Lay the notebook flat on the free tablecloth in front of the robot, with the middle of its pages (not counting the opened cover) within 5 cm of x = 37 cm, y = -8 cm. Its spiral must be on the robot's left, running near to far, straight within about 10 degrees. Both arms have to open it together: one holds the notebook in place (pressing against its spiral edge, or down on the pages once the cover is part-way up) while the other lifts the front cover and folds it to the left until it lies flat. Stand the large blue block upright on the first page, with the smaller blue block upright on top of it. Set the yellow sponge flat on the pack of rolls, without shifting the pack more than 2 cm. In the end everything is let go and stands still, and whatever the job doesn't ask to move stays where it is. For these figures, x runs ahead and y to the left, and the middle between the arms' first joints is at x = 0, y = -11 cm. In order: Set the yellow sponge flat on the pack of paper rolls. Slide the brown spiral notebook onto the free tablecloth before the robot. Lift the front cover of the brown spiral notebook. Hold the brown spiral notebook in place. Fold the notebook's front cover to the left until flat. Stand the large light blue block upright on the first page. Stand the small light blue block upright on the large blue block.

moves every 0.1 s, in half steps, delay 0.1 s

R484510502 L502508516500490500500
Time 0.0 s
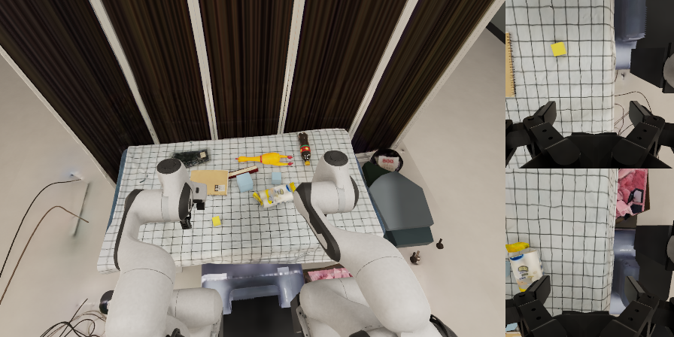C556 R563736364502600501511501401085e573651245 L440738354499600497506497400085e448650239

R468518505 L505516530500480500500
R445530509500496500500 L508522541500476500500
R438534510 L508520541500476500500
R442534509 L505514535501478501500
R444532507500498500500 L505514532501478501500
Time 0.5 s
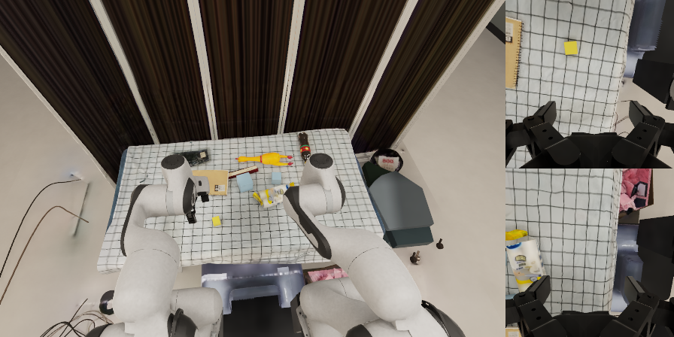C556 R552742365502600501513501401085e573649250 L441742361499600497524497403085e449647248

R442532509500496500500 L507518534500478500500
R435536511 L507518537500478500500
R459522508 L502510524500488500500
R461520507499498501500 L505510521500488500500
R452524507500496503500 L506512525500480500500
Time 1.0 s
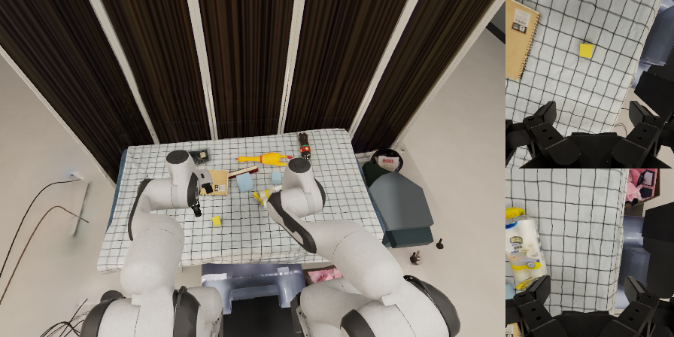C556 R539750367503600501515501401085e571646259 L442746369499600497541498409085e450644257

R432538511 L507520537500478500500
R458526507 L505514527500488500500
R462518508500498500500 L504510523500488500500
R454522509 L504510525501480501500
R431538509499496501500 L507518537501478501500
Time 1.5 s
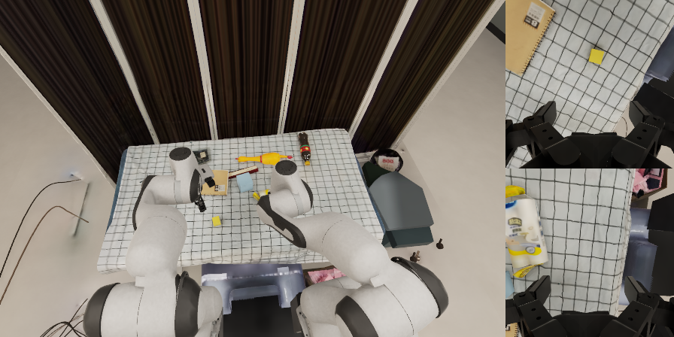C556 R527756369502600501517501402085e568644267 L443749375499600498555499417085e450643265

R458528507 L505514524500488500500
R464518510 L504510523500486500500
R452520507500498500500 L502510527500480500500
R430536508 L507520537500478500500
R456528508 L505516524500488500500
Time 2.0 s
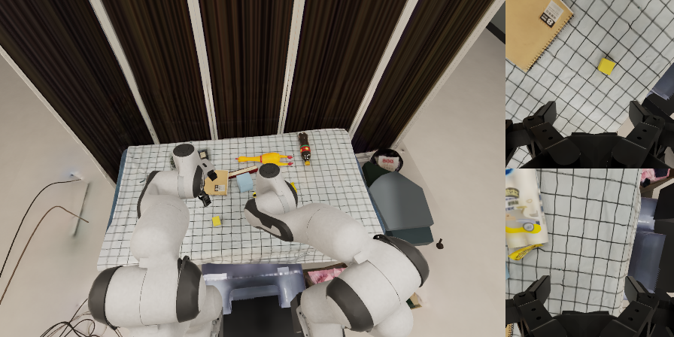C556 R513764370501600500520500402085e564643279 L444753382500600498569499427085e449643273

R468522511501498499500 L504510523501488501500
R456522508501496499500 L504510525501480501500
R432536508 L507518537500478500500
R456526508 L504516525500488500500
R465520511500498500500 L502510524500488500500
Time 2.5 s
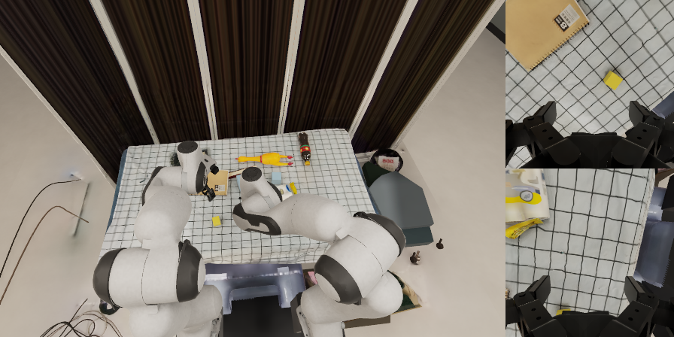C556 R500771372501600500522500402085e559644292 L446757389500600499579499439085e448643281

R454522509501496501500 L504510525501480501500
R430538508 L507518537500478500500
R458528507 L504516525499488501500
R465520511500498500500 L499510518499490501500
R455522510500496500500 L502506518501486501500
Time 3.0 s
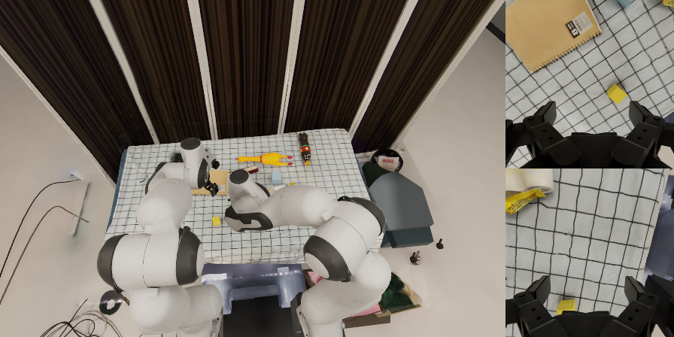C556 R489778374501600500524500403085e554648304 L447760395500600499587500451085e447644289

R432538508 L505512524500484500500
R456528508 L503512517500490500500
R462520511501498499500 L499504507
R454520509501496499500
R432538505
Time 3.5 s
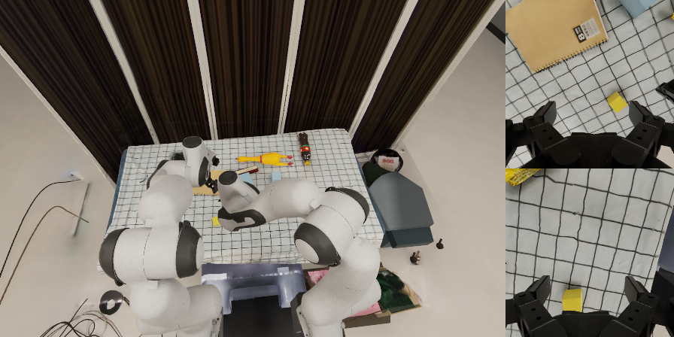C556 R477784375501600501526500404085e550652313 L447762399500600500591500459085e446645293

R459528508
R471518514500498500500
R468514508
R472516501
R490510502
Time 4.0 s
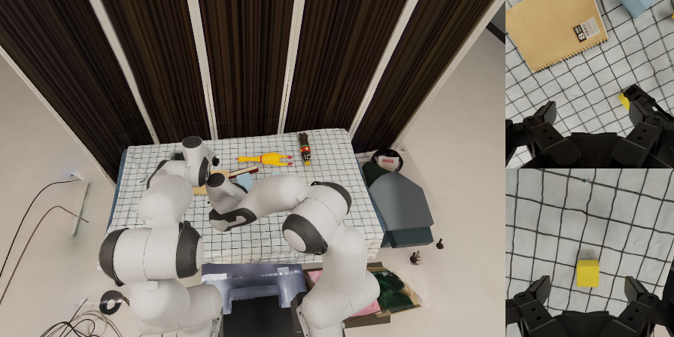C556 R465790376500600500528500404085e544658321 L447762399500600499591500459085e446645292

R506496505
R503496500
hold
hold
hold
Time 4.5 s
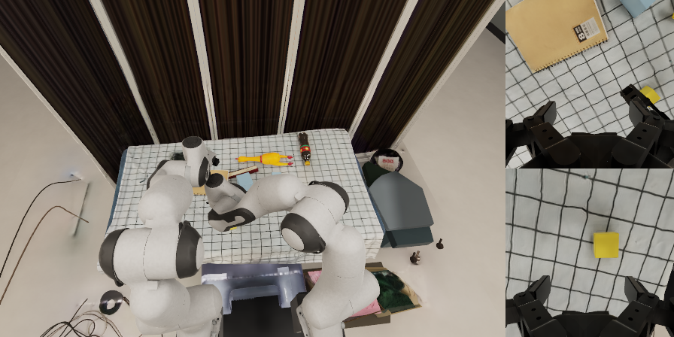C556 R465791377501600500528499404085e543659321 L447762399500600499591500459085e446645292

hold
R511506497500498500494
R524510492500496500494
R542522485501494501490
R546528483501494501494
R535524486
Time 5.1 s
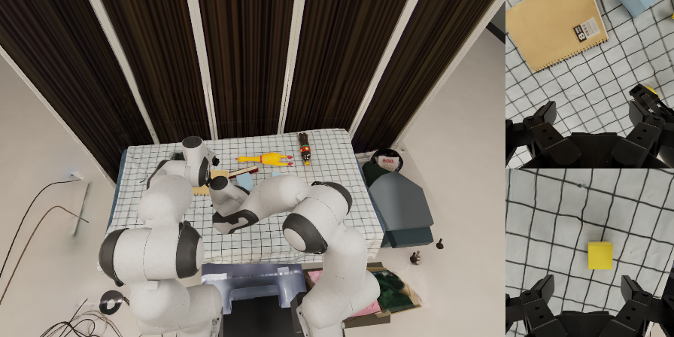C556 R471794375501600500531500405075e544658321 L447762399500600499591500459085e446645292

R518524495500498500495
R508522500500498500495
R508528497
R508524497
R504512498
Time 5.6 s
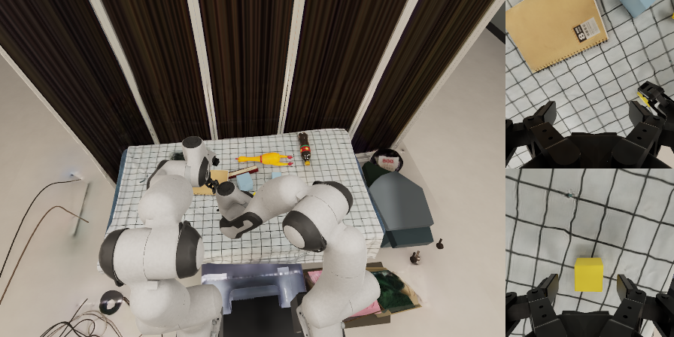C556 R475800373500600500532499405067e544659322 L447762399500600499591500459085e446645292

R500510500503500500496
R499514501
R500518500
R501518501
R500512503
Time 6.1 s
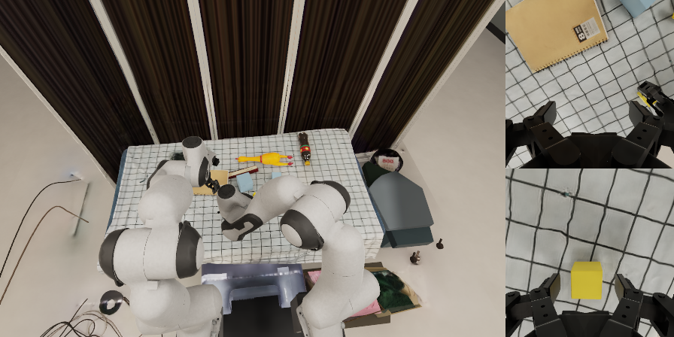C556 R476803373500600501533500405063e543660324 L447762399500600499591500459085e446645292

R499508501500500500460
R497506500500500500460
R500504500500500500460
R500502500500500500460
R500502503500500500460
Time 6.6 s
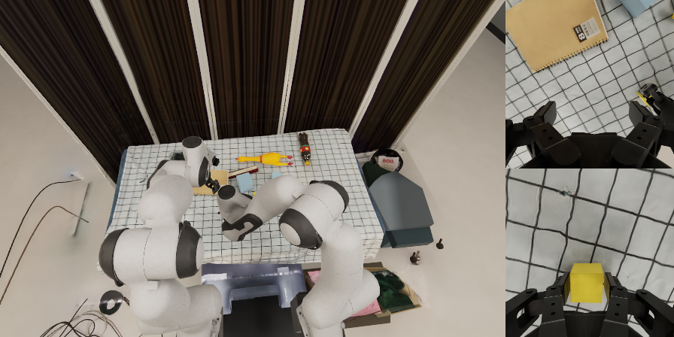C556 R476805373500600501533500405036e543661324 L447762399500600499591500459085e446645292

R499502501500500500469
R500502500500500500470
R500502500500500500470
R500500500500500500470
hold
R503482503 L503508514500492500500
R504464504 L507516528500482500500
R523446513 L508526541500478500500
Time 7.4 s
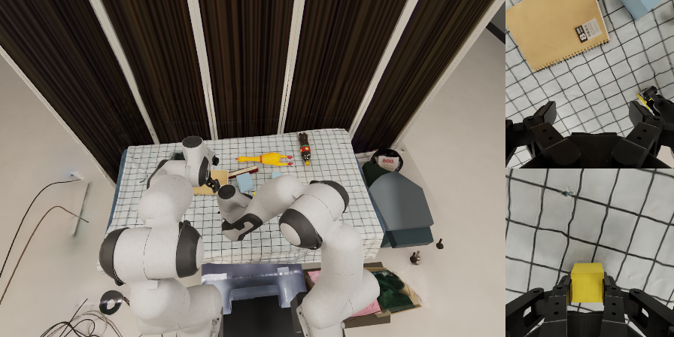C556 R476803373500600501533501405029e543660324 L447762400500600499593500463085e446646294

R539444520 L508530544500476500500
R539460520 L505522535500480500500
R542478523 L507518531500482500500
R546488527 L505520530500482500500
R561486538 L504524534500480500500
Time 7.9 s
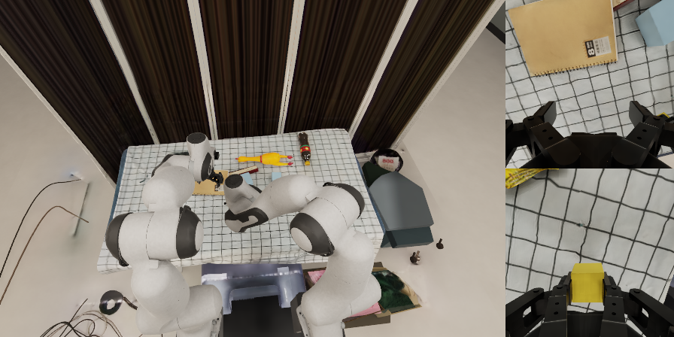C556 R485793379500600501533501405030e550655319 L449768409500600499598500482085e444649304

R540488524 L504518525500488500500
R535490519 L502516524501488501500
R540488524 L505518527501482501500
R564484540 L507528534500480500500
R543488527 L504524525500488500500
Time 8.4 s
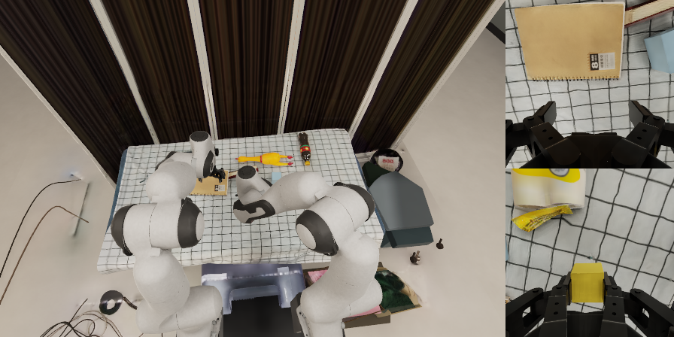C556 R497790388500600501532501405030e554653318 L450773416500600499600500498085e443653312

R532492519 L502518524501488499500
R538488524 L505518527501482499500
R564484540 L508530535500480500500
R543490527 L506526525500486500500
R532496519 L502520524500488500500
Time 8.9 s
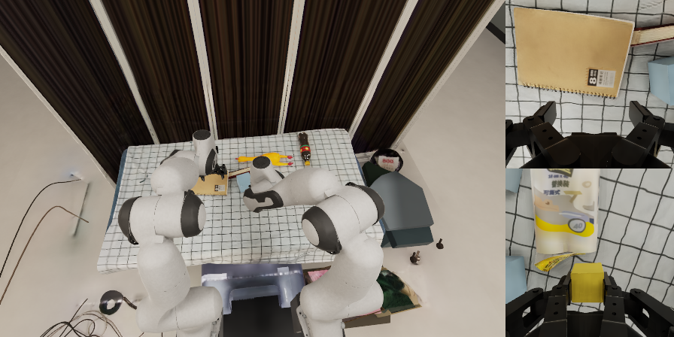C556 R510787397500600501532501405030e558652318 L452779423501600499599499513085e443658320

R536498526 L502520527501482499500
R562496542 L505532535501480499500
R543500530 L508526524500488500500
R526502519 L505518521500488500500
R523500519 L501514523500484500500
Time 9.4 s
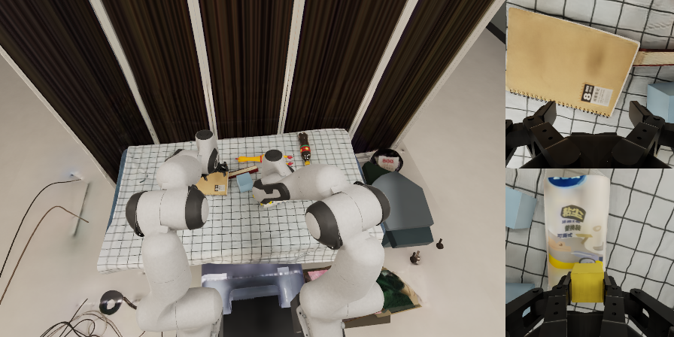C556 R521787404500600501532501405030e561653320 L453785429502600500596498527085e443663327

R539500528 L502524524501486499500
R536502523 L505526521500490497500
R519502512 L505516515500492500500
R507498507 L502506510
R510498507 L503508508500496500500
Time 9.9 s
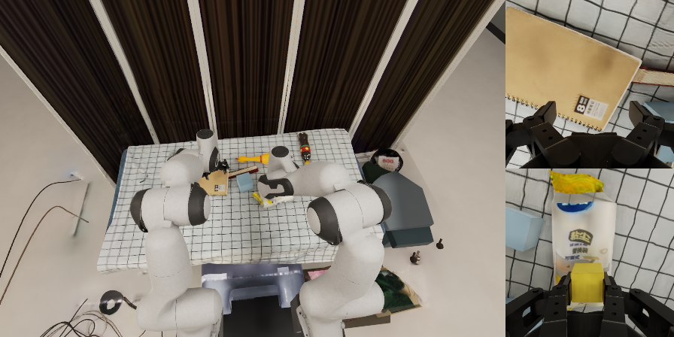C556 R528788410501600501533501405030e563654322 L453789433503600500593497537085e444667331

R512500508 L500510508500494500500
R513502507 L500512511500494500500
R510500507 L503512511500494500500
R510500507 L503510511501494499500
R512498508 L502510510
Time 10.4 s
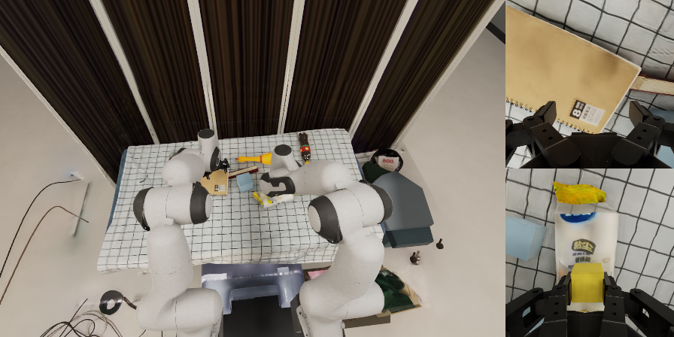C556 R531788412501600501533501405030e564654323 L454791435503600500591497542085e444669333

R509500505 L499508507500498500500
L500504503
hold
hold
hold
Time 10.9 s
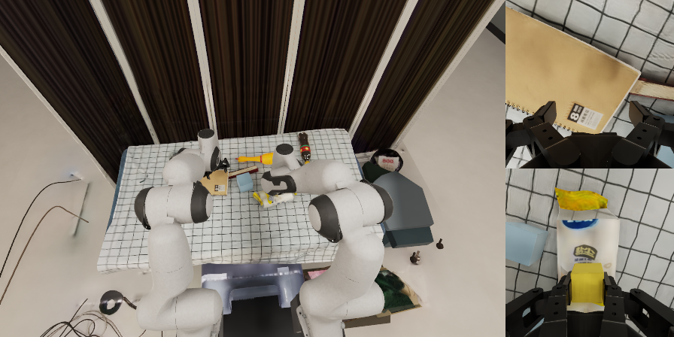C556 R533788413501600501533501405030e564655323 L454792436503600500590497543085e444670334

hold
hold
hold
hold
R496508502 L493510510500500500495
R494518503 L486518520500500500495
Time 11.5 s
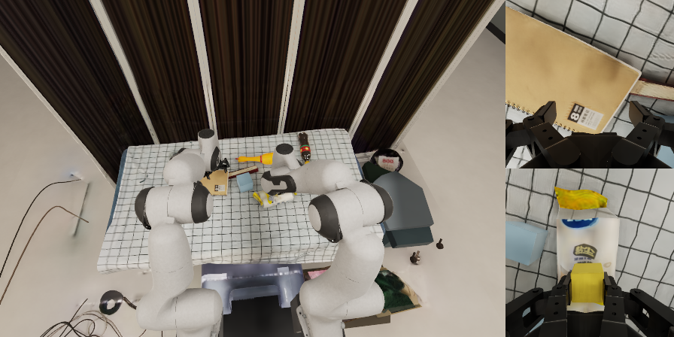C556 R532788412500600500533500405030e564655324 L454792437503600500590497543084e444671334

R494526503 L480534533500500500488
R499524504 L478536535500500500492
R500514503 L487524523500500500494
L493518510501500499493
L497520503500500500493
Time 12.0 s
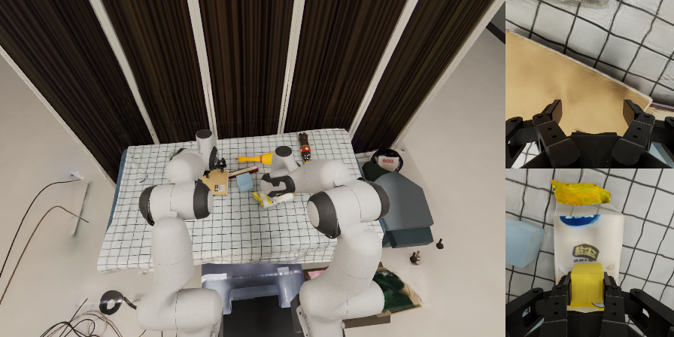C556 R531792413500600500533500405030e564657327 L450800443503600500590497544071e443678340

L497526503500500500495
L499524504
L500514503501502499507
L500514500500502500507
L500520500500500500512
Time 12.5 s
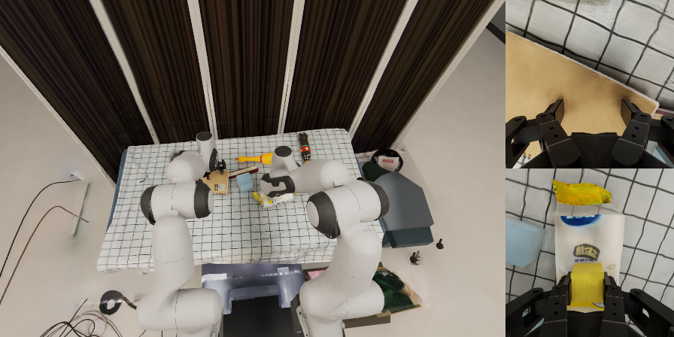C556 R531792413500600500533500405030e564657327 L449804443503600500590497544069e443680341

L503520500500500500506
L501520501500500500505
L500520500500500500506
L500522500500500500507
L501520499500500500505
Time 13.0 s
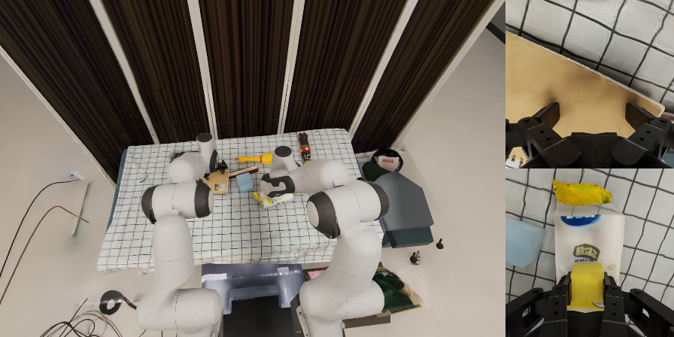C556 R531792413500600500533500405030e564657327 L449807443503600500590497543082e443682342

L500510500
hold
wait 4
L483504492
L466504484
L444504472
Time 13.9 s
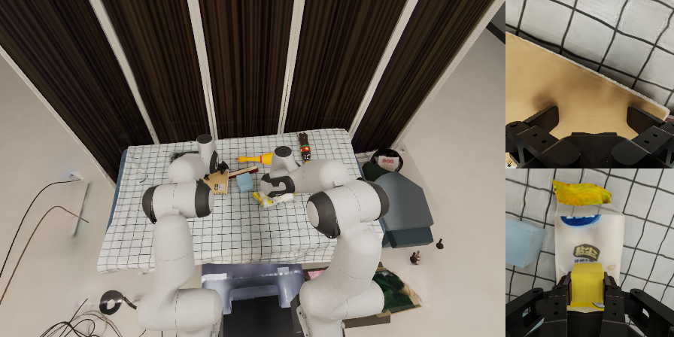C556 R531792413500600500533500405030e564657327 L448809443503600500590497544085e443682343

L437502465
L441500467
L445500468501500496500
L444502469
L441502467501500496500
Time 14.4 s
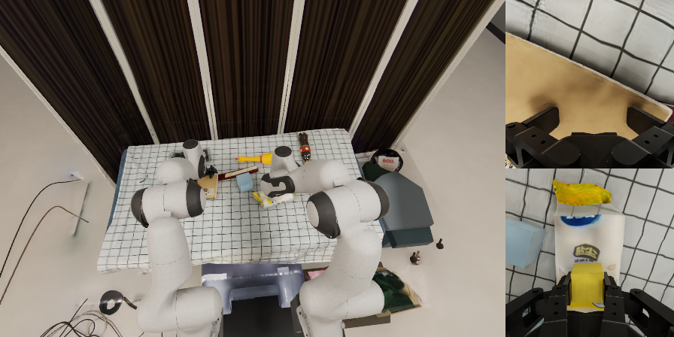C556 R531792413500600500533500405030e564657327 L432810436504600501590496544085e437679340

L442502468
L445500468498500496500
R500498500500500500540 L444502466497500500500
R500498500500500500540 L442504468
R500496500500500500540 L445506465499502504500
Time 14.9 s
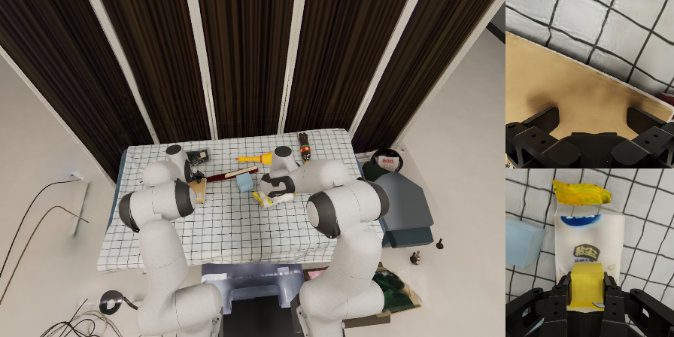C556 R531792413500600500533500405035e564657327 L416810428505600500590495544085e430676337

R501496499500500500540 L445508465499504507500
R498480496500500500537 L456504450500510508500
R497466492500500500528 L470504433500516506500
R496470493499500499518 L487502449501512501500
R488478483497502500509 L498500449500514500500
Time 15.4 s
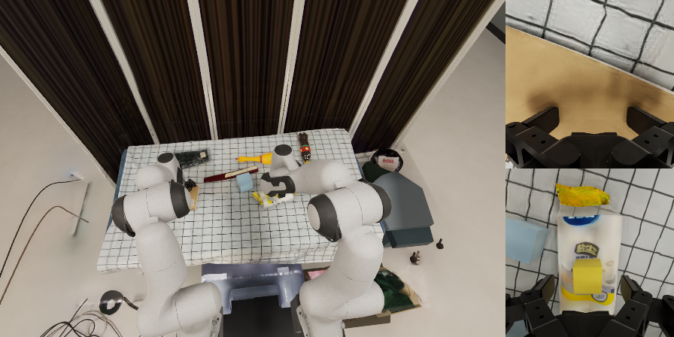C556 R531788412501600501533501405080e564655324 L405812417500600499593500537085e428672333

R482484478499504501500 L508498442500522500500
R481476474499504501500 L510498428500522500500
R481482471500506500500 L506498426501524499500
R478496468499508501500 L506498429500526500500
R476504470500508500500 L508498433500522500500
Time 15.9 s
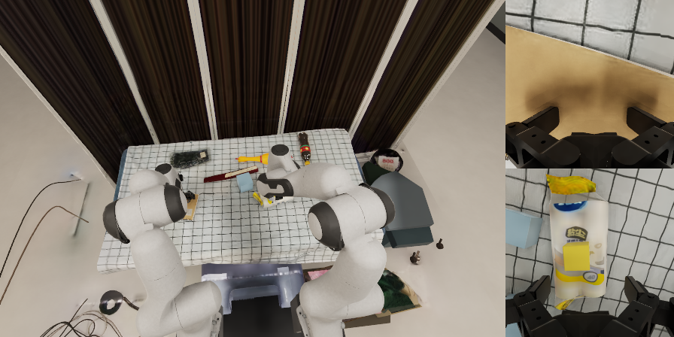C556 R527783407501600500528500404085e563652318 L406812402500600499598500517085e427666326

R478500471500506500483 L508498428500522500500
R478498471500506500483 L506498429501524499500
R479502470500508500487 L503500429501524499500
R478508471500508500480 L505500428500524500500
R478510471500506500483 L505498428500524500500
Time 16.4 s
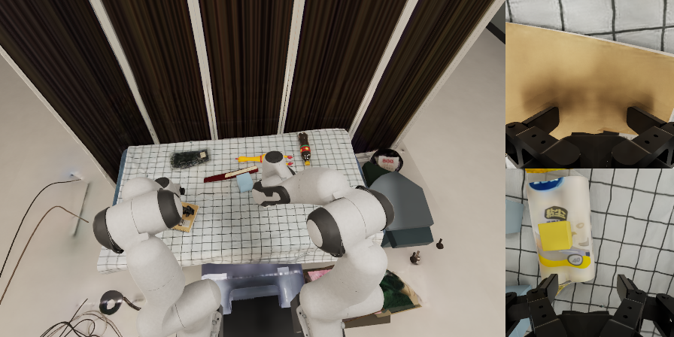C556 R521784399501600500522500402068e561650315 L407812385500600499600500495085e427660319

R479510472500506500483 L506498432500522500500
R481514474500506500473 L503498429500522500500
R481516474500506500483 L505500428500526500500
R481518477501504501484 L505498431500524500500
R479524475501506501476 L498472446500514500500
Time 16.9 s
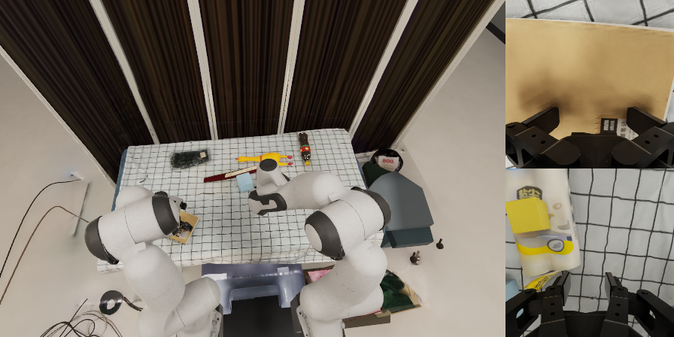C556 R516788392501600500516500401037e559650314 L408812368499600499596501473085e427655311

R479528472500506500483 L495444462500508500500
R484524479500504500487 L494444478
R488522489500504500480 L478472465499498499500
R496526493500502500483 L460502457500494497500
R491534489500502500483 L443502447501494499500
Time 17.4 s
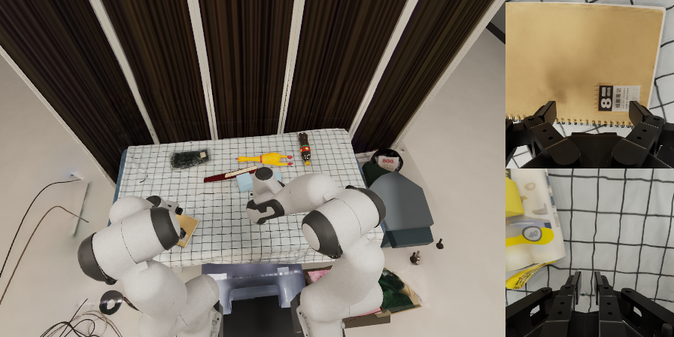C556 R512794386501600500512500401013e557651316 L404804358500600499595500470085e430649300

R493524493500502500491 L465496467
R497520500 L478498474500498500500
R502522504 L478502474
R499530501 L466504466500496500500
R497526500 L471504470
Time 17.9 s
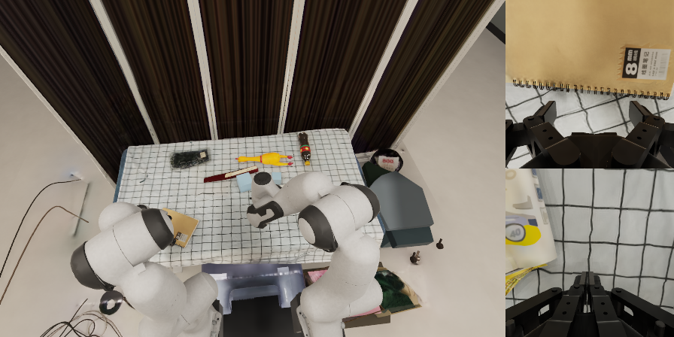C556 R511801385501600500511500401001e556654320 L394805349500600499596500473085e428649297

R497512503 L488502486
R497508503 L497510494
R499512501 L498514496500502500500
R500514503 L497518497
R500512503 L496514499501504501500
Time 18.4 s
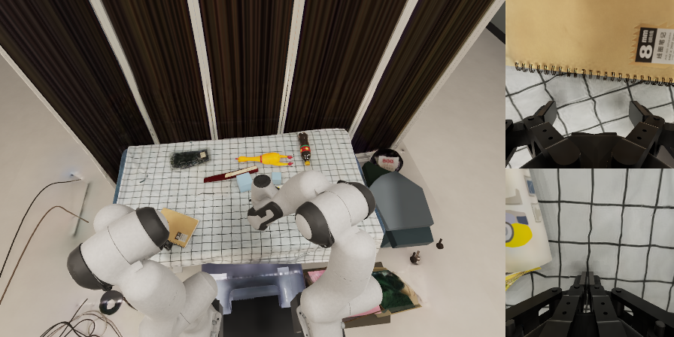C556 R511805385501600500511500401001e555656323 L392807346500600499596499473085e425650298

R499510504 L497510500
R499512501 L500506497
R499514501
R499510501
R497504503
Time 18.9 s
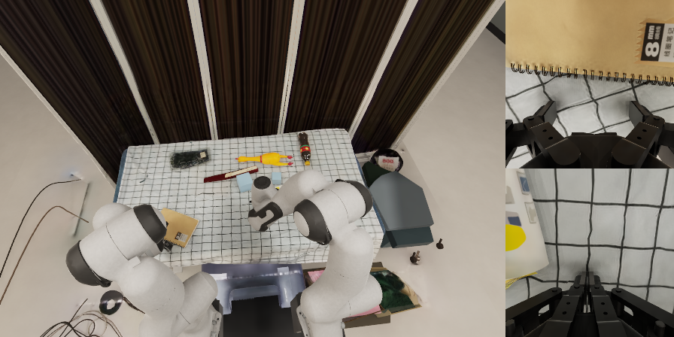C556 R511807385501600500511500401001e554657325 L391810346500600500596500472085e423651300

R497504503
R497504503
R497504503
R497504503
R497504503
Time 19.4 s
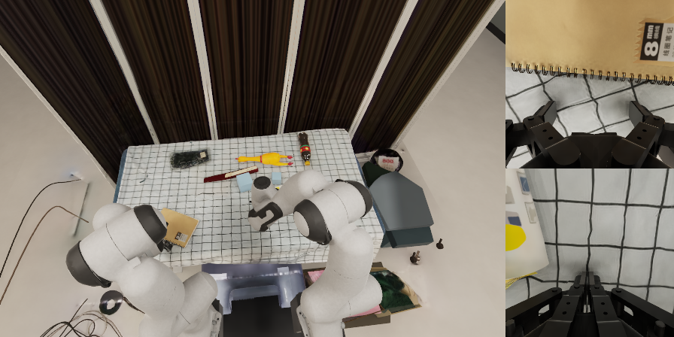C556 R511807385501600500511500401001e554657325 L391809346500600500596500472085e423651300

R497504503
R497504503
R497504503
R497504503
R497504503
R497504503
R497498503 L488500513500504500500
R497492503 L477502528500510500500
R497492503 L466504539499512499500
R500494500 L466506542499512499500
R498500493 L484504543499512499500
R497502489 L503502541500512500500
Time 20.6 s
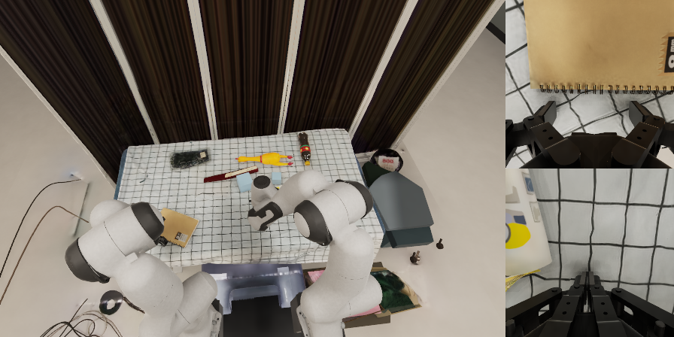C556 R510806385501600501511501401001e554657324 L385809354499600500593500463085e420653303

R495500485 L513504545500522500500
R494498486 L509504549500532500500
R497498492 L507504551499536499500
L509502549499536499500
L516502548499536499500
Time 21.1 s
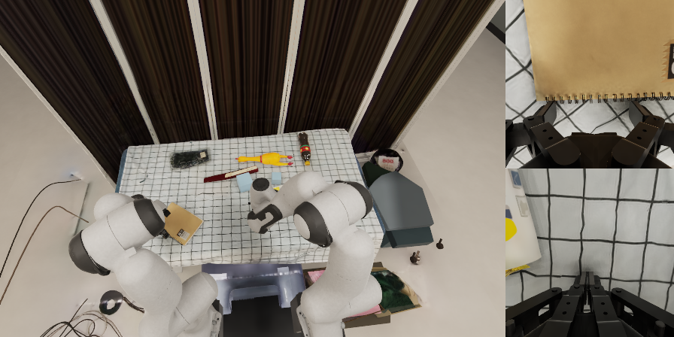C556 R510806382501600500511500401001e554656323 L387809366499600500580501440085e419655307

L517502546500536500500
L521504545501536499500
L523504543500536497500
L525504540499536499500
L527502542500536500500
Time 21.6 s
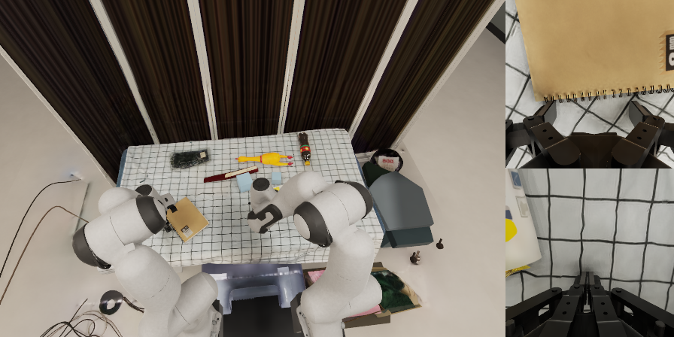C556 R510806382501600500511500401001e554656323 L393809377499600500555500417085e418658311

L531502537500536500500
L534502534499536499500
L534502531499536499500
L536502531499536499500
L539504526500536500500
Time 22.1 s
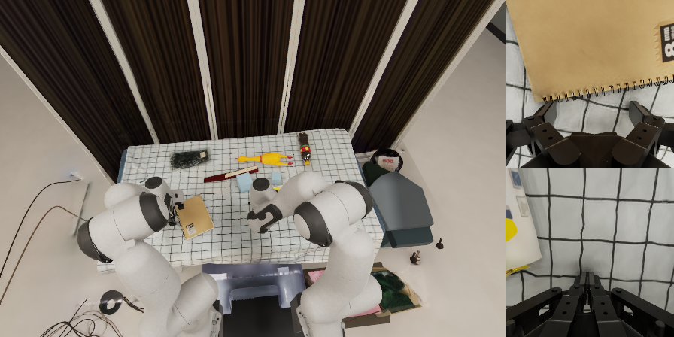C556 R510806382501600500511500401001e554656324 L401809386499600500523500403085e419659314

L539502526501536499500
L549502515500530497500
L557502507500526497500
L565502489500516500500
L569502479
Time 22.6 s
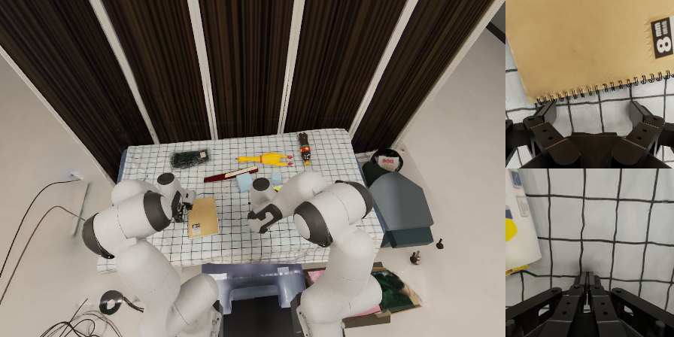C556 R510806382501600500511500401001e554656324 L414810390500600500495500400085e421660316

L566498474
L564500475
L564500475
L566500474
L564500475
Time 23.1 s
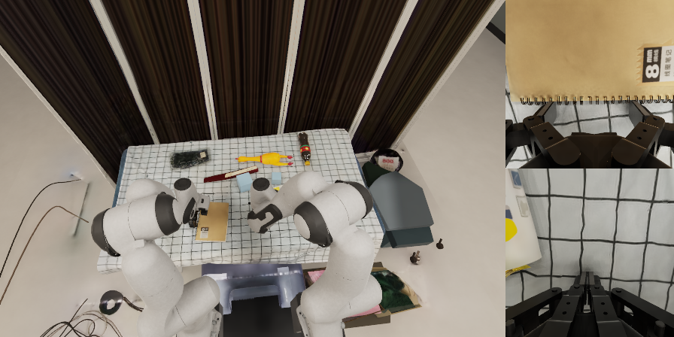C556 R510806382501600500511500401001e554656324 L432810383499600500494500400085e428657315

L563500477
L566500477
L564500475
L564498472500496497500
L563500471500490497500
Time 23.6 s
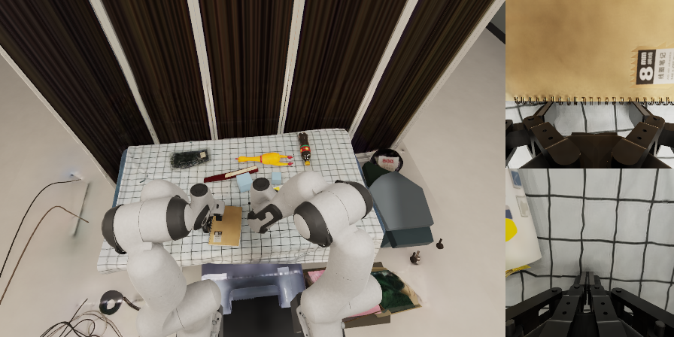C556 R510806382501600500511500401001e554656324 L449810377499600500494500400085e436655314

L560500468500482494500
L556500470500480494500
L537498478501486496500
L528498488500492497500
L529500492500494497500
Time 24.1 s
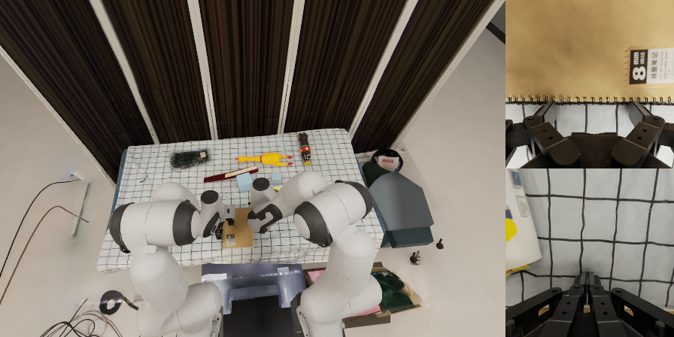C556 R510806382501600500511500401001e554656324 L462810370503600500508500400085e441653313

L531500493
L521500495500498497500
R494500500 L506500500
R487500499
R483500498
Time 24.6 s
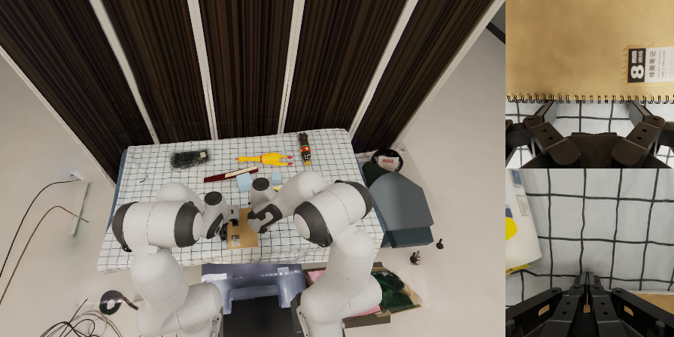C556 R509806383501600500511500401001e554657324 L466809368504600500510500401085e442653312

R483500498 L504502498
R490500499 L503502500
R492500500
R487502499
R487500499
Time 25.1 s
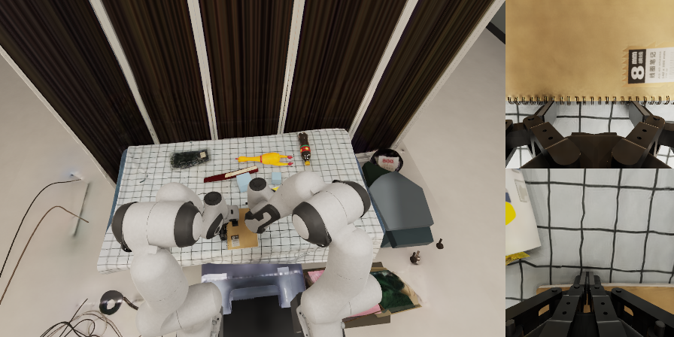C556 R506806382501600500511500401001e553657324 L466809368504600500510500401085e442653312

R490500499
R493502499 L506500500
R493500499 L506500500
R493500499 L506500500
R493500499 L506500500
R493500499 L506500500
R493500499 L506500500
R493500499 L506500500
R493500499 L506500500
R493500499 L506500500
R493500499 L506500500
R493500499 L506500500
R493500499 L506500500
R496498499 L506500500
R499496499 L506500500
R499490499502500504499 L506500500
R496484499 L504500501
R493478499500500511499
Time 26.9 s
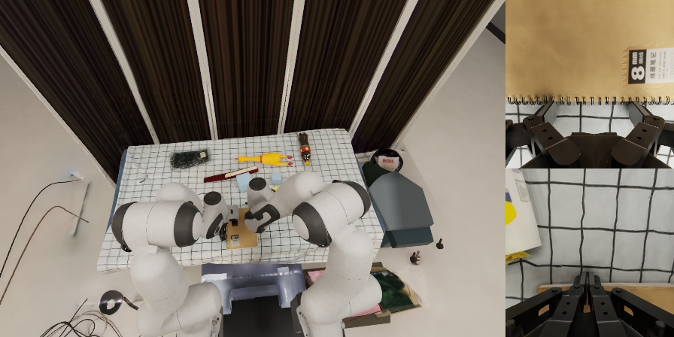C556 R506806382500600500511500401001e553657323 L466810368504600500510500401085e442653312

R491478497498500514499
R491478497498500520499
R490478496499500521499
R489476498499500521499
R487474496499500518499
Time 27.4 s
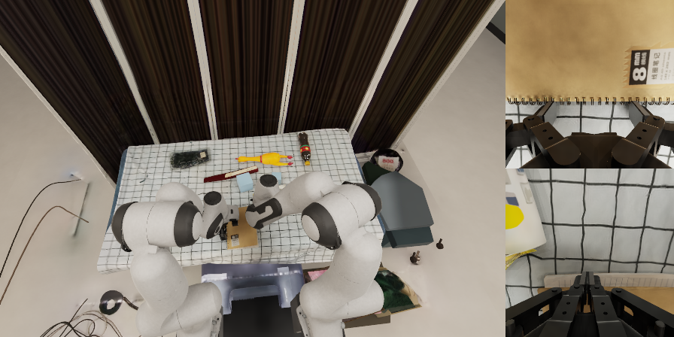C556 R506800382487599498511500401001e559654321 L466810368505600500510500401085e442653313

R484476496498500520499
R484476496499500521499
R483478495499498521499
R481478496499500521499
R479480494499500518499
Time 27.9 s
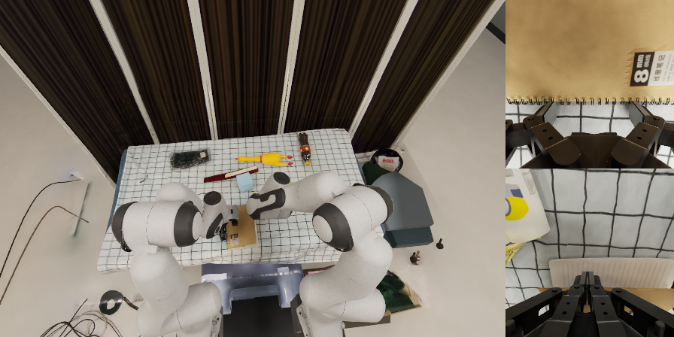C556 R504795383470595497511501401001e565652319 L466810368505600500510500401085e442653313

R477482492499498516499
R483486495498500511499 L493500499
R487486499499500510499 L490500499
R484486499 L494500497
R483488498
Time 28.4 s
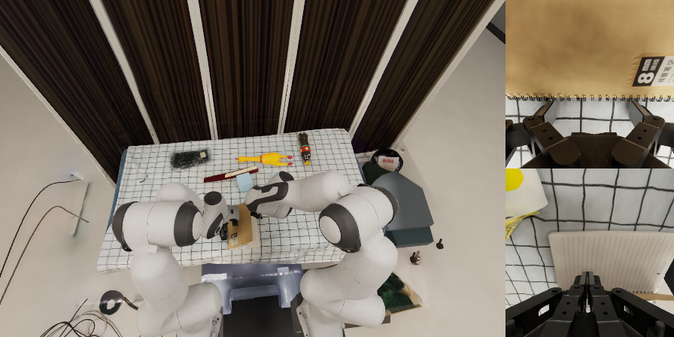C556 R498790382459591496511501401001e568652318 L467810368505600500510500401085e442653313

R491494497
hold
R507502498
R507500498
R504500498
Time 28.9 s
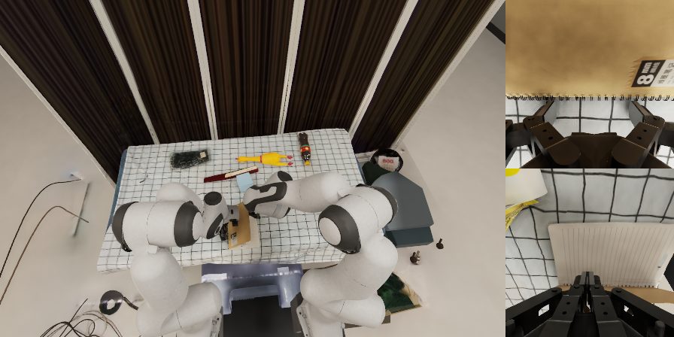C556 R496789381458591496511501401001e567651318 L466810368505600500510500401085e442653313

hold
hold
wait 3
L496482499501510496495
L493464496504520490495
L486448492504526487487
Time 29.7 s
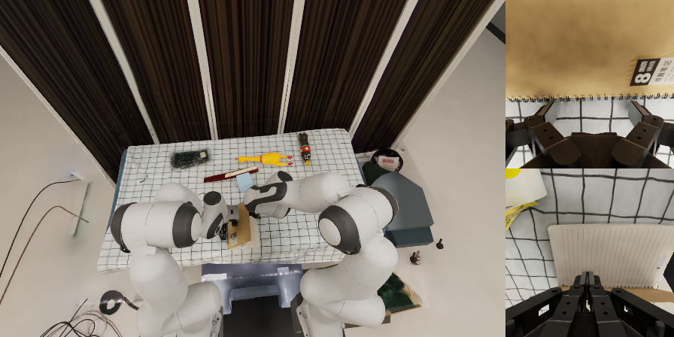C556 R497789381459591496511501401001e567651317 L466807368507600501505501400081e442652310

L490446488505530486492
L505450486505532489489
L511450483507536490495
L515454478507538493492
L523454478510540493500e643496406
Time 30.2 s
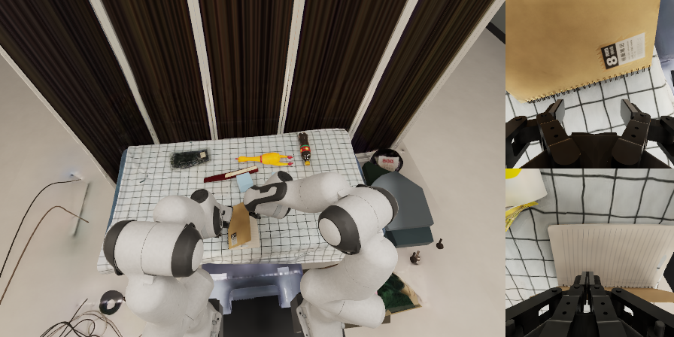C556 R497789381459591496511501401001e567651317 L465796366515599503479506402065e448646293

R494492500 L533454479510542493495e617504404
R490484499 L532458481511538494500e579508413
R486478498 L523466481508534494494
R486478498 L518470481508534494500
R484482499 L521466481507534496494
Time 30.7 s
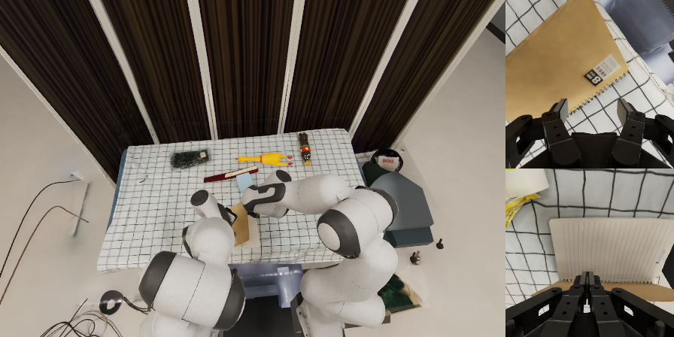C556 R495786381459591497511502401001e566650315 L471786360520598504446515417057e471647272

R484482499 L525464479508534497500
R482482499 L523466478508534497494
R480482498 L522466479508534497500
R477486498 L522466479507534496494
R479488496 L523466481507534496500
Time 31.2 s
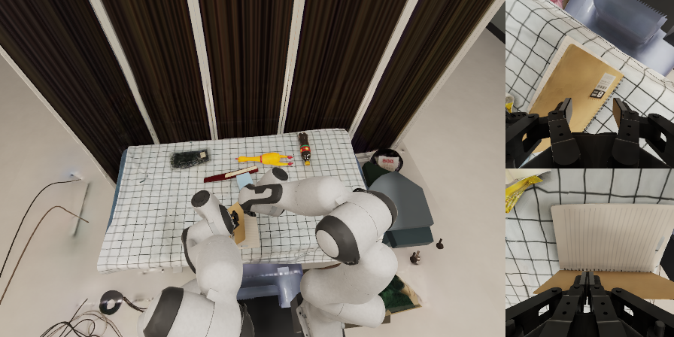C556 R491782381459591497511501401001e564649311 L477777355523597504423521440048e475650256

R480488498 L521468481508534497494
R480486498 L519468480508534497500
R477486498 L521482481508534497495
R477488498 L518498484507534498500
R487494499 L514528494507528498500
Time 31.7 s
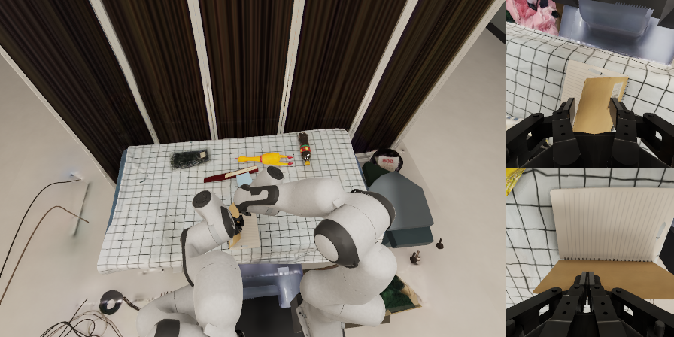C556 R486778380459591497511501401001e562648310 L482770350526596504409526469041e474653245

R497498500 L510544501507524498500
L507550504506522500500
L510542504506520500500
R507512501 L509520505504510498500
R517524502 L504508504
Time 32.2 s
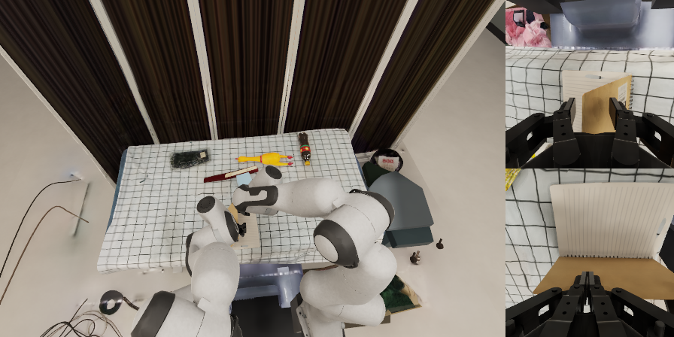C556 R485778380459591496511501401001e562649311 L485779350527596503404527490040e470649253

R530548503 Le488494507
R534560505499500499499 Le485494508
R526548505
R519546506500500497499
R517546505503500497499
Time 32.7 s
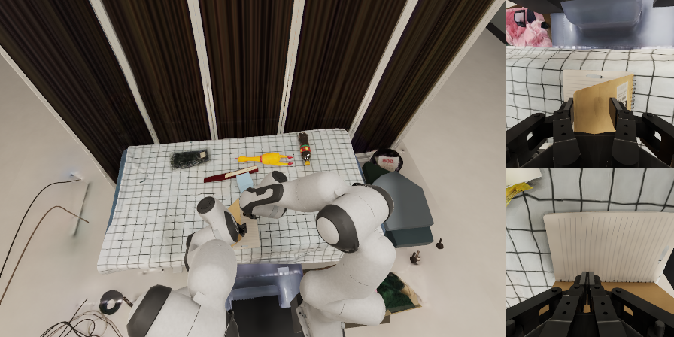C556 R493790381460591495511500401001e566652320 L485779350528596503404528490040e468648256

R520552502501502496499
R514536502
R507522504503500497499 Le483494506
R506520503 Le482494508
R509526503
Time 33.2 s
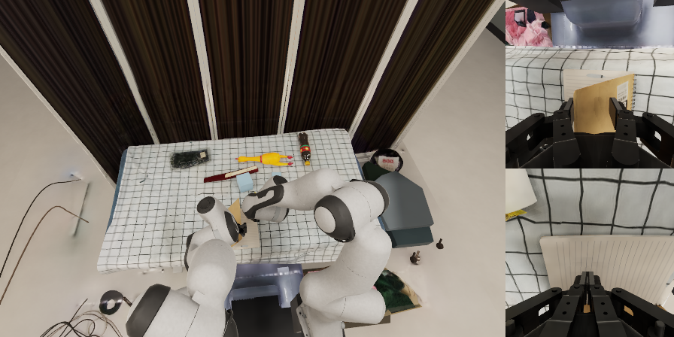C556 R496799381462592497511501401001e567656326 L485779350528596504405528490040e467648256

R509524503499500499499
R504512504
R499510501
R500512500
R501512501
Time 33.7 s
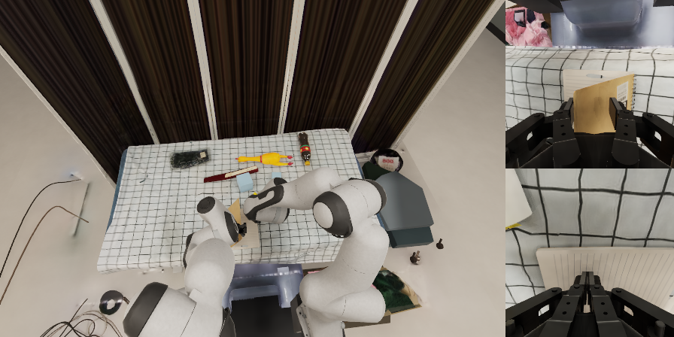C556 R498803381463593496511500401001e567658329 L485779350528596503404528490040e466647257

R499512501 Le483494503
R497512503 Le482494505
R497512503
R499506501
hold
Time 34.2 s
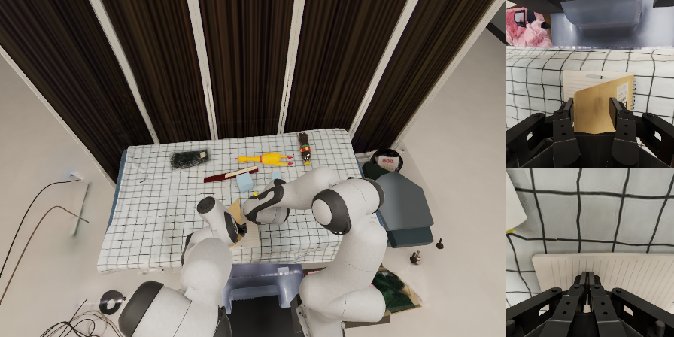C556 R498805381463593496511500401001e567660331 L485779350528596503404528490040e464646257

hold
hold
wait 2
L483496498
L466492495
L445480492500500497494
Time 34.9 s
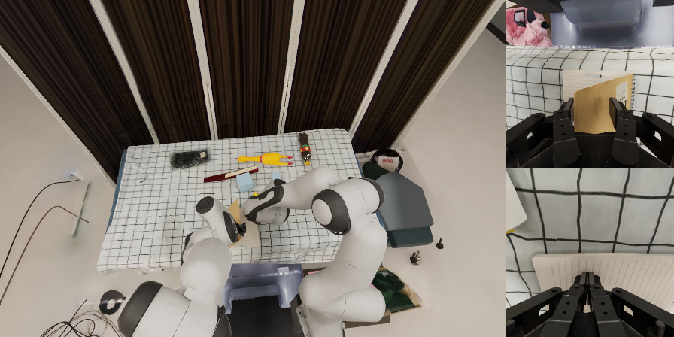C556 R498805381463593496511500401001e567660332 L483779350528596504405528490040e464647257

L437470491500500494494
L457478493500500497495e488504472
L456492492500500494500e476496494
L447500492500500489500
L450500495501500490500
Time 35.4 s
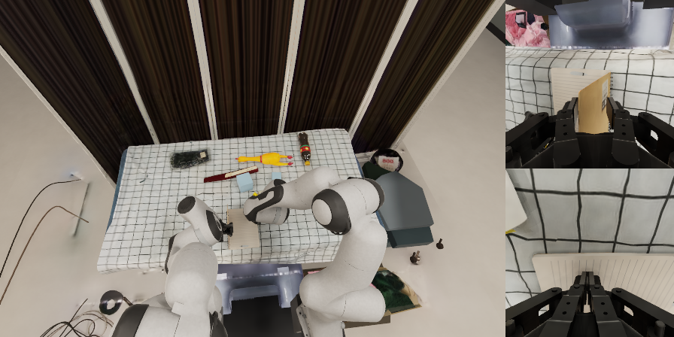C556 R498805381463593496511500401001e567660332 L470775349532595504406533490034e461647251

L456510494500502492500
L457524496500502492500e422480536
L457522496501500493500e415482532
L455530496503500491500e382488535
L456534494502500489500
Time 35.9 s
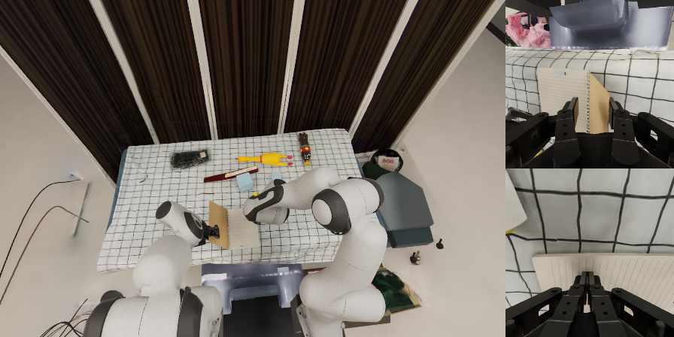C556 R498805381463593496511500401001e567660332 L458779348539592505409540491034e449645257

L459530494500500489500e388502529
L452546493498500487500e371512544
L453556494501500484500e351528544
L462546497501500487500e375528531
L460562493499500483500e363542541
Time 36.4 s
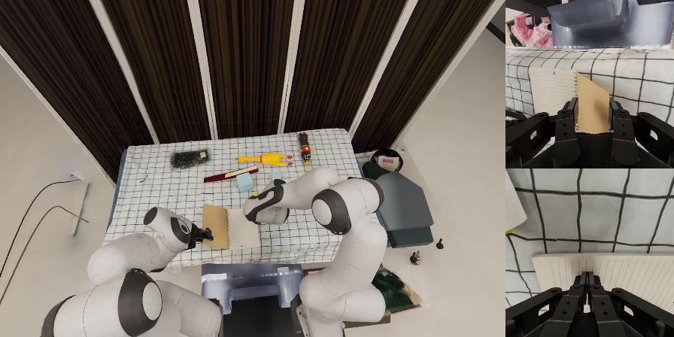C556 R498805381463593496511500401001e567660332 L450785347547588506412547491034e426646263

L459574491501500479500e347560543
L469562493499500483500e369556531
L470572491500500486500e375562537
L476578491500500486500e385566540
L473564494500500492500e413556528
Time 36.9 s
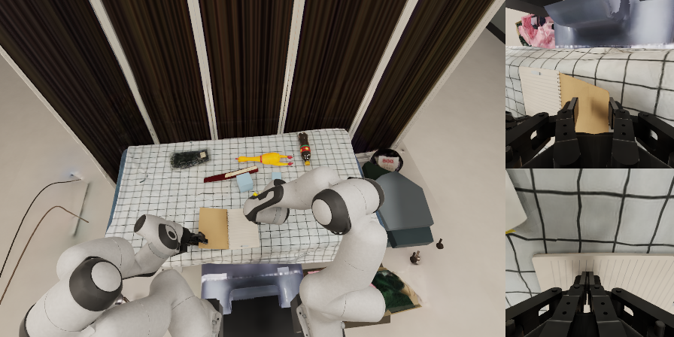C556 R498805381463593496511500401001e567660332 L444795346555583507417555492034e405654268

L467544494e441542510
L463514496
L465492497
L467468497496498507508
L469448498493496516508e542476435
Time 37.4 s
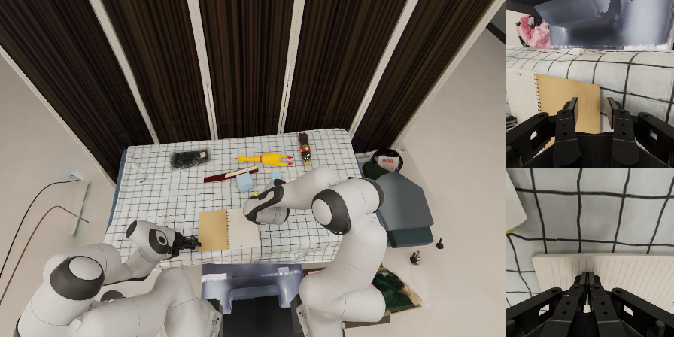C556 R498805381463593496511500401001e567660332 L434801346556582507418557491035e396660267

L472426495491494524518e564472412
L469414498492490526512
L476426497495492520515
L483446495493494516506
L499476499497496506505
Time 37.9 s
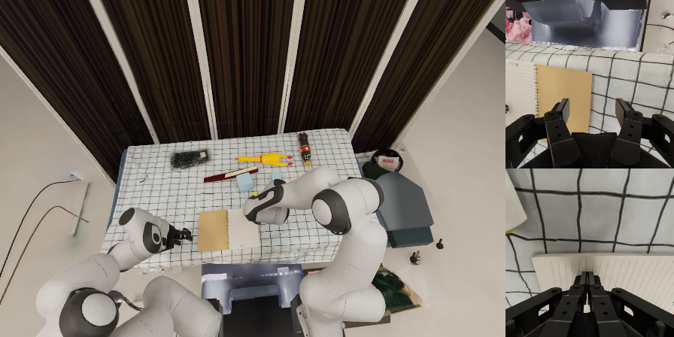C556 R498805381463593496511500401001e567660332 L426784346539592505410539483057e410654251

L501492499
hold
hold
hold
R499484501503490497540 L494486500499496504500
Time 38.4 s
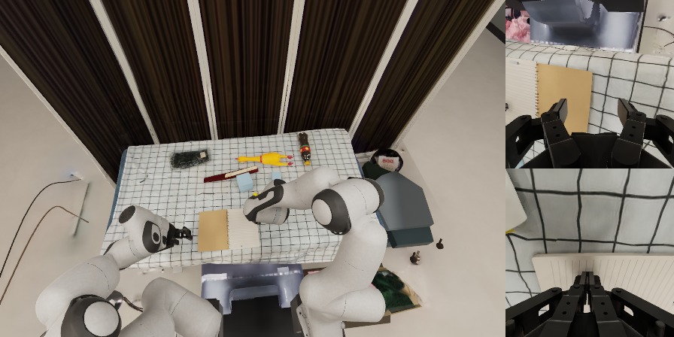C556 R498805381463593496511500401001e566660331 L426782345538593505409538482059e412654247

R500468503506478497540 L486472500497492509500
R500446503505470494540 L472450498495484514507
R503438506505466494540 L465436497494478519507
R503438506505466494540 L460428496492478523511
R502442504506466497540 L464430494491478522506
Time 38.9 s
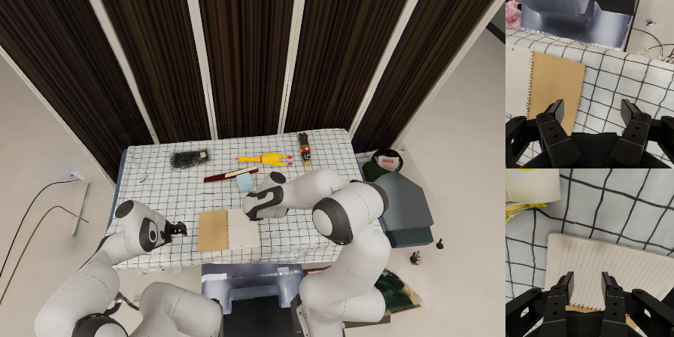C556 R498795382468594493535505406038e565655323 L420772346526596506409527468067e418655239

R502456510507468496540 L465434497492478520509
R501464517505468494533 L465436497494478519505
R500480514503480497524 L477460495495486511500
R499488524503480497515 L477460495495486511505
R500492533507470496506 L472450498493480516505
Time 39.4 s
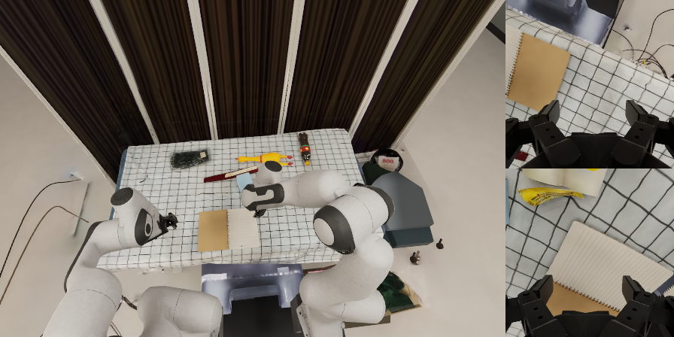C556 R497786385473596491558509419082e565652318 L412757345511599504413511451078e427657232

R495494526501480496500 L477454498495486514500
R497494530503480497500 L487468496496492510500
R498498537507470496500 L487480496496490507500
R493496548507466493500 L489480498497492506500
R495496550505466494500 L494490497
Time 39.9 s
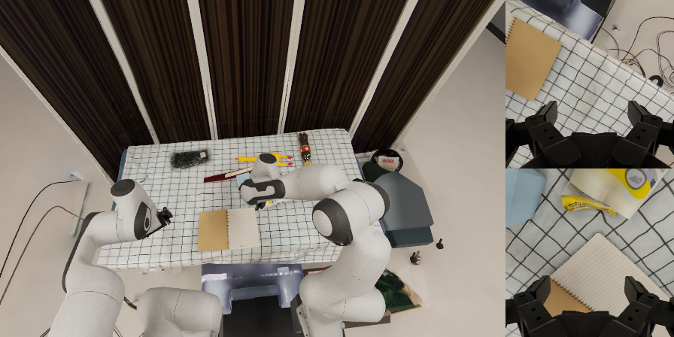C556 R496786394478597490577511437085e565655324 L407748345500600501419501442082e430656231

R496496548505466494500 L503504497
R497496547507466493500
R494496547507466493500
R493494548507466496500
R496494548507466496500 Le491504495
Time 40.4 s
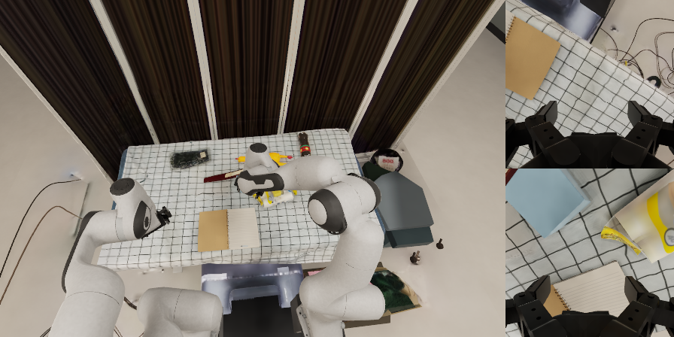C556 R494786406486599490594510467085e564661333 L406748345500600500419500441082e430656231

R497494550507466493500 Le491506495
R496494548507466493500
R493494548507468493500
R496494551507468496500
R496494548507468496500
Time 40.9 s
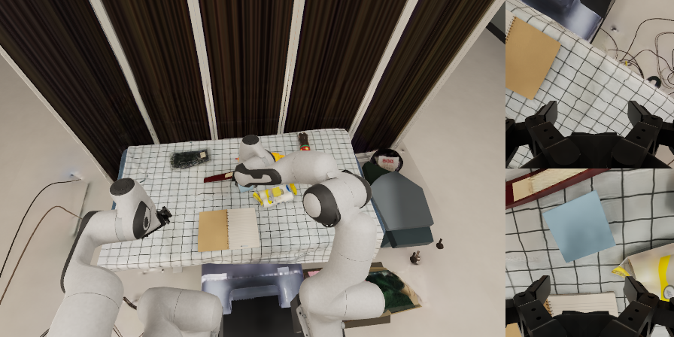C556 R492786418493600494600507499085e562668340 L407748345500600500419500441082e429656231

R500494530504480496500
R499494524504484496500
R498492526504480496500
R498492531504482496500
R502494521503488497500
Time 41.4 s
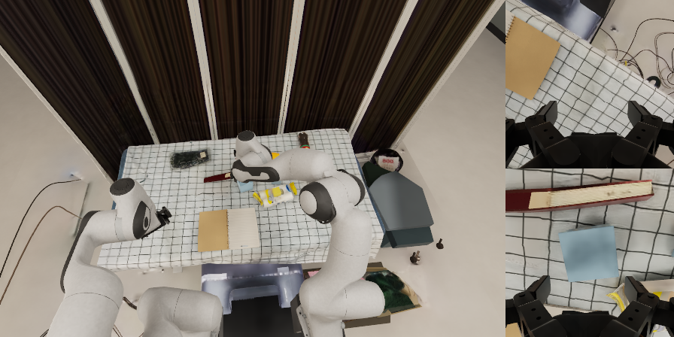C556 R491786426497600497598503520085e561672343 L406748345500600500419500441082e429656231

R502494516503490497500
R502492516503490497500
R499492518503490497500
R499494518501490499500
R501494517501490499500
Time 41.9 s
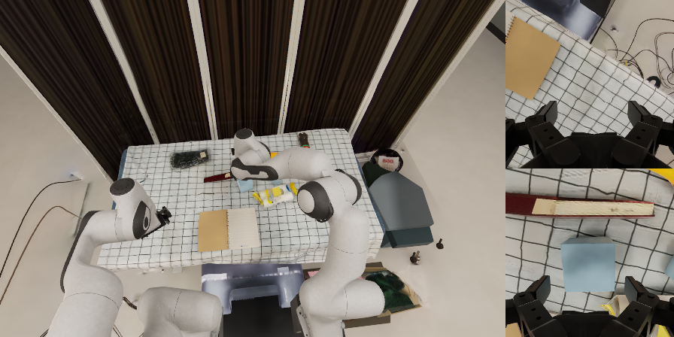C556 R490786430499600499595501530085e560675345 L407748345500600500419500441082e429657231

R502492513501494499500
R504492507
R503492503
R503492503
R503492503
R503492503
R504494501
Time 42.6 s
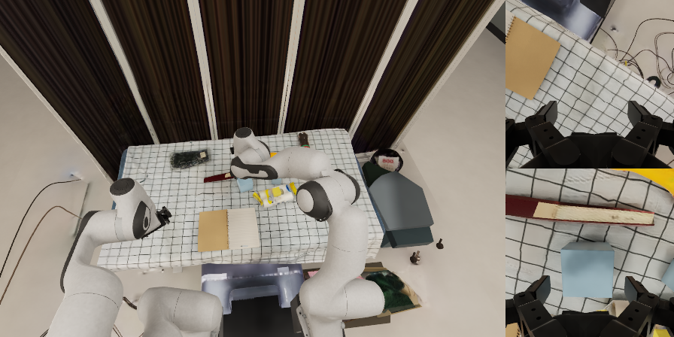C556 R490786432499600500594501534085e559676346 L406748345500600500419500441082e429657230

R503496500
hold
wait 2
R497514497
R494530497
R494542500
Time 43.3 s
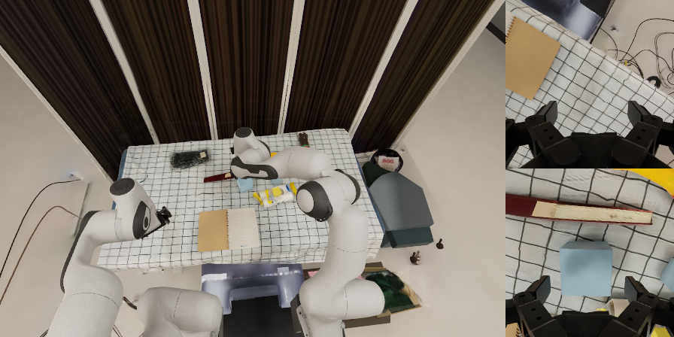C556 R490787431500600500594500534085e559676346 L406748345500600500419500441082e429657230

R496540504
R499530504
R499522504
R497512503
R497510503
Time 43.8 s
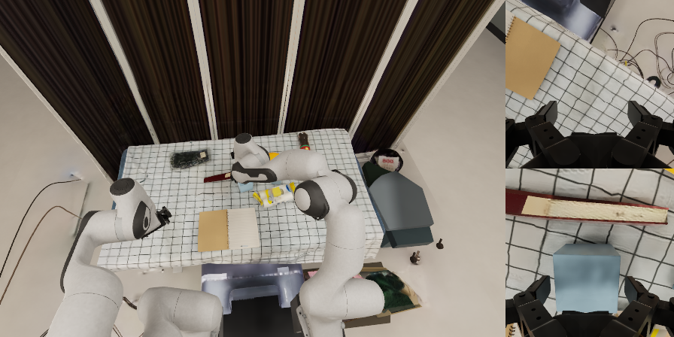C556 R490795431500600500594501534085e558680349 L406748345500600500419500441082e429657230

R497512503
R497516503
R497518503
R499516504
R499510504
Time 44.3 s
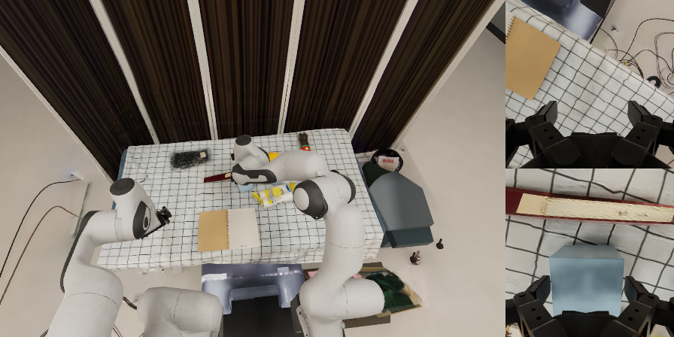C556 R490798431500600500594501534085e558681350 L406748345500600500419500441082e429657230

R496506504500498500460
R496502504501498499460
R497502503500500500460
R499502501500502500460
R500504500500500500460
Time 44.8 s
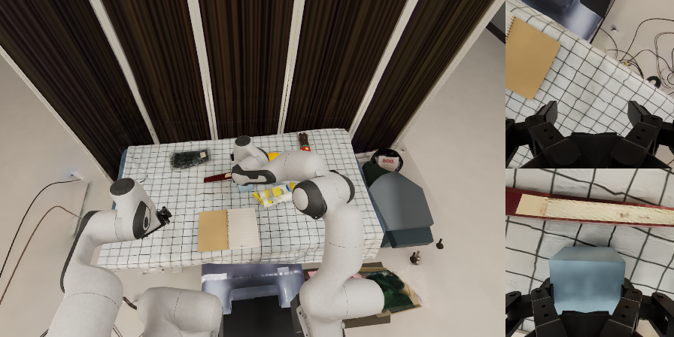C556 R490799431500600500594500535062e558682350 L406748345500600500419500441082e429657230

R500504500500500500460
R500502500500500500460
R500482500
R499462499
R500424492
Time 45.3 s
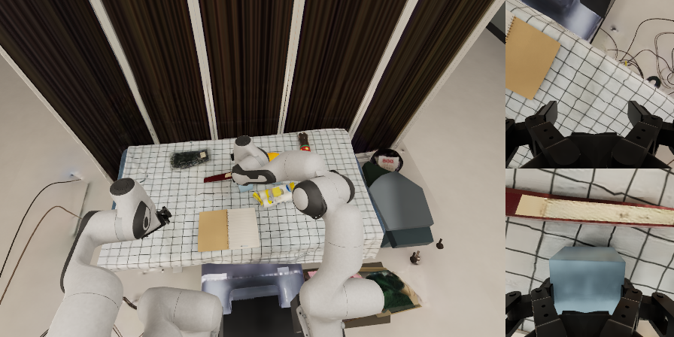C556 R490798431500600500594500534062e558681349 L406748345500600500419500441082e429657230

R501398482
R501424455500504500490
R502464433500506500490
R499492425500508500490
R499492431500508503490
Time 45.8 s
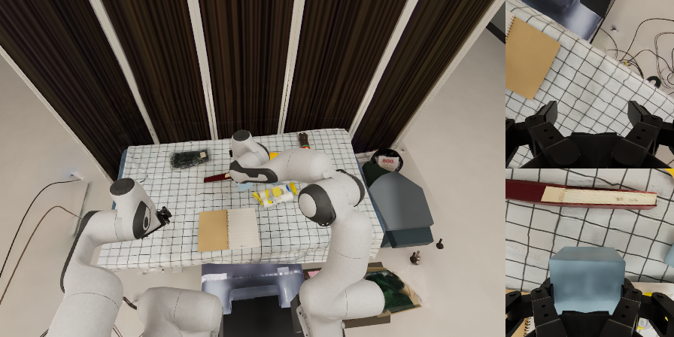C556 R489782422500600500595500531062e559669340 L406748345500600500419500441082e429657230

R501488432501508501490
R500496426500508500490
R500500450
R500496453500506500490
R502496445501508501490
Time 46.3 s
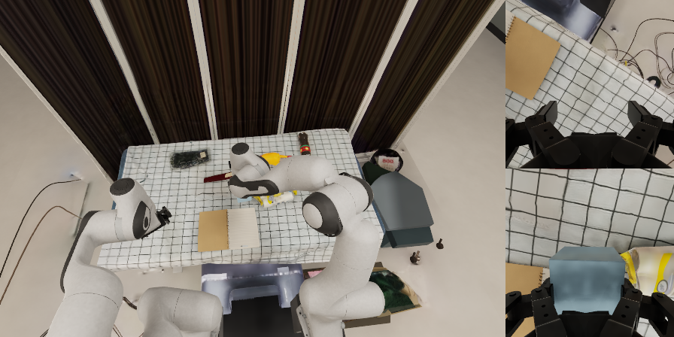C556 R489781406500600500597500525062e560660330 L406748345500600500419500441082e429657230

R499498422501508501490
R498494446
R501494455500506500490
R501498446500508500490
R500500424500508500490
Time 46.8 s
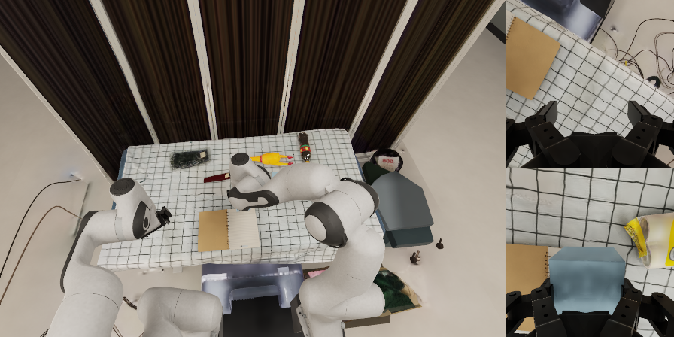C556 R489781392500600500598500519062e559655322 L406748345500600500419500441082e429657230

R500496445
R503498453500504500490
R501504446500508500490
R499506428500508500490
R500524448
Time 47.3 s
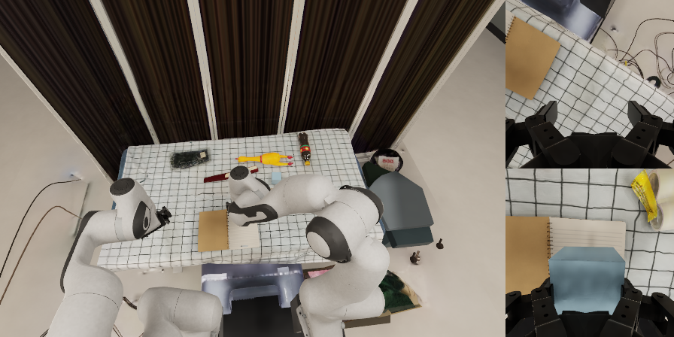C556 R488782376500600499599500513062e558650314 L406748345500600500419500441082e429657230

R502540477
R503542497
R501532501
R499522499
R498524496
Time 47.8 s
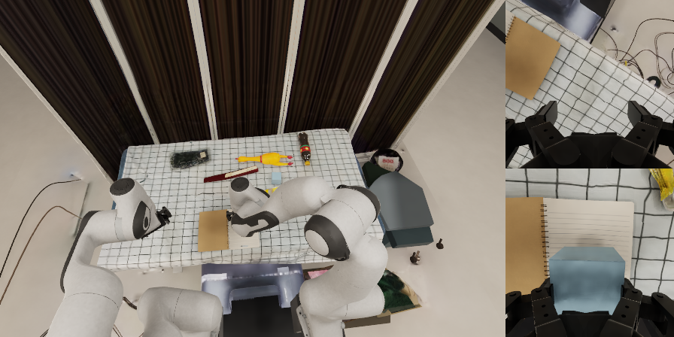C556 R488790371500600500599501512062e557651315 L407748345500600500419500441082e429657230

R500524500
R503516503
R500512500
R499512499
R499514501
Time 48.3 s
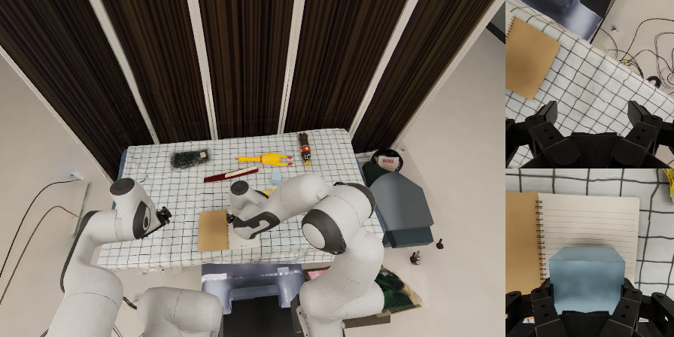C556 R488795370500600500599500512062e556654319 L407748345500600500419500441082e429657230

R500514503
R499510501
hold
hold
hold
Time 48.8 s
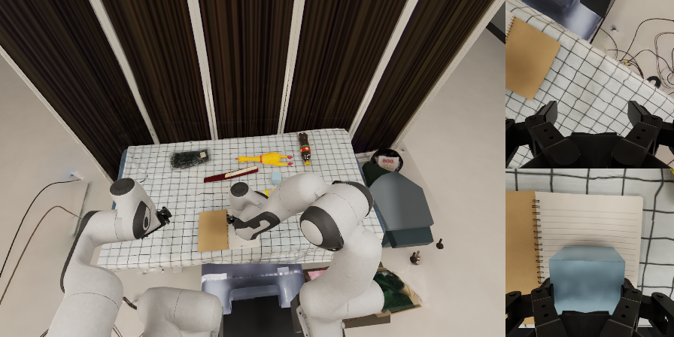C556 R488798371500600500599500512062e556655321 L407748345500600500419500441082e429657230

hold
R500500500501502501523
R500498500501502501524
R501498499500500500523
R503496500501500499516
R501478501501500499507
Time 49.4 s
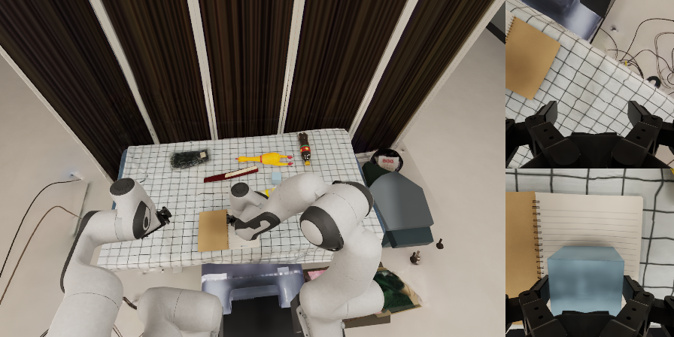C556 R488798371499600500599501511082e556654320 L407748345500600500419500441082e429657230

R503462503
R512442514
R522434526
R533456544497504500500
R536482553
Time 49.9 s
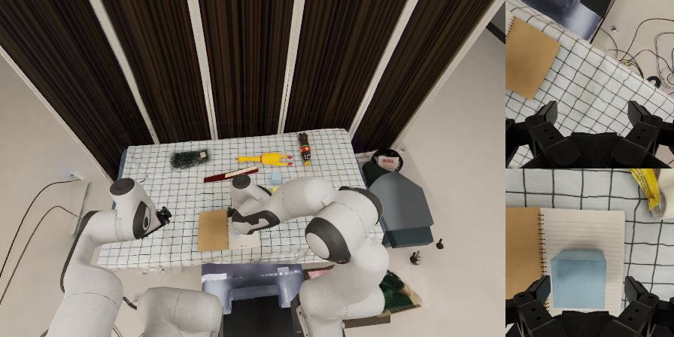C556 R491786375500600501599500511085e558650313 L407748345500600500419500441082e429657230

R536498555499504501500
R536498558
R534492557500502500500
R533496556497504500500
R537498560
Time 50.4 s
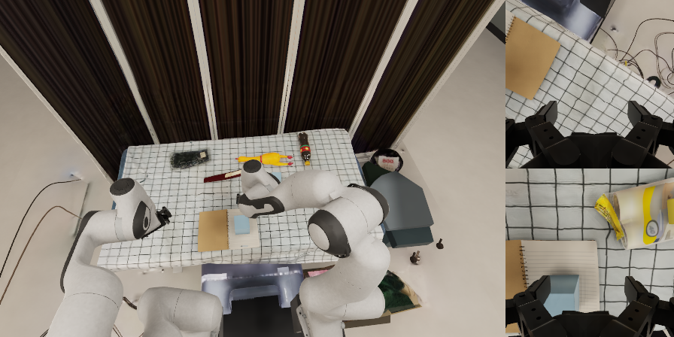C556 R501784390500600501600500507085e561651316 L407748345500600500419500441082e429657230

R537500560500504500500
R534498557
R533500556
R536500558500504500500
R537500560
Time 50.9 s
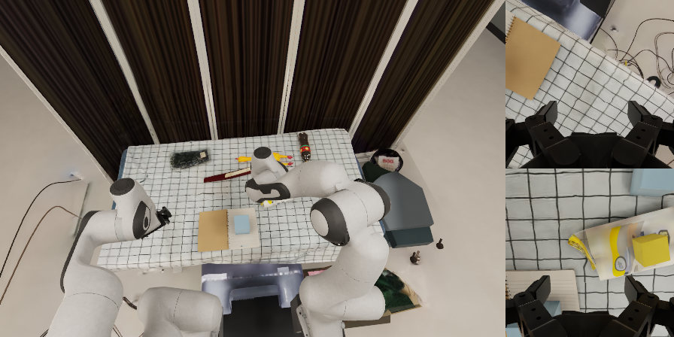C556 R511783405500600501600500504085e565655323 L407748345500600500419500441082e429657230

R536500558499502501500
R533500558499504501500
R534500560
R536502558500502500500
R536504558499504499500
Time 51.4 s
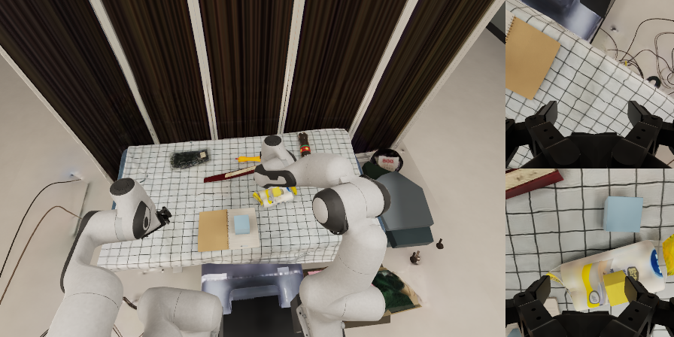C556 R521784421499600501600501501085e568660331 L407748345500600500419500441082e429657230

R536504558
R518502536
R514508526
R513514524500502500500
R521516533
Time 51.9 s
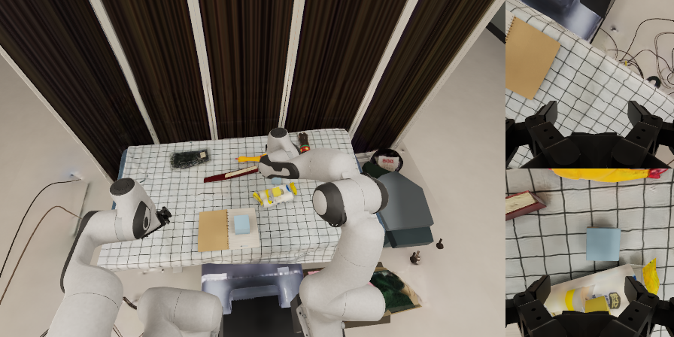C556 R528785432500600500600500499085e570665337 L407748345500600500419500441082e429657230

R517514529
R509508520
R503502511
R505506510500502500500
R505508510
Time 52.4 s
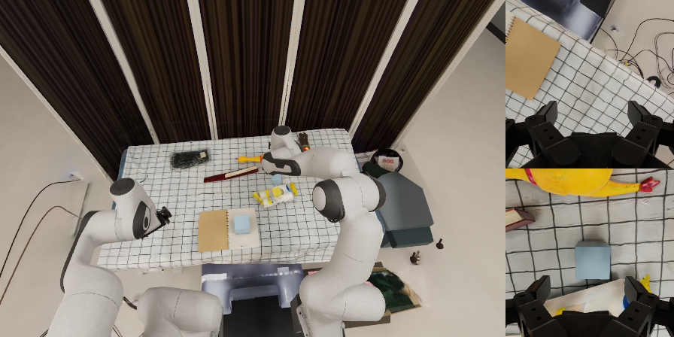C556 R531788437500600500600500498085e571668341 L407748345500600500419500441082e429657230

R506510511
R506510511
R505508513
R503506511
R502502507
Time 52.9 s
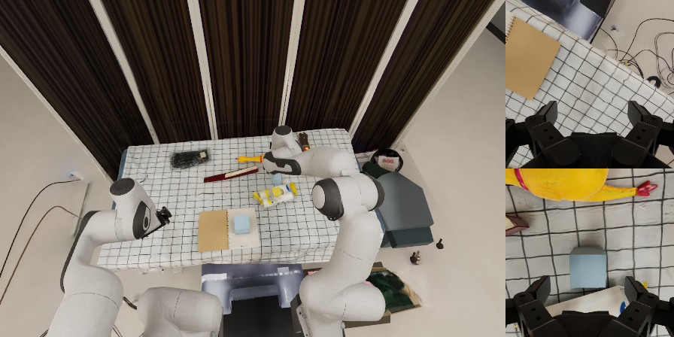C556 R533791439500600500600500498085e572670343 L407748345500600500419500441082e429657230

hold
hold
hold
R499512499500498500491
R497526500500496500491
R497538500501498501494
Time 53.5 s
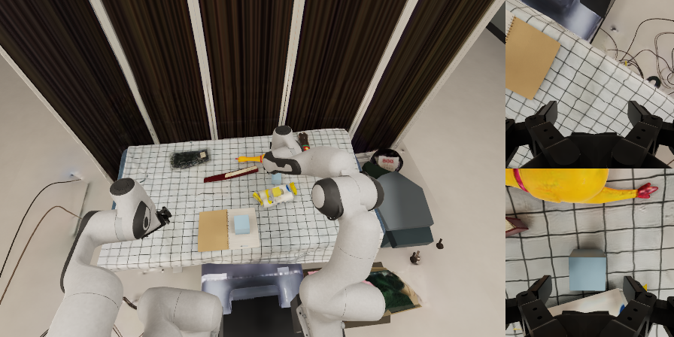C556 R533792440500600500600500499079e572671343 L407748345500600500419500441082e429657230

R499536504
R501526501
R500518500
R499512501
R500512503
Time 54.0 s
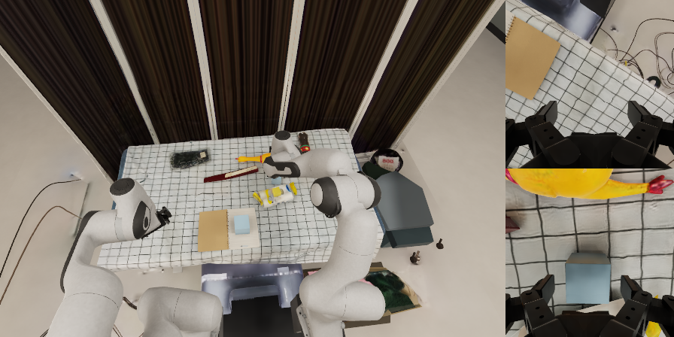C556 R533799440500600500600500499076e572675346 L407748345500600500419500441082e429657230

R500512503
R500516503
R499516501
R500512503
R500508503500500500460
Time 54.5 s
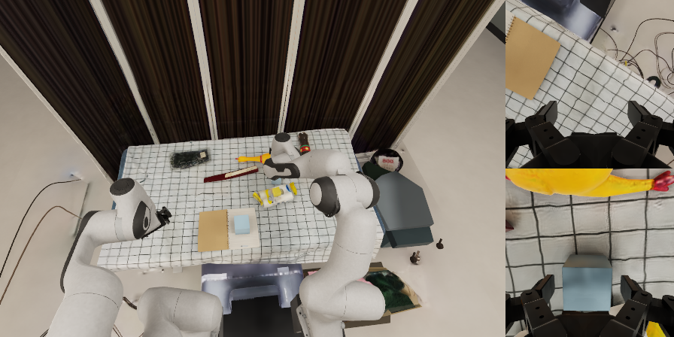C556 R533802439500600500600500499076e572676347 L407748345500600500419500441082e429657230

R500504503500500500460
R499504501500500500460
R499502501500500500460
R499500501500500500460
R501502501500500500460
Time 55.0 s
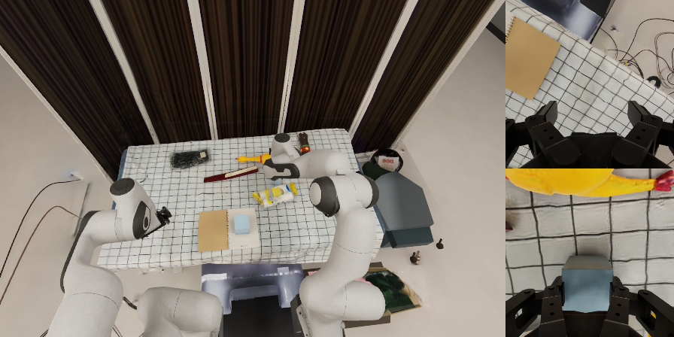C556 R533803440500600500600500500042e571677348 L407748345500600500419500441082e429657230

R500502500500500500460
R500502500500500500460
R500500500500500500460
R500482500
R500464500
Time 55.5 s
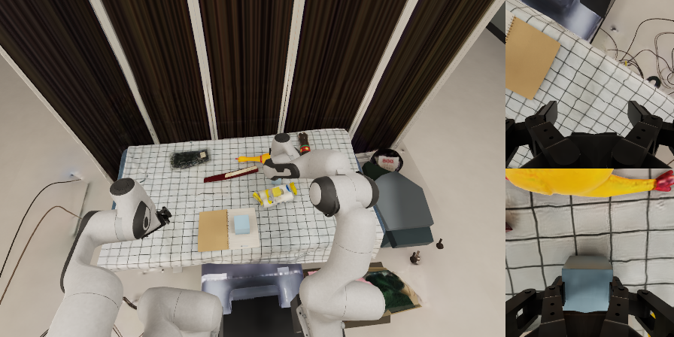C556 R533803440500600500600500500041e571676347 L407748345500600500419500441082e429657230

R498428496
R497406492
R494396483
R489400479
R477438460499498501490
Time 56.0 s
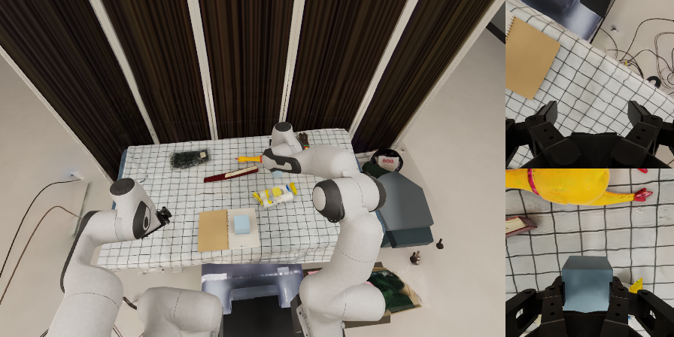C556 R532782439500600501600500499041e571667339 L407748345500600500419500441082e429657230

R466474443
R464498436499496501490
R464496442
R467492442
R463498438500498500490
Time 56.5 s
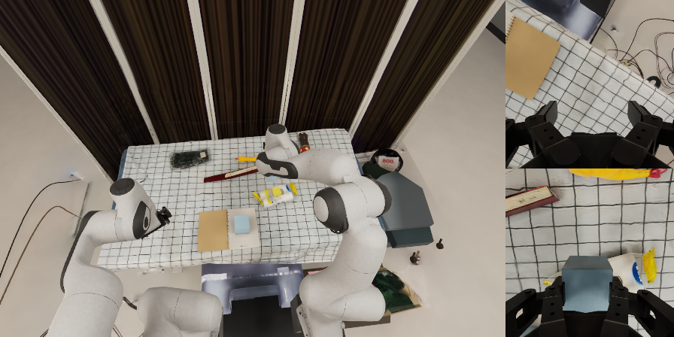C556 R523776426500600500600500502041e569659330 L407748345500600500419500441082e429657230

R476500461
R479498464
R474498454501498501490
R461500433
R475498457
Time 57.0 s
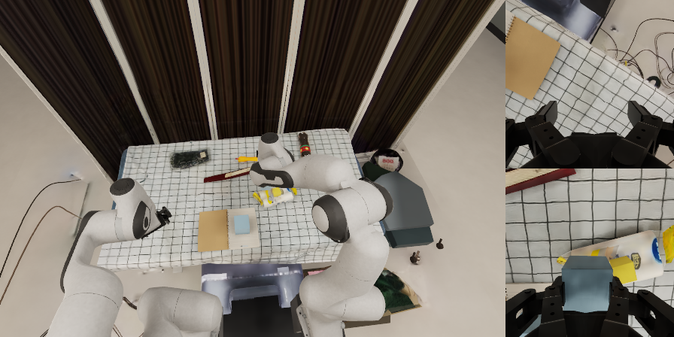C556 R515776413500600500600500504041e566655324 L407748345500600500419500441082e429657230

R480498465
R475500457500498500490
R458500433
R475496457
R482498464501498501490
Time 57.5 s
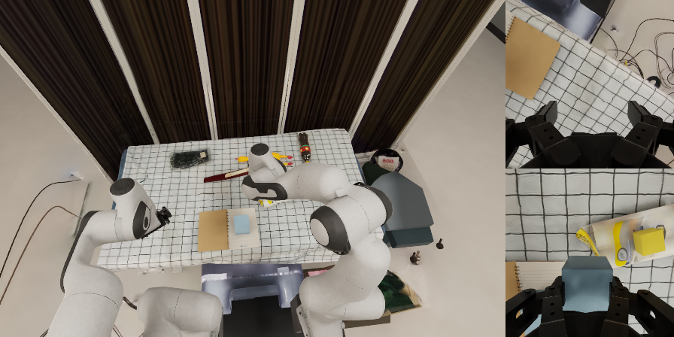C556 R507776400500600500600500506041e562651316 L407748345500600500419500441082e429657230

R479502458
R461502433
R475496457
R479496464500498500490
R476502458
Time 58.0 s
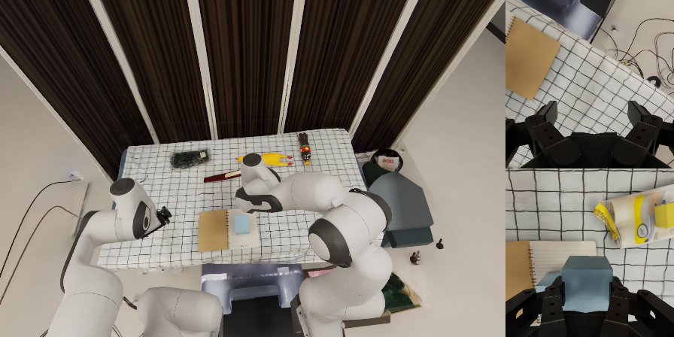C556 R500775390500600501600500508041e560649309 L407748345500600500419500441082e429657230

R460502435499496501490
R476496458
R483498465
R480502462
R469504446500498500490
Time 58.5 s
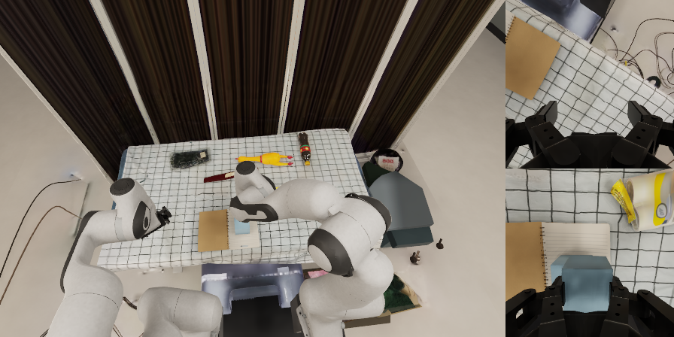C556 R493776379499600500600501510041e558647305 L407748345500600500419500441082e429657230

R476498458
R492512482
R498524493
R497530492
R497520494
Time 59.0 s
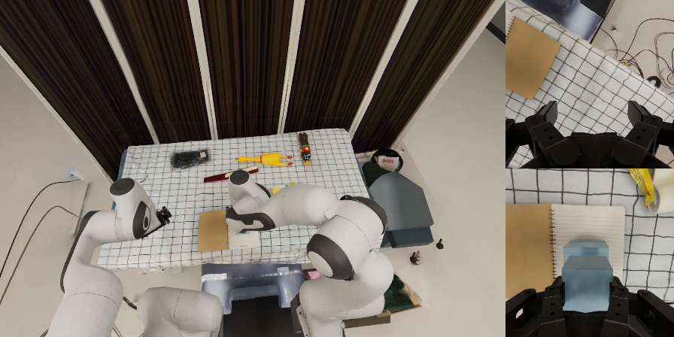C556 R488779371499600500599501511041e556647304 L407748345500600500419500441082e429657230

R498512496
R500512497
R501514499
R501516499
R500516500
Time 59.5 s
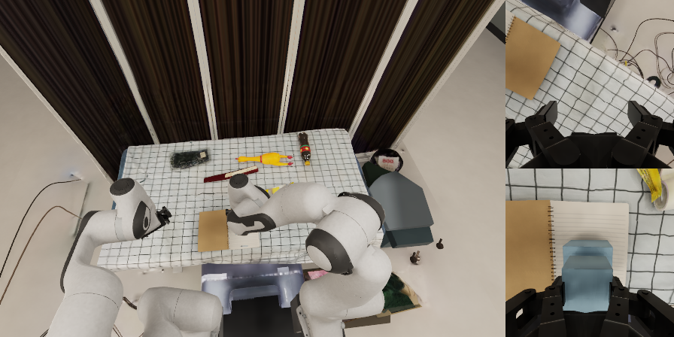C556 R488782371499600500599501511041e556648307 L407748345500600500419500441082e429657230

R500510500
hold
hold
hold
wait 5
R501500499500498500540
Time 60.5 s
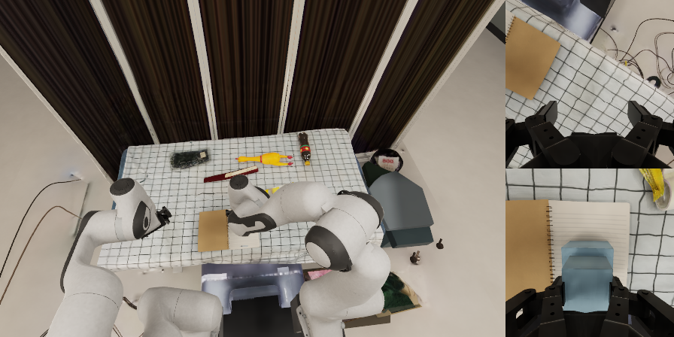C556 R488784371499600500599500511041e556649308 L407748345500600500419500441082e429657230

R501500499500498500540
R500498500500500500540
R499496501500500500536
R500482500500500500526
R500468500500500500517
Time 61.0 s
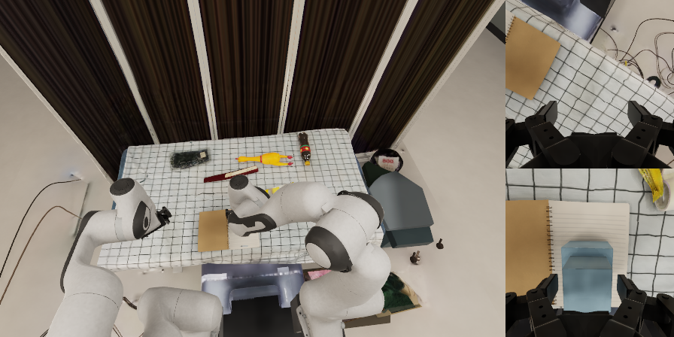C556 R488783371499600501599500511073e556648306 L407748345500600500419500441082e429657230

R501438496500500500507
R500420492
R502412483
R502416477
R504442481
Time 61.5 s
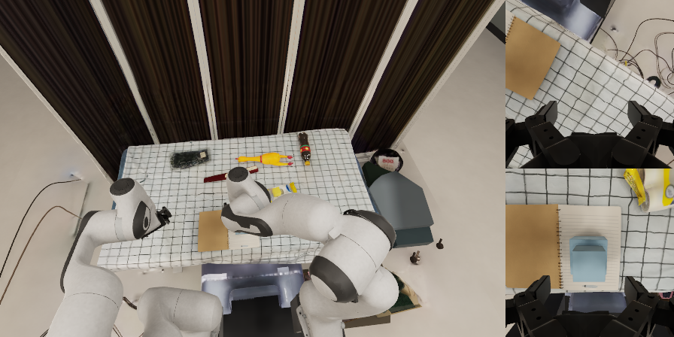C556 R488765369500600502599500510085e556645291 L407748345500600500419500441082e429657230

R502460489
R501486496
hold
hold
hold
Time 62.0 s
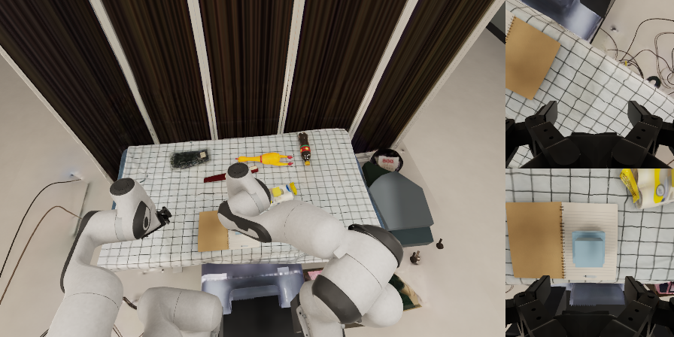C556 R488758367499600501599500510085e556644283 L407748345500600500419500441082e429657230

hold
hold
hold
hold
hold
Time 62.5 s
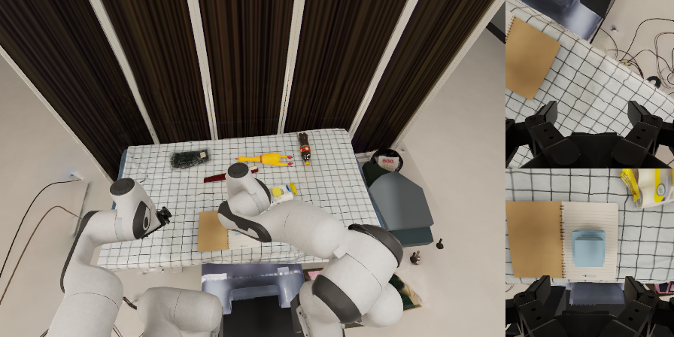C556 R488758367499600501599500511085e556644283 L407748345500600500419500441082e429657230

hold
hold
hold
hold
hold
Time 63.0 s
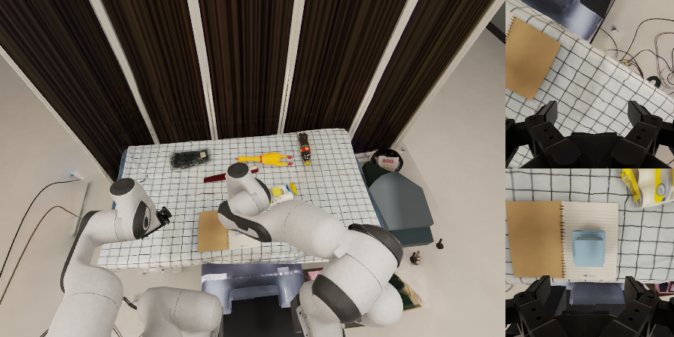C556 R488758367499600501599501511085e556644283 L407748345500600500419500441082e429657230

done
